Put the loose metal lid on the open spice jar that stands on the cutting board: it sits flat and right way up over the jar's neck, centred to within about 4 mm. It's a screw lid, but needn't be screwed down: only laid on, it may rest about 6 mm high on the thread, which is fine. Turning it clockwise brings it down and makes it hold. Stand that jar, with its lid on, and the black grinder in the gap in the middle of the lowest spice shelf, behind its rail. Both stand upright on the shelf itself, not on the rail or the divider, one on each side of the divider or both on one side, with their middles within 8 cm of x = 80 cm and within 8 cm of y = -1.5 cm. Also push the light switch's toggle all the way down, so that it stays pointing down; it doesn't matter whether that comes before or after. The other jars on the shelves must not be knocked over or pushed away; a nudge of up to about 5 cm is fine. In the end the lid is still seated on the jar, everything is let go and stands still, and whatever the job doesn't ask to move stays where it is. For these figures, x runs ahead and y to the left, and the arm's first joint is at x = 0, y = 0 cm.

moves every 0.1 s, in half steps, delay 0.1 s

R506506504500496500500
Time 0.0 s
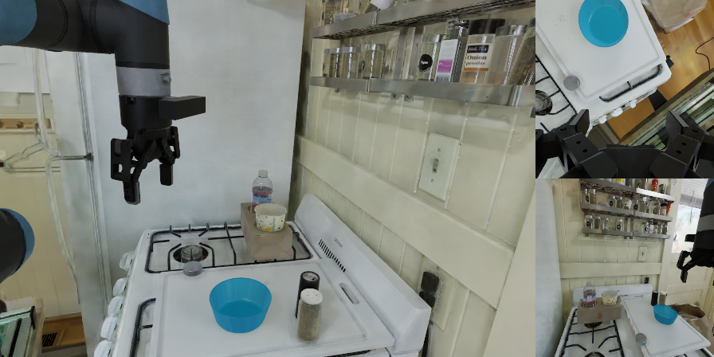C518 R450556377500600502471502404085

R521526517500482500500
R538554537500462500500
R548586560500442500500
R551610578498428500500
R546632594498416500500
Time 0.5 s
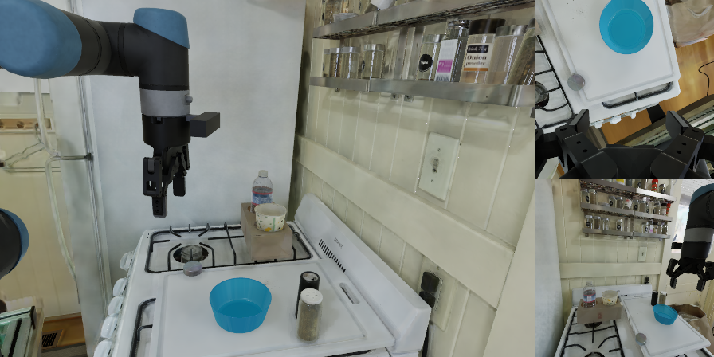C518 R460571389501600502509501400085

R530648605498410500500
R510656610498408502500
R492654604498412502500
R476644593498420502500
R467624577498432500500
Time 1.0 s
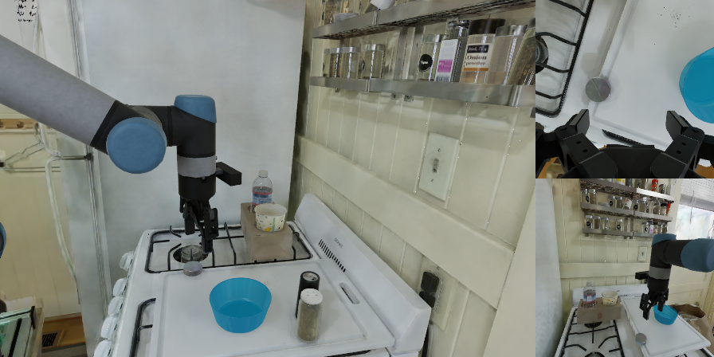C518 R463601410500600501566500425085

R464598559498446500500
R473564535498466502500
R483532513498484502500
R490512500
R494504498
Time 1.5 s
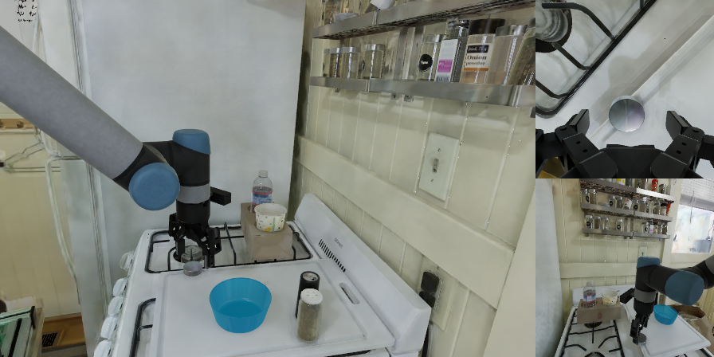C518 R459614419501600500583500444085

R494504498
R494504498
R496504500
hold
hold
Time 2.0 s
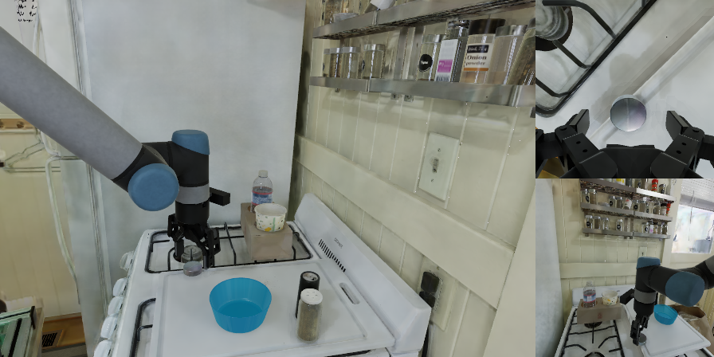C518 R458614419500600500583500445085

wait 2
R500504498500500500477
R500506498500500500477
R500506498500500500478
R500506498500502500493
R500506498
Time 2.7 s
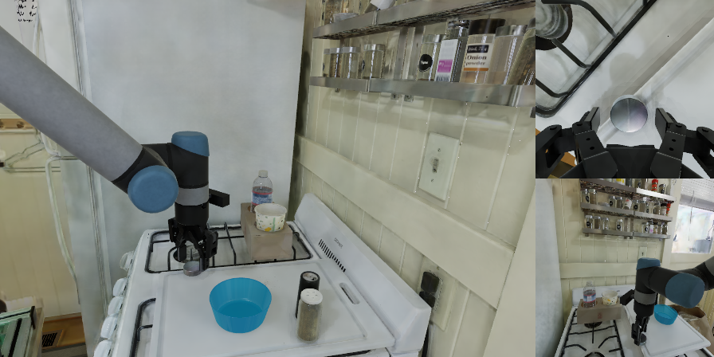C518 R458615418500600500583500444062

R500508498
R502506498
R502506498
R502506498
R502506496
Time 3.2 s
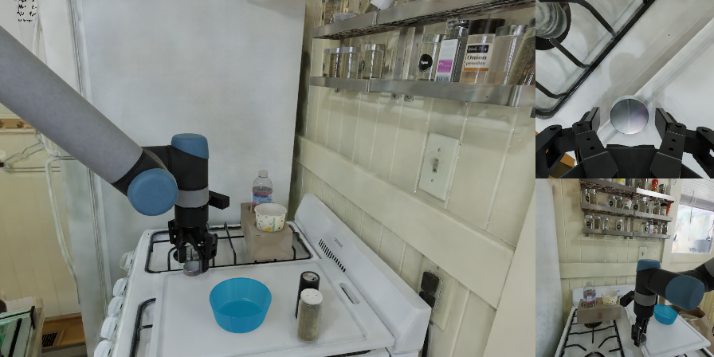C518 R458616418500600500583500444062

R502506496
R502506496
R502506498
R502506498
R502504498
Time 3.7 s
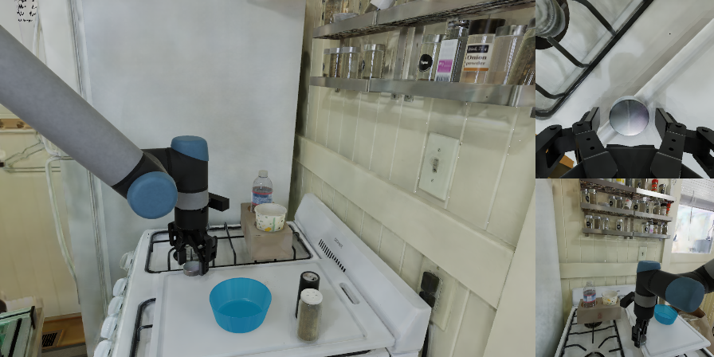C518 R458618418500600500583500444062

hold
hold
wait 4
R500500500500500500460
R500498500500500500460
R500498500500500500460
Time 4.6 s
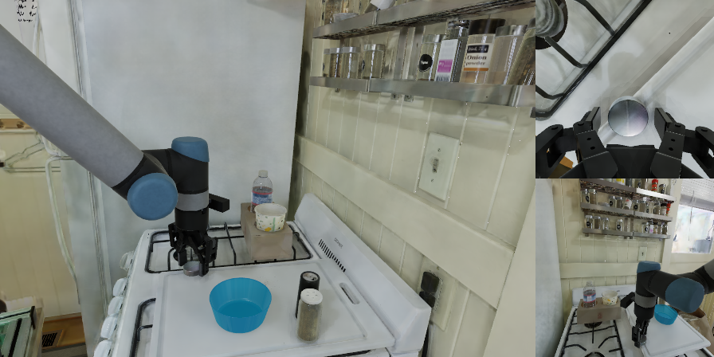C518 R458618418500600500583500444045

R500498500500500500460
R500498500500500500460
R500498500500500500460
R500496500500498500460
hold
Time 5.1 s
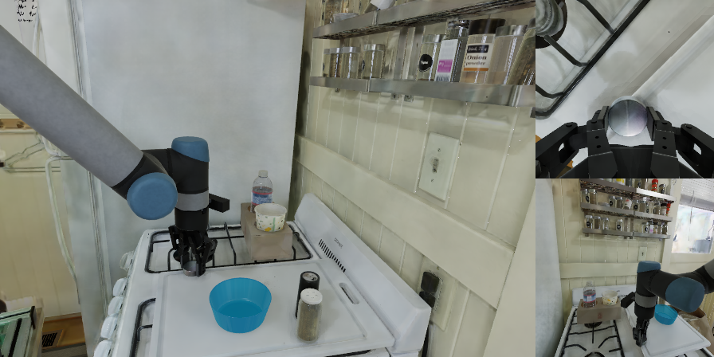C518 R458618418500600500583500444041

hold
hold
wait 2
R529482487
R598440446
R671384385
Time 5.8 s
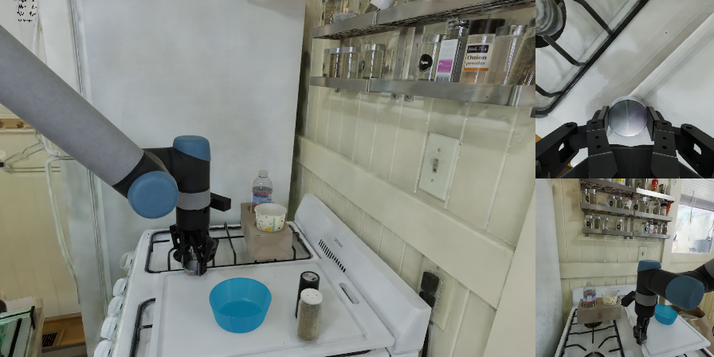C518 R464614415500600500583500445041

R699342332
R627390379
R593402382
R558428410
R549440424
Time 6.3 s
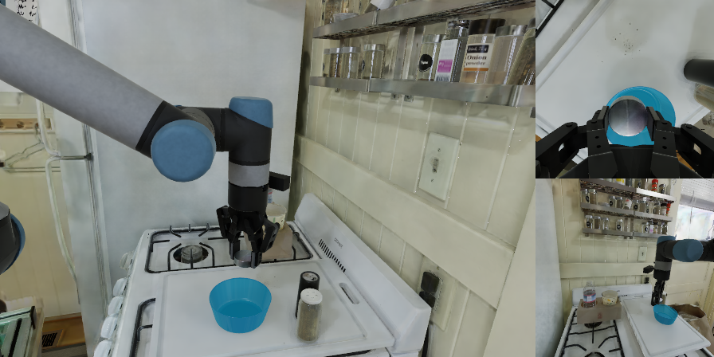C518 R495586383500600500583500445041

R511484482
hold
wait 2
R547510466
R626532393
R654544356
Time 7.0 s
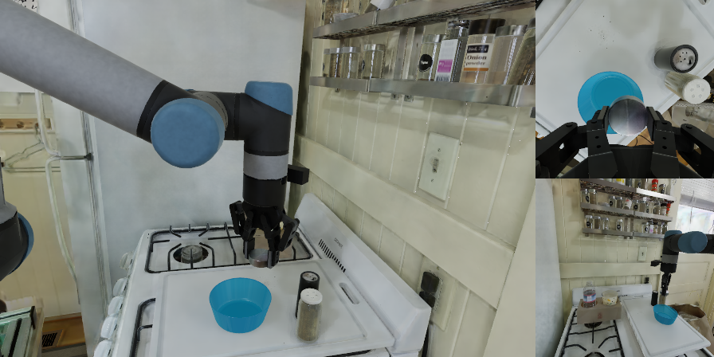C518 R504587375500600500583500445041

R598532400
R529512469
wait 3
R504504508
R507506516
R511506520
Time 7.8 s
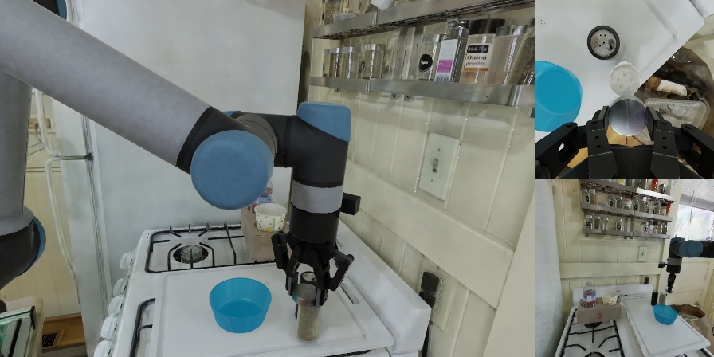C518 R517592364500600500583500445041

R511506520
R511506518
R507506516
R507504514
R507504514
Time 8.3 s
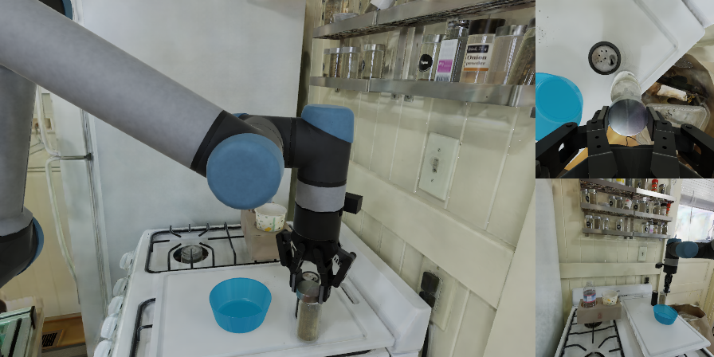C518 R519592368500600500583500445041

R507504514
R506504512
R504504510
R504504508
R504504508
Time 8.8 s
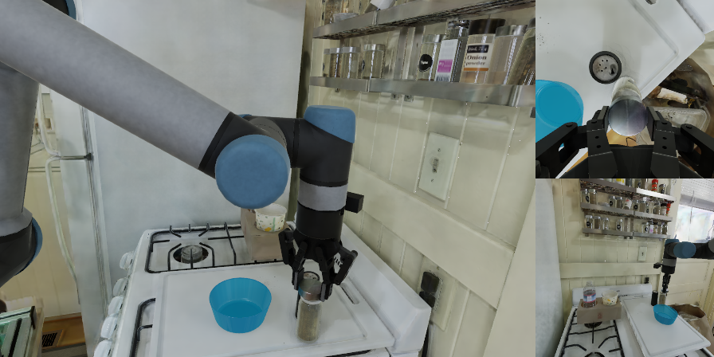C518 R520593370500600500583500445041

R504504508
R502506508
R502506506
R502506504
R502508504
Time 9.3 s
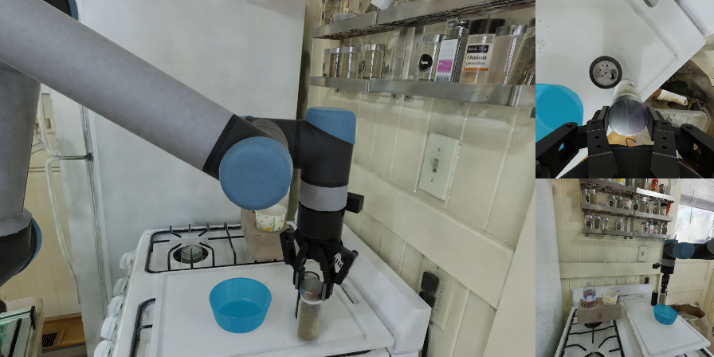C518 R521594370500600500583500445041

R500508504
R500508504
R498508502
R498510502
R498510502
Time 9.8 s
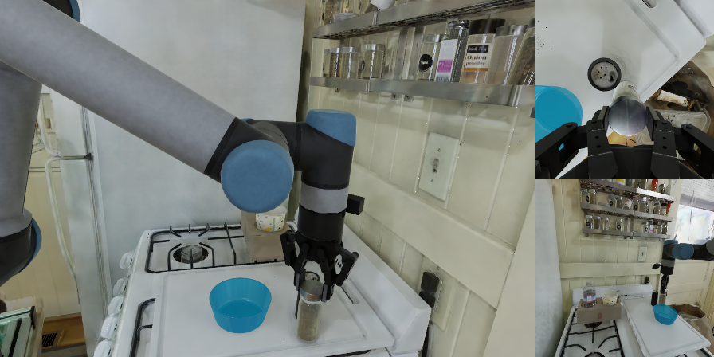C518 R521595371501600500583499445041

R498510502
R498510502
R496510502
R496508502
R496506502
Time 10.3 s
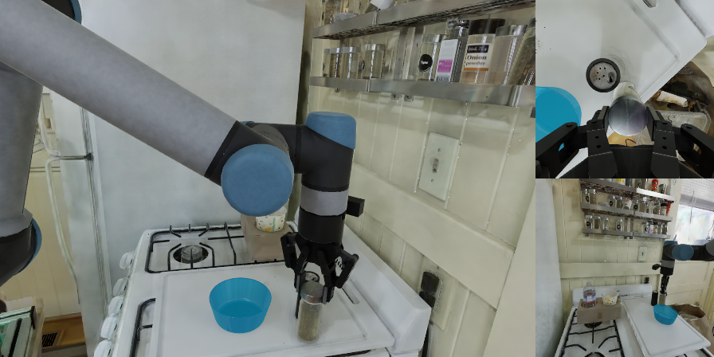C518 R521596371501600500583499445041

R498504502
R498504502
R498504502
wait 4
R498500500500500500527
R498500500500500500527
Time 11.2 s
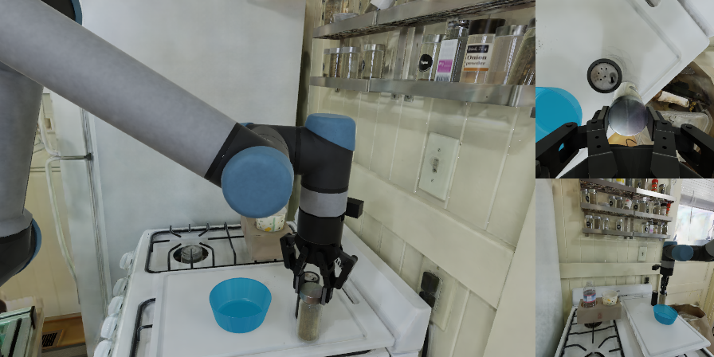C518 R521596371500600500583500445044

R500506500516496493527
R502512502529490487521
R502516502539486482510
R504514502537486482500
R504514500539486482500
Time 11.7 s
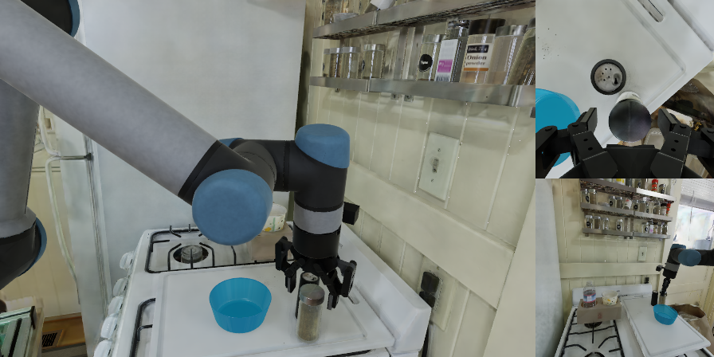C518 R521600372509597524588504452068

R504512498537488482500
R502506498526492489500
R502506498522492489500
R502508498522492489500
R502510496523492487500
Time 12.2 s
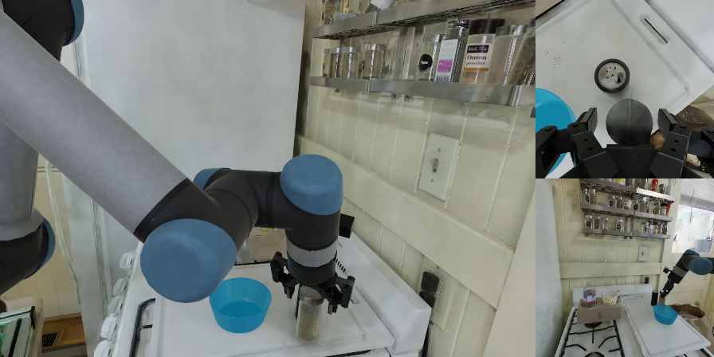C518 R521602373515589544592505460068

R502510496522492489500
R502510496522492491500
R502510496522492491500
R502508498518494493500
R500508498516496493500
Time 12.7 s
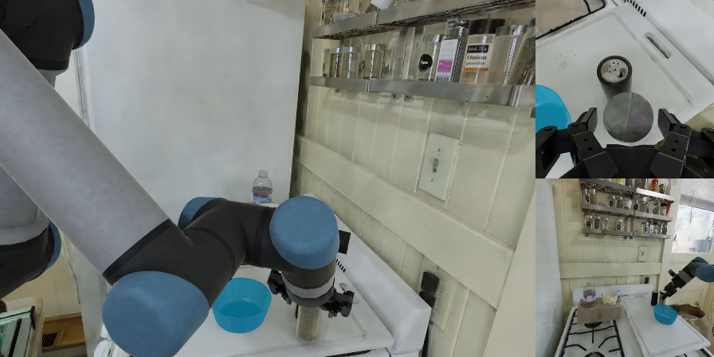C518 R521604373518579559594504467068

R500508496516496493500
R500508496514496493500
R502506496512496494500
R500506496512496496500
R500506496512496496500
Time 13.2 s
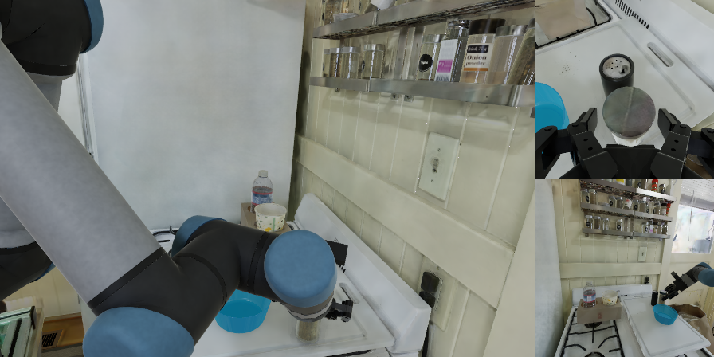C518 R521605373519571568595503470068

R500504496508498496500
R502504496506498496500
R500504496508498496500
R502506496510496496500
R502504496512496496500
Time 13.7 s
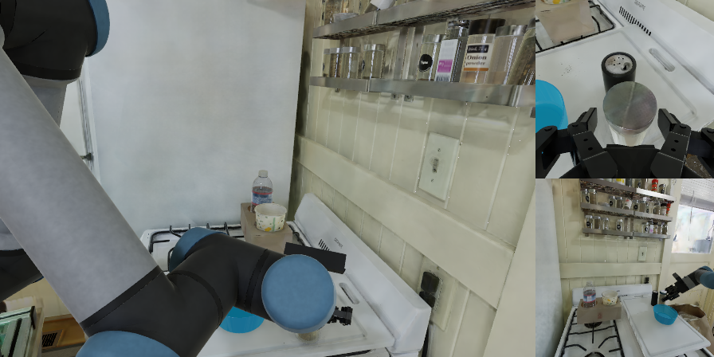C518 R521607374519565574596501474068

R502504496512496496500
R502504496512498496500
R504504496510498494500
R502504496508498496500
R502502496
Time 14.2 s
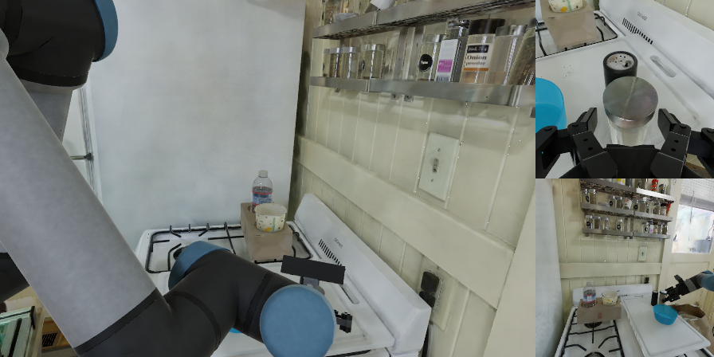C518 R521608374519558579597500476068

R500502494
R502500494
R502500494
R502498496
R502500496
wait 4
R500498500500500500460
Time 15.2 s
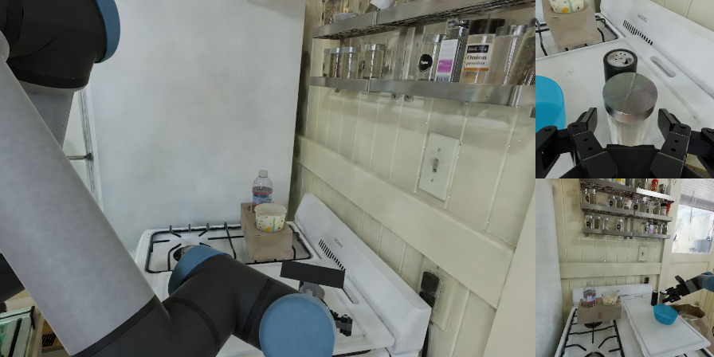C518 R521608373519558579597500476067

R500498500500500500460
R500498500500500500460
R502498500500500500460
R500498500500500500460
R500498500500500500460
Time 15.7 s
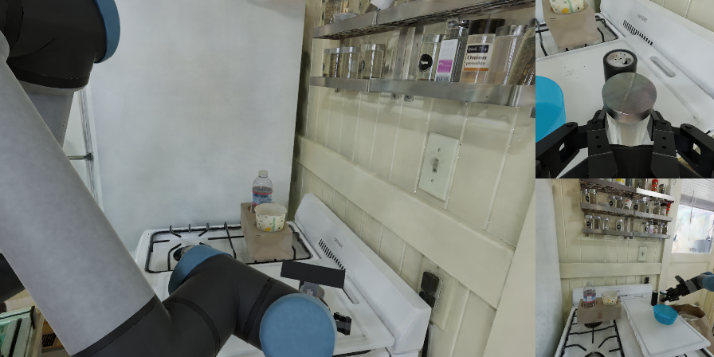C518 R522608373519558579597500476040

R500500500500500500460
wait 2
R502468494500504500490
R505396478502512498490
R505330468502520498490
R501340470502518496490
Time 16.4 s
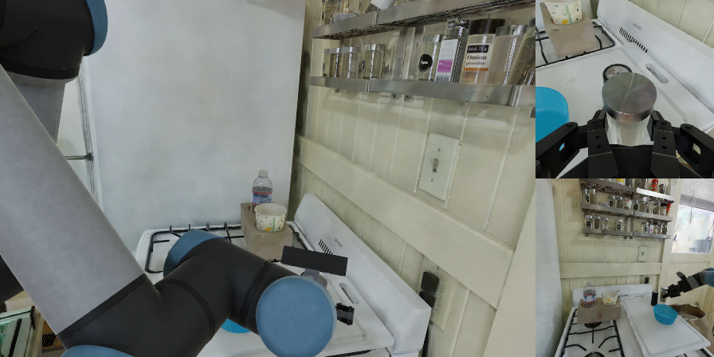C518 R522588369526557578595500468040

R497412486502510498490
R500474496
hold
hold
hold
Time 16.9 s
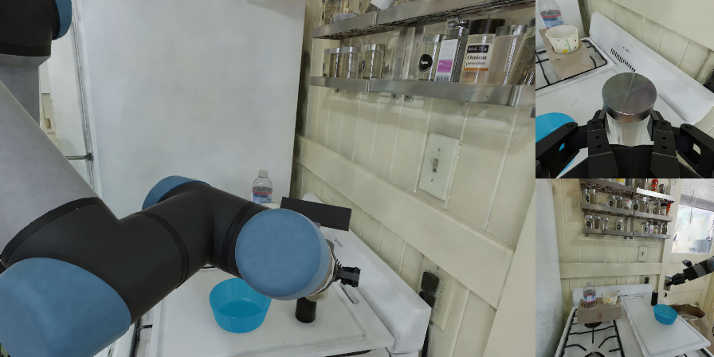C518 R522581368529556578594499466040

hold
R500500502
R502498506496500502490
R505496514492502504490
R507492524486502509490
R511486532484504509490
R516480537480504509490
R520474541478508509490
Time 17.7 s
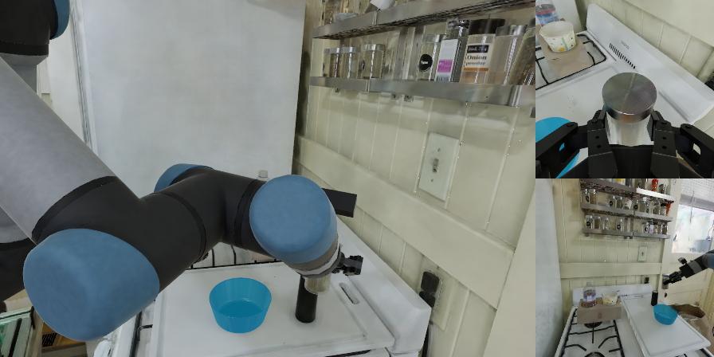C518 R524579374527566570593502463040

R522466545476512507490
R526456551476518505490
R528446555476520501490
R532436561478524499490
R533424565482528495490
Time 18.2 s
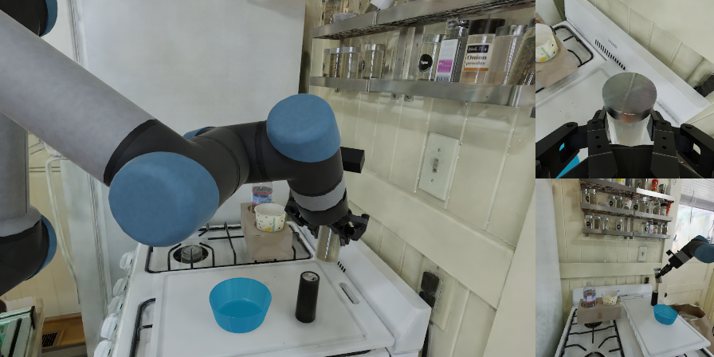C518 R530570384533578554587497451040

R533410569486534491490
R529398571489536486490
R525386575495538482490
R519378577501538478490
R513368578507540476490
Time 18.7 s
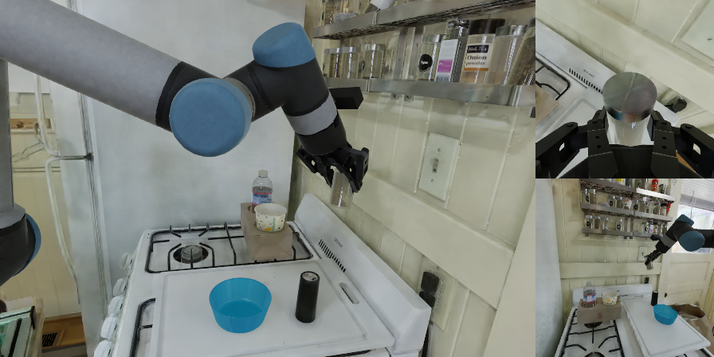C518 R537547400554576536568486428040

R505364576511538476490
R497362574517536475490
R489366571521532475490
R481370565525530475490
R476376559527526477490
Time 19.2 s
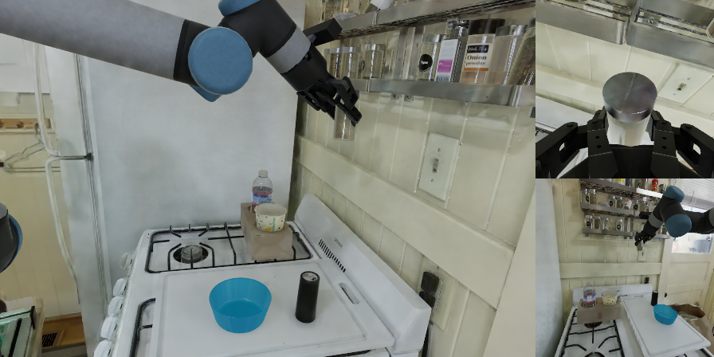C518 R536517416576560527543486411040

R474388551527524479490
R474402541523520481490
R473420531519516485490
R479438523516510487490
R485460515512506492490
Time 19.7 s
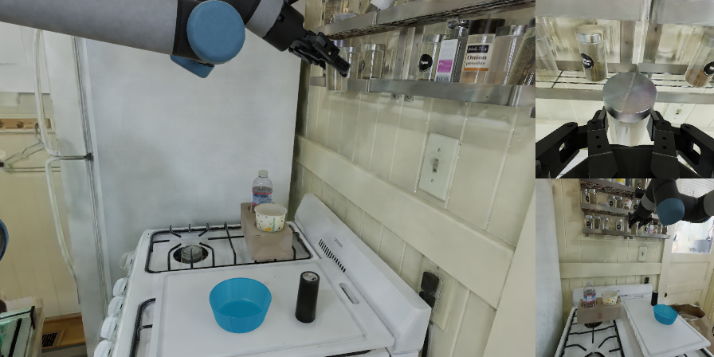C518 R531497425586545524527498404040

R492480508506502496490
R496490502
R498494502
R498496500
R498496500
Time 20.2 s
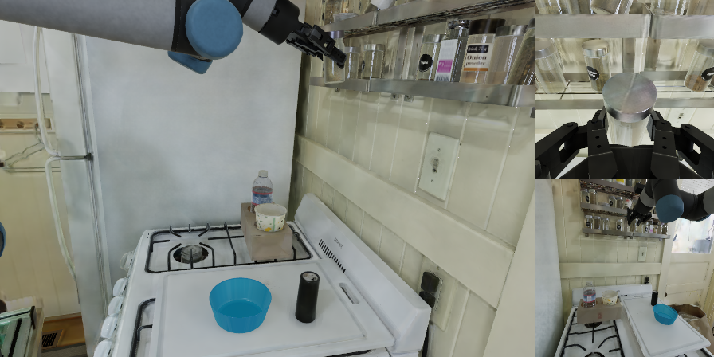C518 R531495426587542524527501404040

R498496500
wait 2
R510492504502500488490
R520488507505500476490
R524490509507500472490
R524494509509500472490
R526494509509500472490
R526498509507500474490
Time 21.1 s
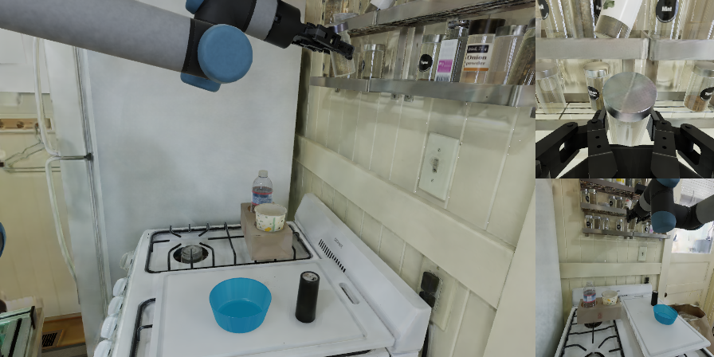C518 R536490427595519526527500404040

R526498509507500474490
R528498509507500474490
R526498509507500474490
R524500507505500480490
R522500505505500482490
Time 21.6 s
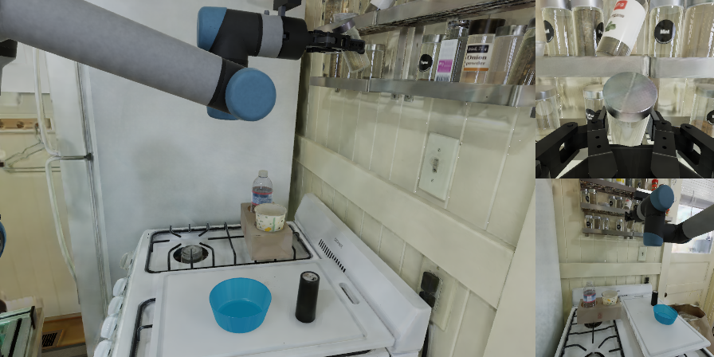C518 R541488429596499527527500404040

R522502505503500486490
R520506505502500490490
R522512505
R526516505
R520514503
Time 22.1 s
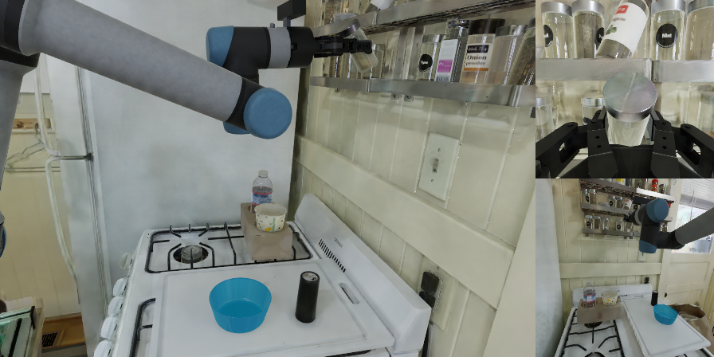C518 R545489430596492527527500404040

R520516503498500504490
R518516503498500508490
R520518503498500508490
R516516501496500512490
R518516501495500514490
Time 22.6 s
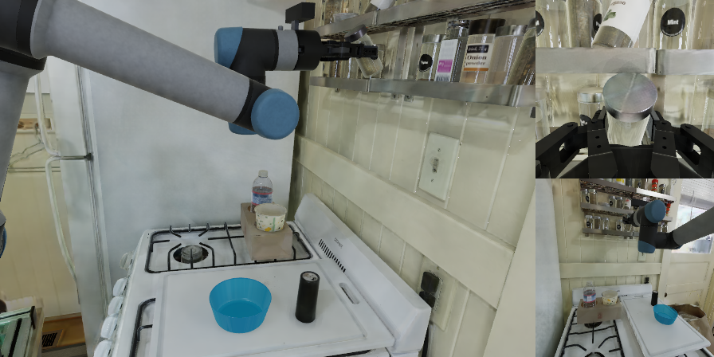C518 R548491431596496527527500404040

R516514501495500520490
R514508501495500522490
R512504500491500530490
R512502500489500536490
R508500498493500526490
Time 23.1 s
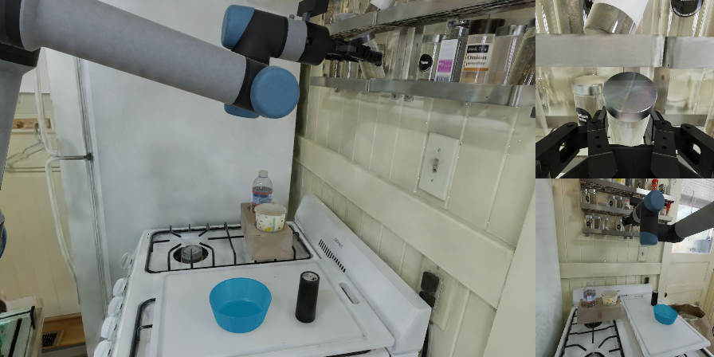C518 R551494432594521526527500404040

R508498500495500522490
R510500500495500520490
R510500500493500524490
R506500498495500516490
R506500498497500516490
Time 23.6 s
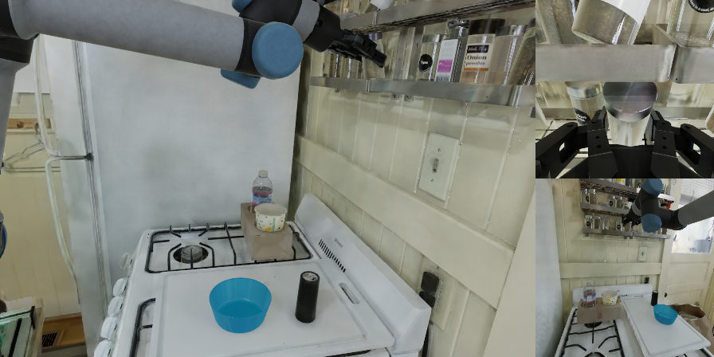C518 R553494432590536525527500404040

R506500498497500516490
R508500498497500518490
R508504500495500516490
R508506500497502514490
R508508500496502510490
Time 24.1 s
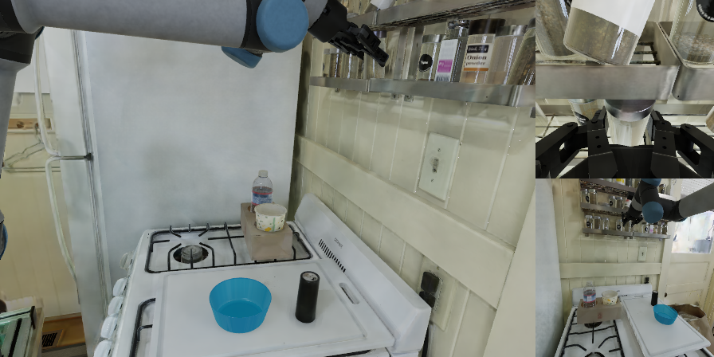C518 R554494432585548524527500404040

R506508500498500510490
R506510502496500510490
R506512502496500512490
R506512500496500510490
R504512500498500508490
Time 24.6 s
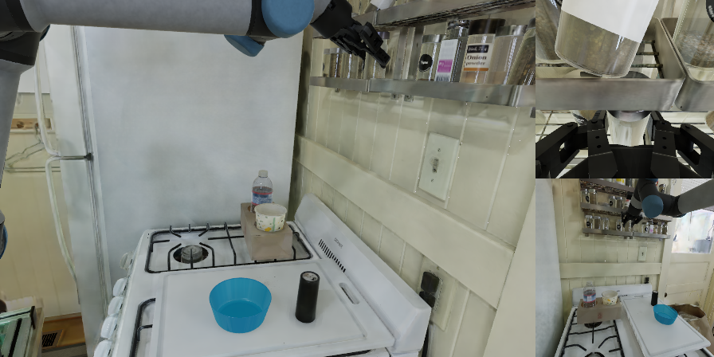C518 R554495432581554522527500404040

R504512500
R504512500498500506490
R504510500
R504512500
R504512500
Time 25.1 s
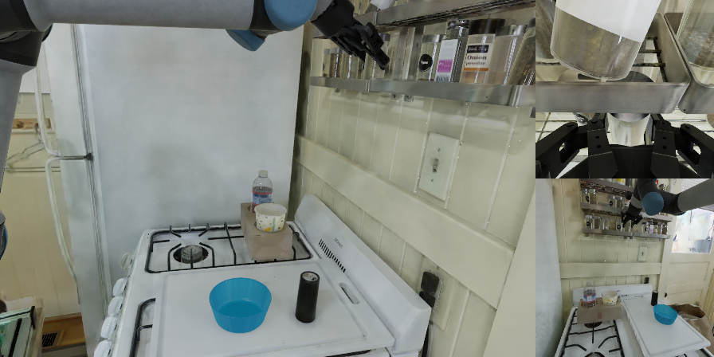C518 R554495433579557522527500404040

R504512500
R504512500
R504512500
R504510500
R504508500
R502506500
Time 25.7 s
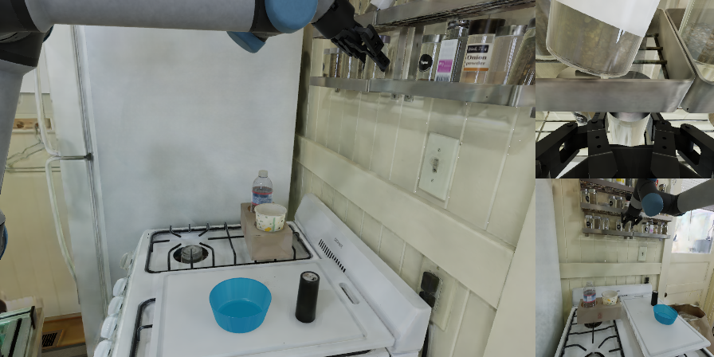C518 R554497433579557522527500404040

hold
hold
hold
hold
R500500498500500500514
R500498498500500500512
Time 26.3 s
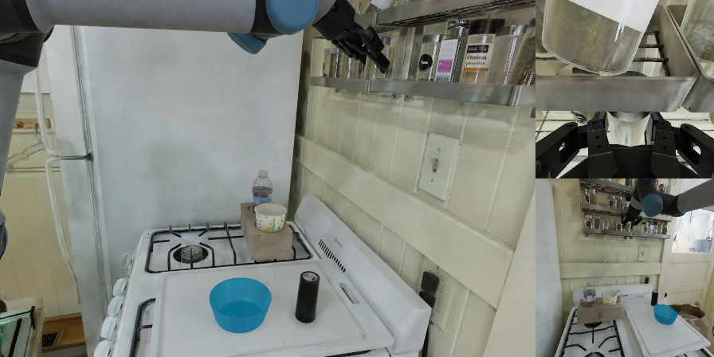C518 R555497433579557522527500404040

R500498500500500500512
R500498500500500500507
hold
hold
R492498498
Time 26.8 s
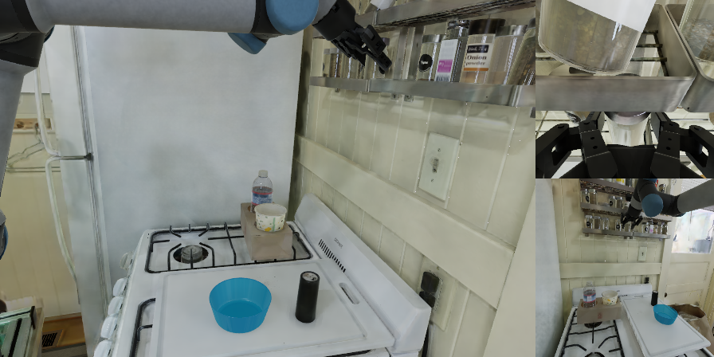C518 R554497432579557522527500404052

R470500495502500494500
R439502488504500490500
R409506480505500484500
R385512475505500484500
R371520469505500482500
R367524467505500482500
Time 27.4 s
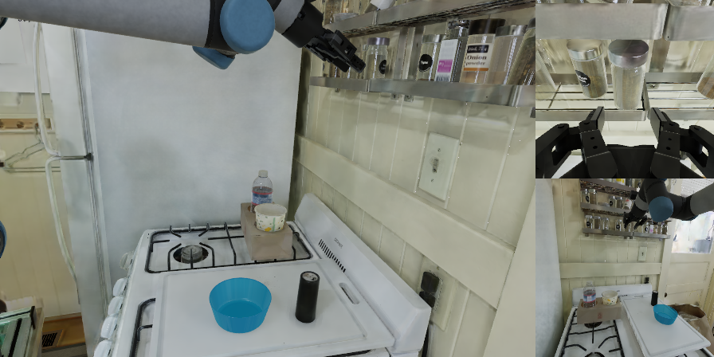C518 R535500428584548524527500404052

R377528467503500482500
R397526472503500486500
R431518483502500492500
R468508493
R490500500
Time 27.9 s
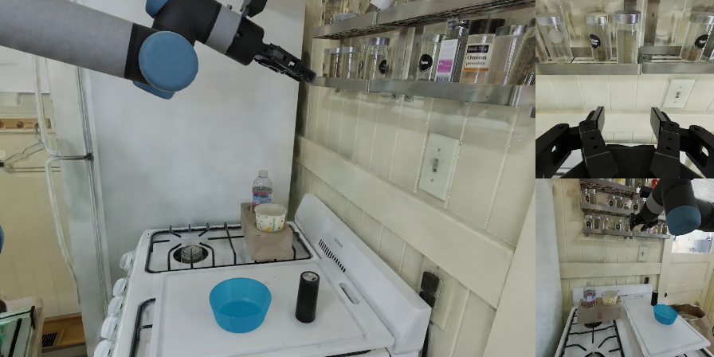C518 R515505422589539524527500404052

hold
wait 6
R516506497502500498500
R564522487504500494500
R625546471506500490500
R676572445506500488500
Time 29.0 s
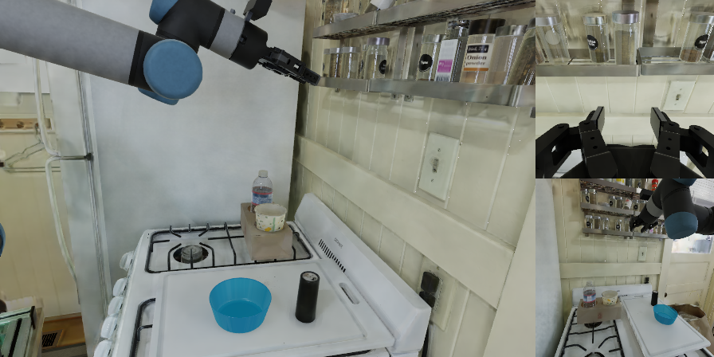C518 R529510419590535526527501404052

R697592420505500484500
R692606398505500482500
R668608389503500482500
R628596397501500486500
R581566427500500490500
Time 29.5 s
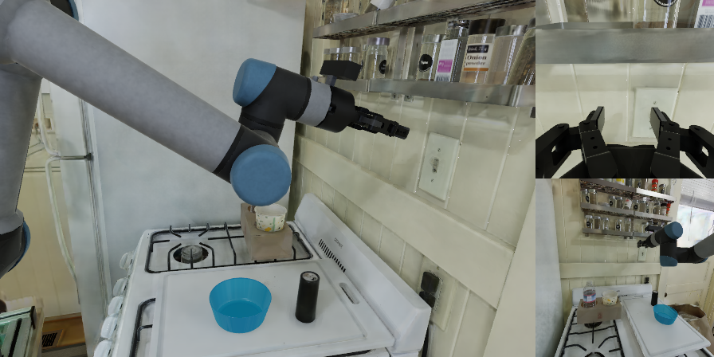C518 R564531399594523527527501404052

R537530464
R512508488
R504500496
R504500496
R504500496
R504500496
R502502498
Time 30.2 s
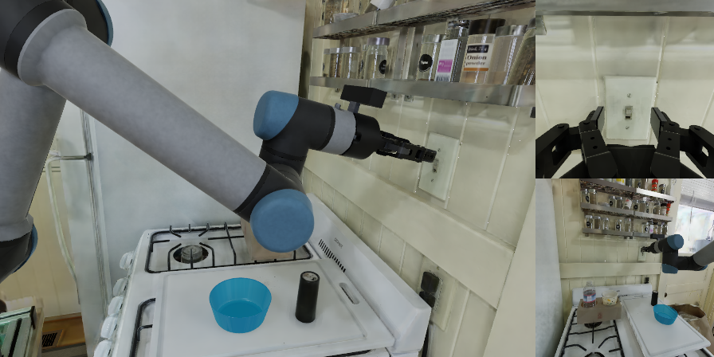C518 R568534395594521527527500404052

hold
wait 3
R508498502504500490460
R516496503505500482460
R520496505507500478460
R518496505505500480464
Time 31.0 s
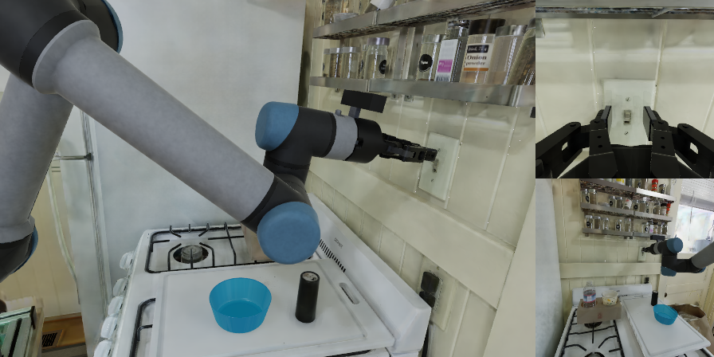C518 R571534395596510527527500404015

R510498504504500488479
R510498506504500490490
R510498506504500492500
R512498508504500488500
R508500506502500492500
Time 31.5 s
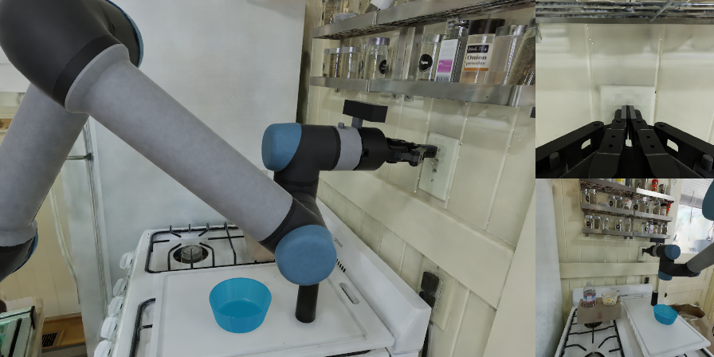C518 R574533396596501527527500404001

R506502506
R504504506
R504506506
R502506506
R500504504
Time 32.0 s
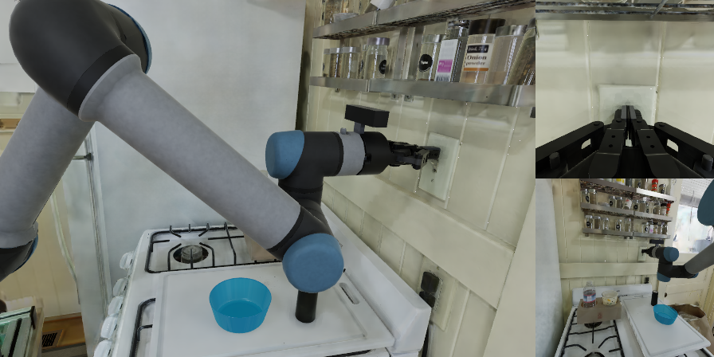C518 R575535396596500527527500404001

R498504504
R498504504
R498506504
R498508504
R498510504
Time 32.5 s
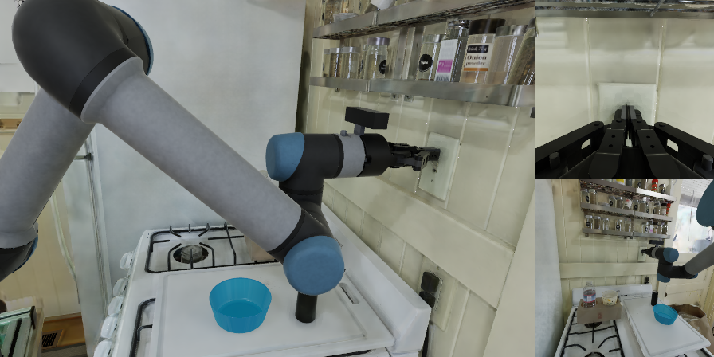C518 R575535396596500527527500404001

R498512504
R498512504
R500514504
R500516504
R500516504
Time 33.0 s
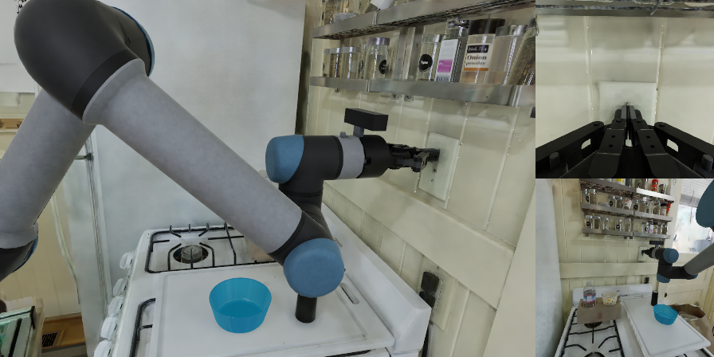C518 R575536396596499527527499404001

R498514504
R498512504
R498512504
R498510504
R498508504
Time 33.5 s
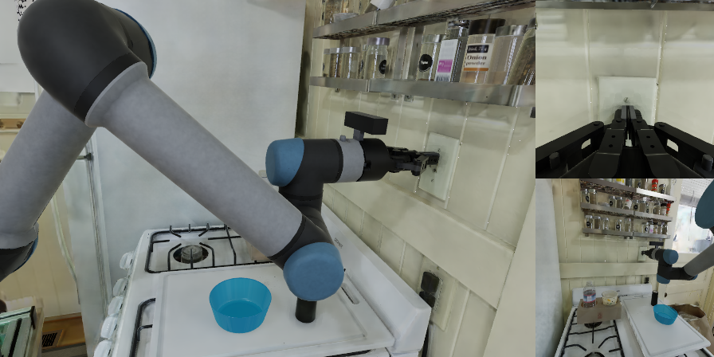C518 R575537396596500527527500404001

R498504504
hold
hold
hold
hold
R494492498500500500540
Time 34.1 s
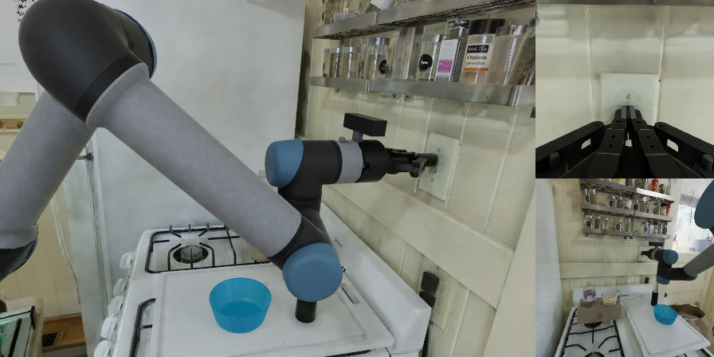C518 R574538396596500527527500404001

R486486497500500500540
R488486496500500500540
R494490496500500500540
R500492496500500500540
R500492496500500498540
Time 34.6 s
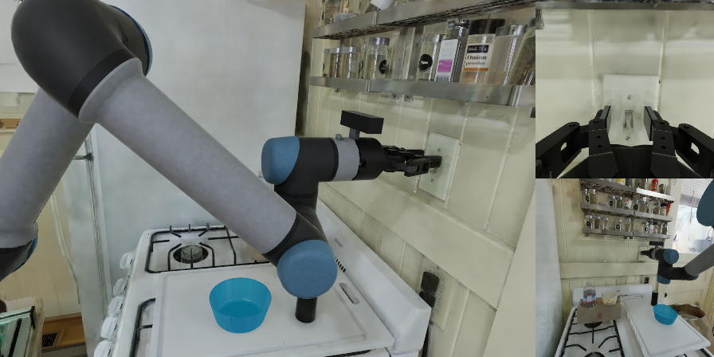C518 R573537396596501527527500404049

R500492496500500498536
R500492496500500498524
R500494498500500500513
R500494498
R500496498
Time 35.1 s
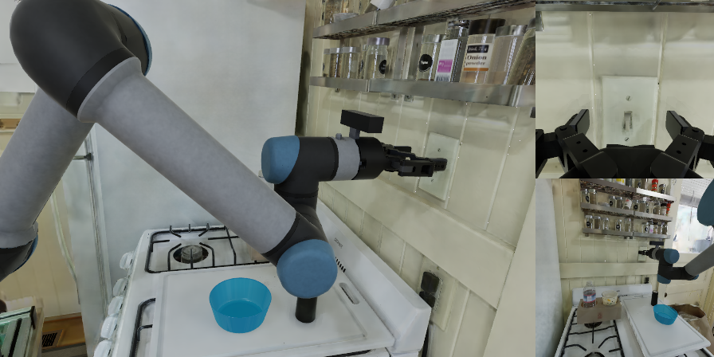C518 R573536396596501527527500404084

hold
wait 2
R492510500500502504500
R472544497503508514500
R440594492503516530500
R401638486504522544500
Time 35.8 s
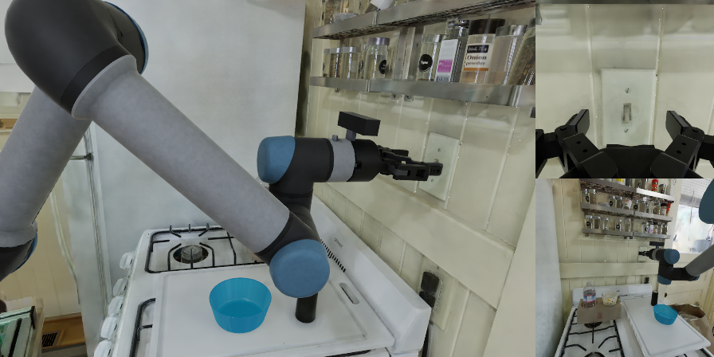C518 R566547395597512521520504402084

R363666480500526554500
R333676473496528556500
R314672465490528556500
R316650461488524549500
R342618464490520538500
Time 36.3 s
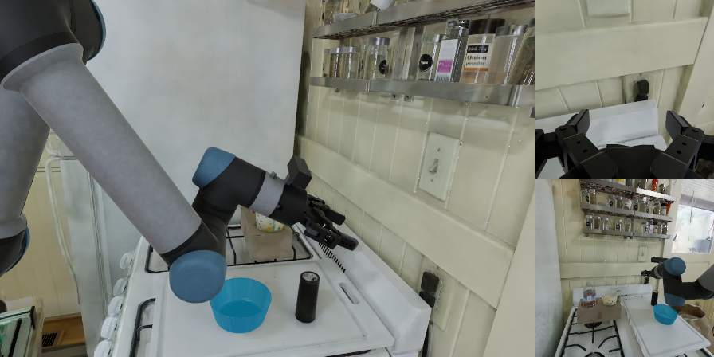C518 R532581388587549501499504400084

R393574476493512524500
R450534490496506512500
R486508499
R498502502
R498502504
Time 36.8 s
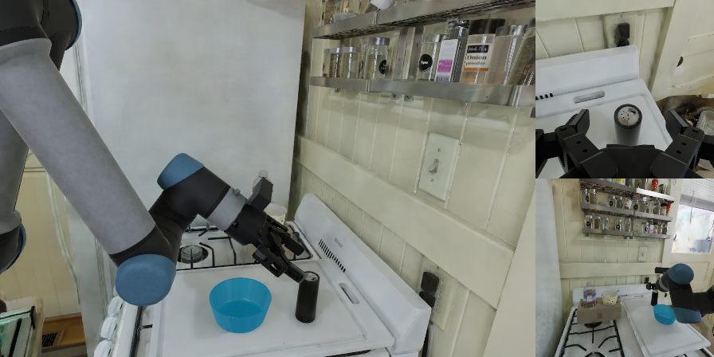C518 R519591384582558494493500400084

R498502502
hold
hold
hold
R502514500500500500485
R506524500500500500485
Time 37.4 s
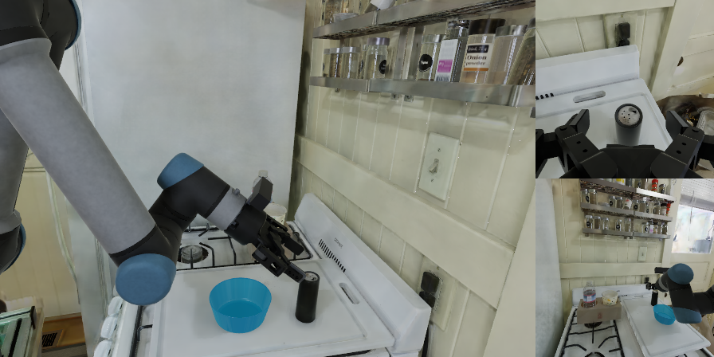C518 R519592385582558494493500400077

R510534500500500500486
R510530498
R510530498
R508520498
R508520498
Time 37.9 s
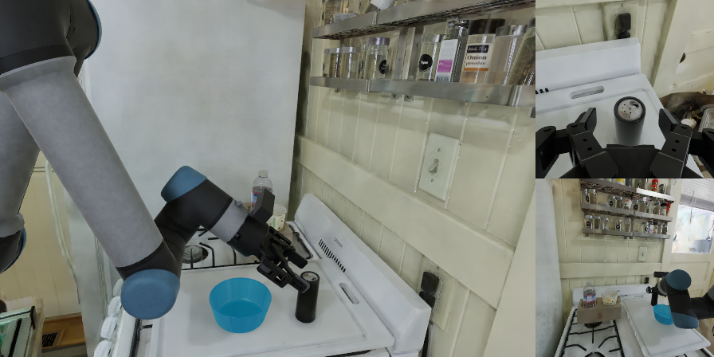C518 R520597385582558494493500400069

R508518498
R508520496
R508518496
R508516496
R508516498
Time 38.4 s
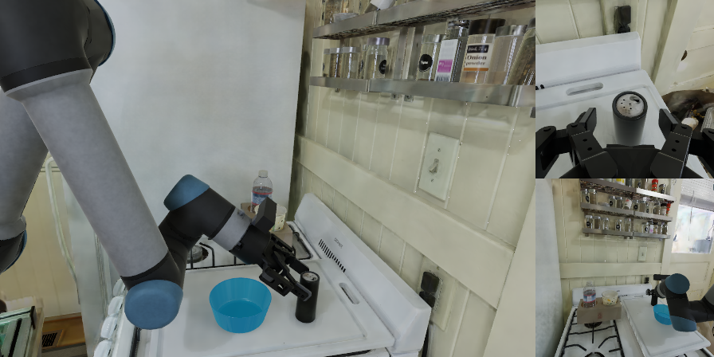C518 R521601384582558494493500400069

R508514498
R506512498
R506512498
R506510498
R506510498
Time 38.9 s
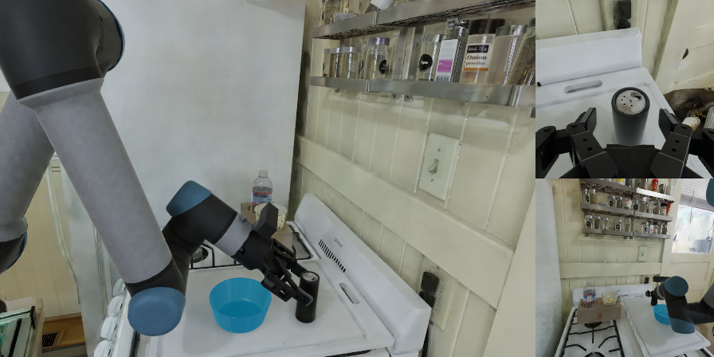C518 R522604384582558494493500400069

R504508498
R504508496
R504508496
R504508498
R504506498
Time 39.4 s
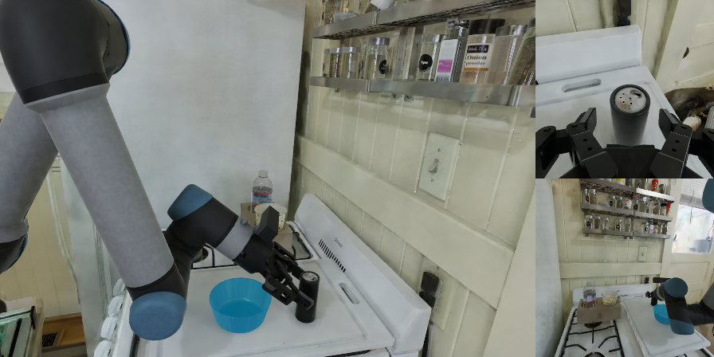C518 R523605384582558494493500400069

R504506498
R504506498
R504508498
R504506498
R504506498
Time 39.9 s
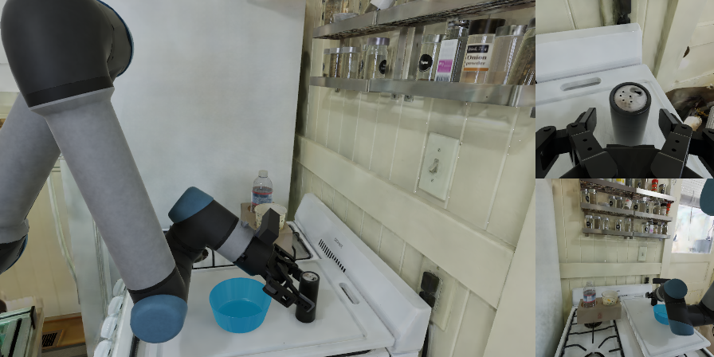C518 R523606384582558494493500400069

R504506498
R506508498
R504506498
R504504498
hold
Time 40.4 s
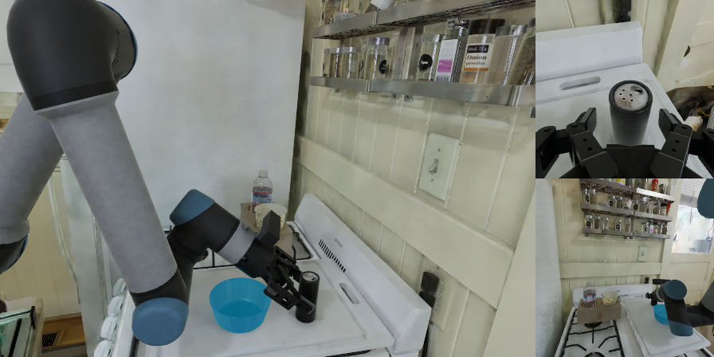C518 R524607384582558494493500400069

hold
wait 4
R500500500500500500460
R500500500500500500460
R500500500500500500460
R500500500500500500460
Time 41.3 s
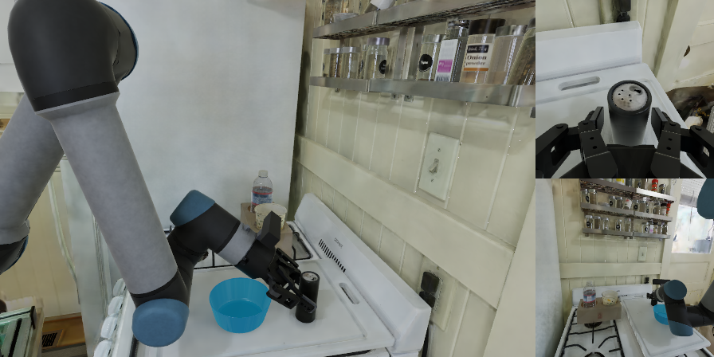C518 R524608384582558494493500400039

R500500500500500500461
R500500500500500500463
R500500500500500500463
R506492504500498500463
R523470513500496498490
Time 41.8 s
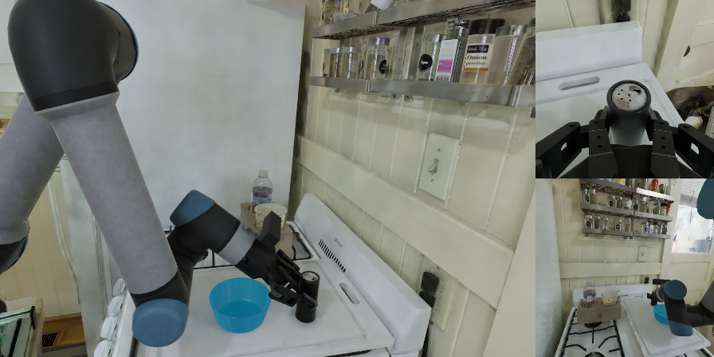C518 R525607384582558495494500400037

R547434526500492496490
R568392537502488494490
R578350549502484492490
R576314557502482490490
R567280561502480488490
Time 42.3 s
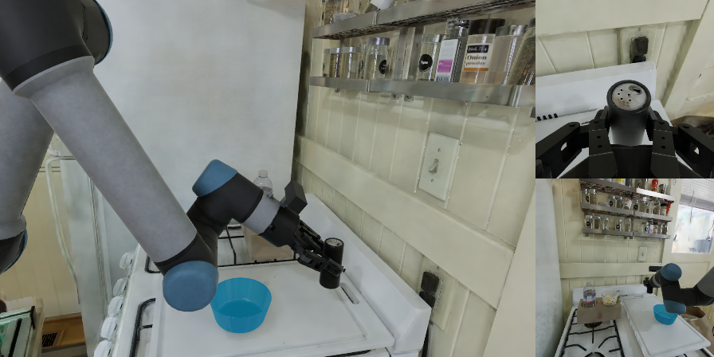C518 R539583392584554503503501400037

R549256562502480488490
R524238561502478488490
R498234556502480488490
R474242547502480488490
R456266540500482490490
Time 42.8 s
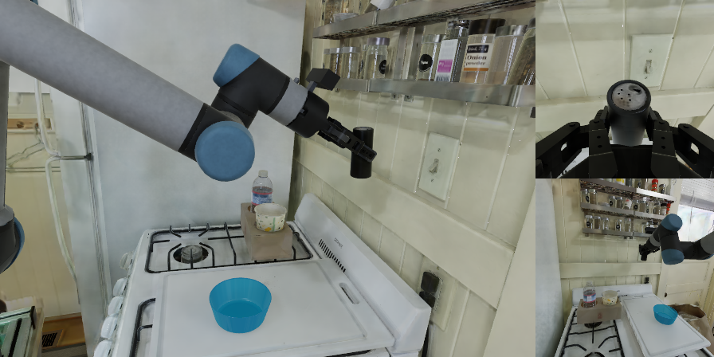C518 R543521405587546518520501402037

R447300532500484492490
R449346524500488492490
R463402516502492494490
R478454509
R490484504
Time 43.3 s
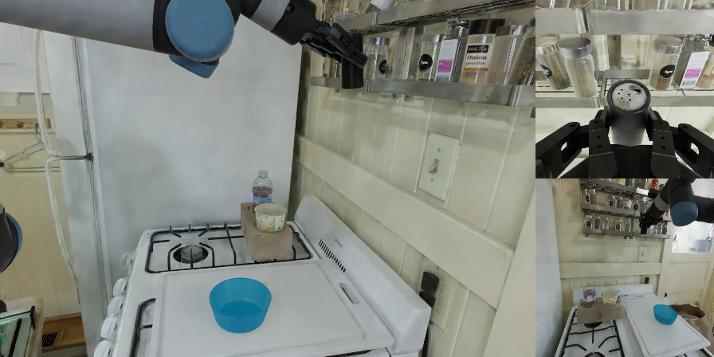C518 R536495409587542524527500404037

R494494502
R496494502
R496494502
R496496502
R496498502
hold
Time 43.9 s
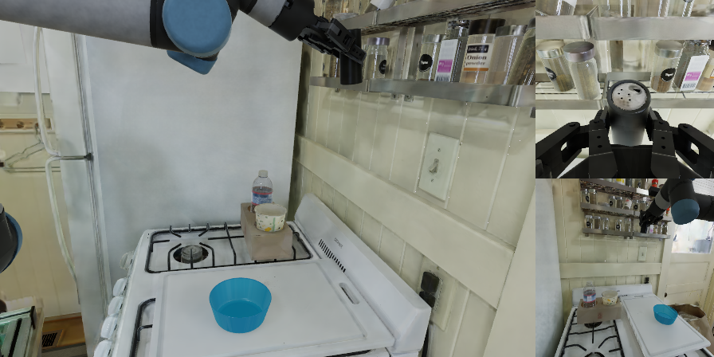C518 R535495409587542525527500404037

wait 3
R510494504504500488490
R522488505505500476490
R526488507507500472490
R526490507507500474490
R528492507509500474490
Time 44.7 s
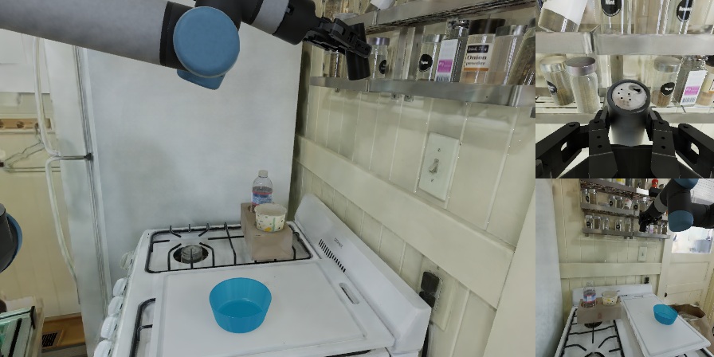C518 R539491410593524526527500404037

R528494507509500474490
R528494509509500474490
R530492509507500472490
R528492507507500474490
R526494505505500478490
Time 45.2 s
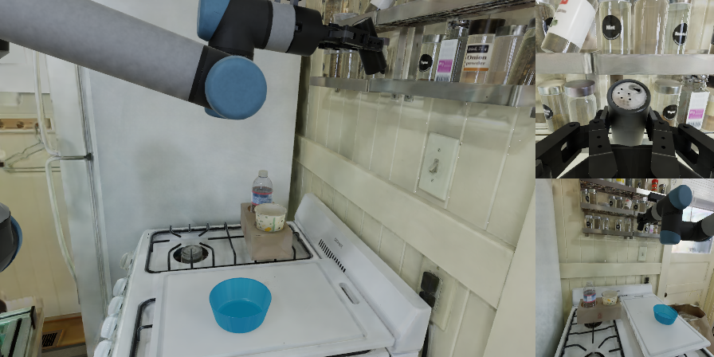C518 R545489412596503527527500404037

R522496505505500482490
R522498505503500486490
R520500505504500488490
R522508505502500494490
R526514505
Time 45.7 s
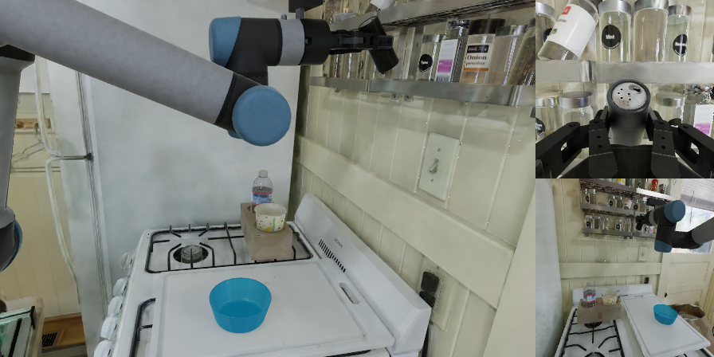C518 R549488413596492527527500404037

R518510503
R518510503500502504490
R518512503498502508490
R518512505498500508490
R516512503496500510490
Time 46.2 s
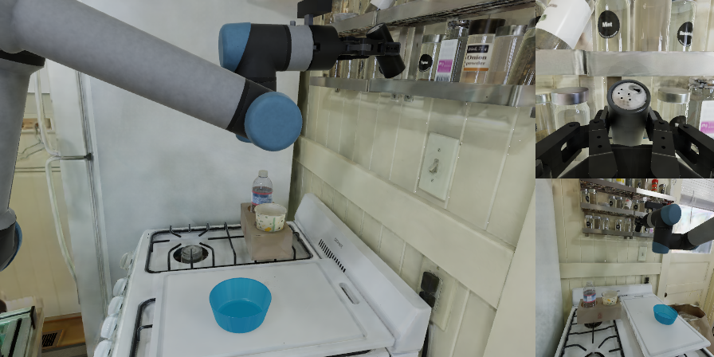C518 R553491414596496527527500404037

R516512503497500514490
R512508502496500512490
R508502502497500514490
R508500500495500516490
R510500500491500528490
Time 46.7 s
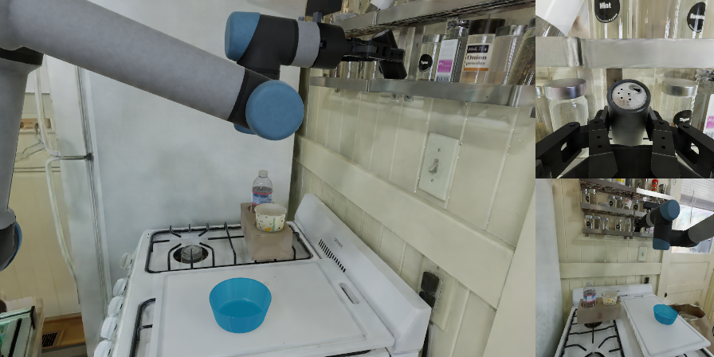C518 R555493414596510527527500404037

R512498502489500534490
R508494500493500524490
R508494500495500520490
R506498500495500520490
R510498500493500524490
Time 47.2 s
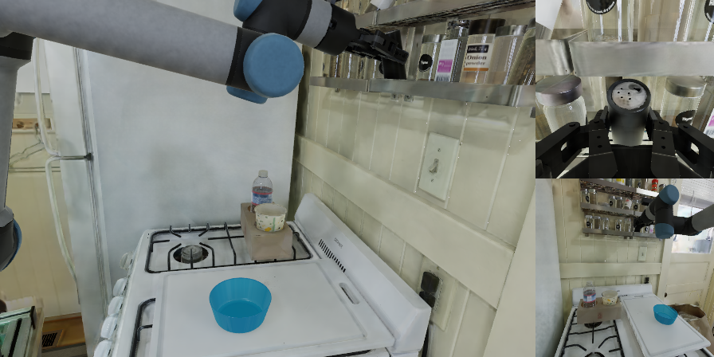C518 R557494415591532526527501404037

R506496500495500516490
R506496500495500514490
R506500500495500516490
R508500502495500518490
R508502502495500516490
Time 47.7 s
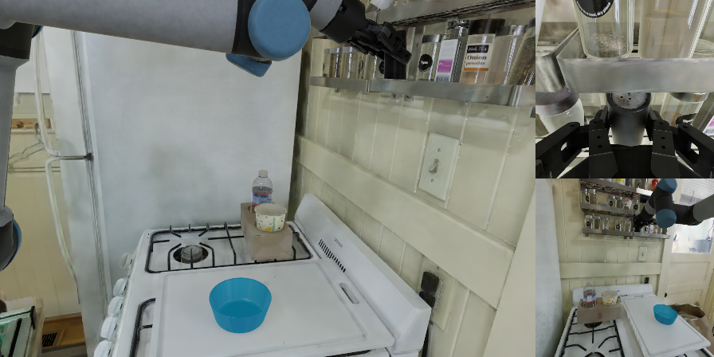C518 R558494415586545524527500404037

R508502502495500514490
R506502500496500508490
R506504500498500508490
R506508500498500510490
R506508502497500514490
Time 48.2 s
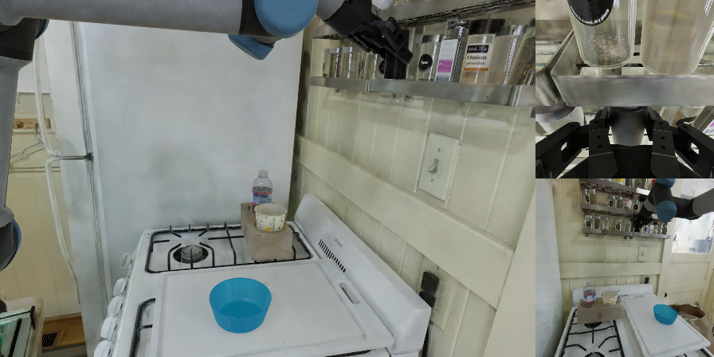C518 R559494415582552523527500404037

R506506500496500508490
R504506500498500506490
R504508500
R504510500498502504490
R506508498
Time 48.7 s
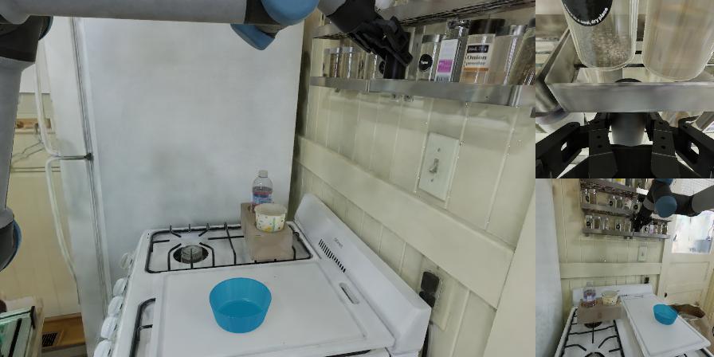C518 R559495415580556523527500404037

R506508498
R504508500
R504506500
R504506500
R504504500
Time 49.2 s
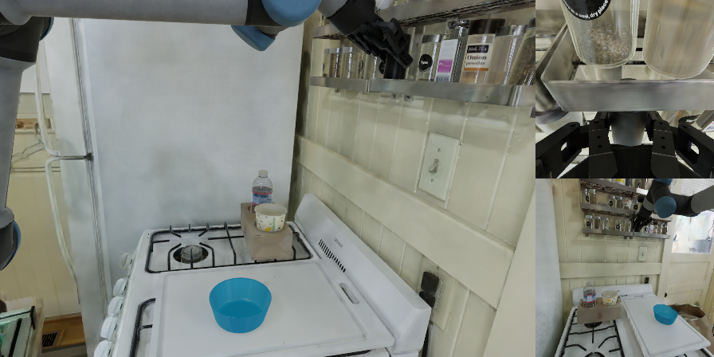C518 R559496415579557522527500404037

R504504500
R502504498
R502502498
hold
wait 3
R500500500500500502514
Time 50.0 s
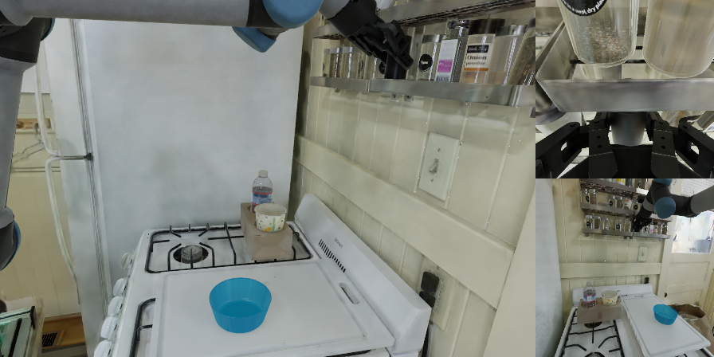C518 R559496415579557522526500404037

R500498500500500502512
R500498500500500502512
R500500500500500500507
hold
hold
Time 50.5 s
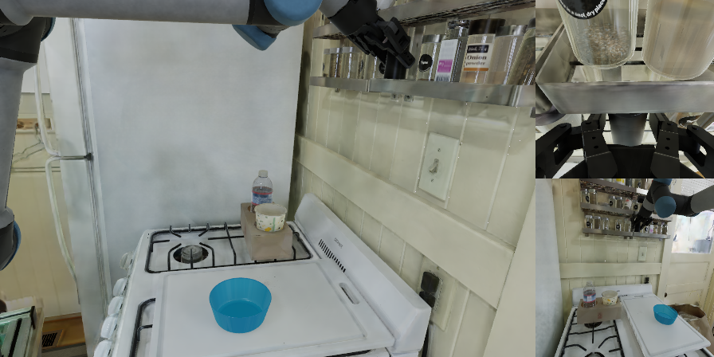C518 R559496415579557522526500404049

hold
hold
R490496496502500498500
R459492488504500490500
R421486477505500482500
R391486472505500476500
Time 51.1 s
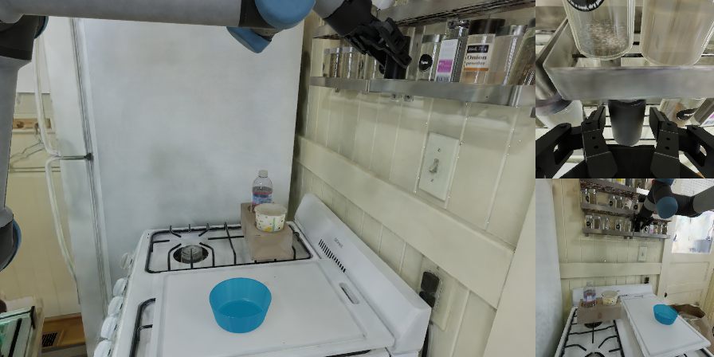C518 R553495413582553523526500404049

R389490472507500476500
R415496479505500482500
R458498490502500492500
R488496496
hold
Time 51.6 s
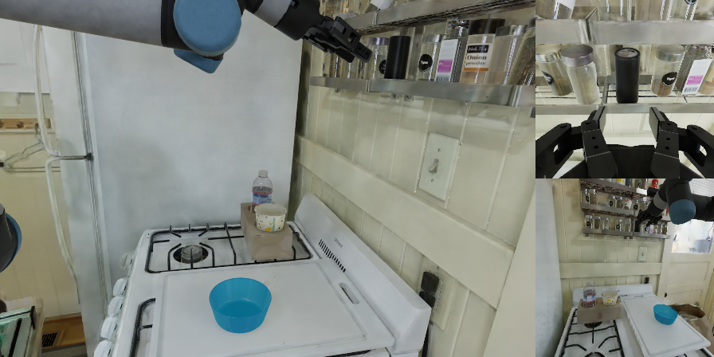C518 R538494409587543524526500404049

hold
hold
hold
hold
hold
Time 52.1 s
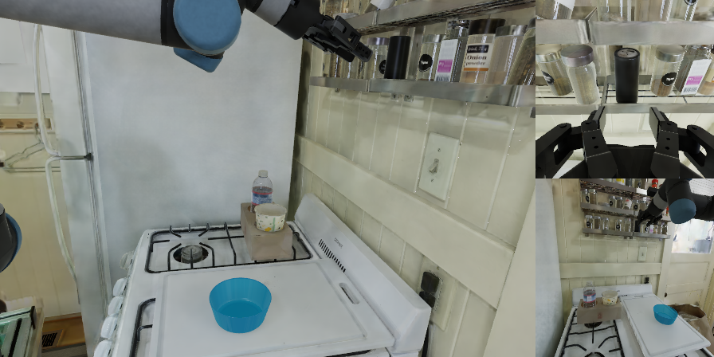C518 R538494409587543524526500404049

hold
hold
hold
hold
hold
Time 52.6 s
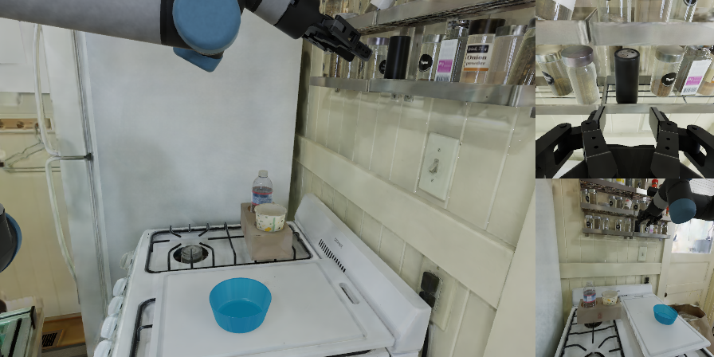C518 R538494409587543524526500404049

hold
hold
hold
hold
hold
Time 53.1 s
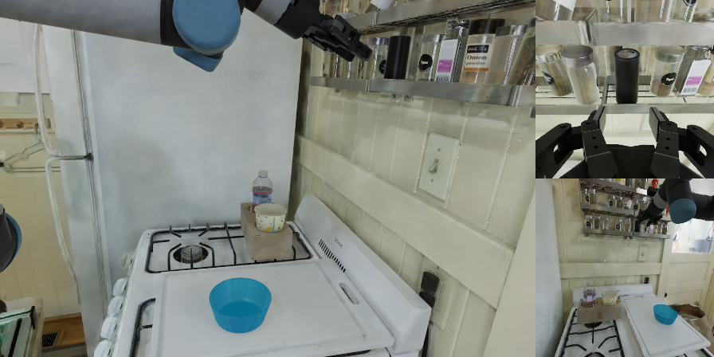C518 R538494409587543524526500404049

done
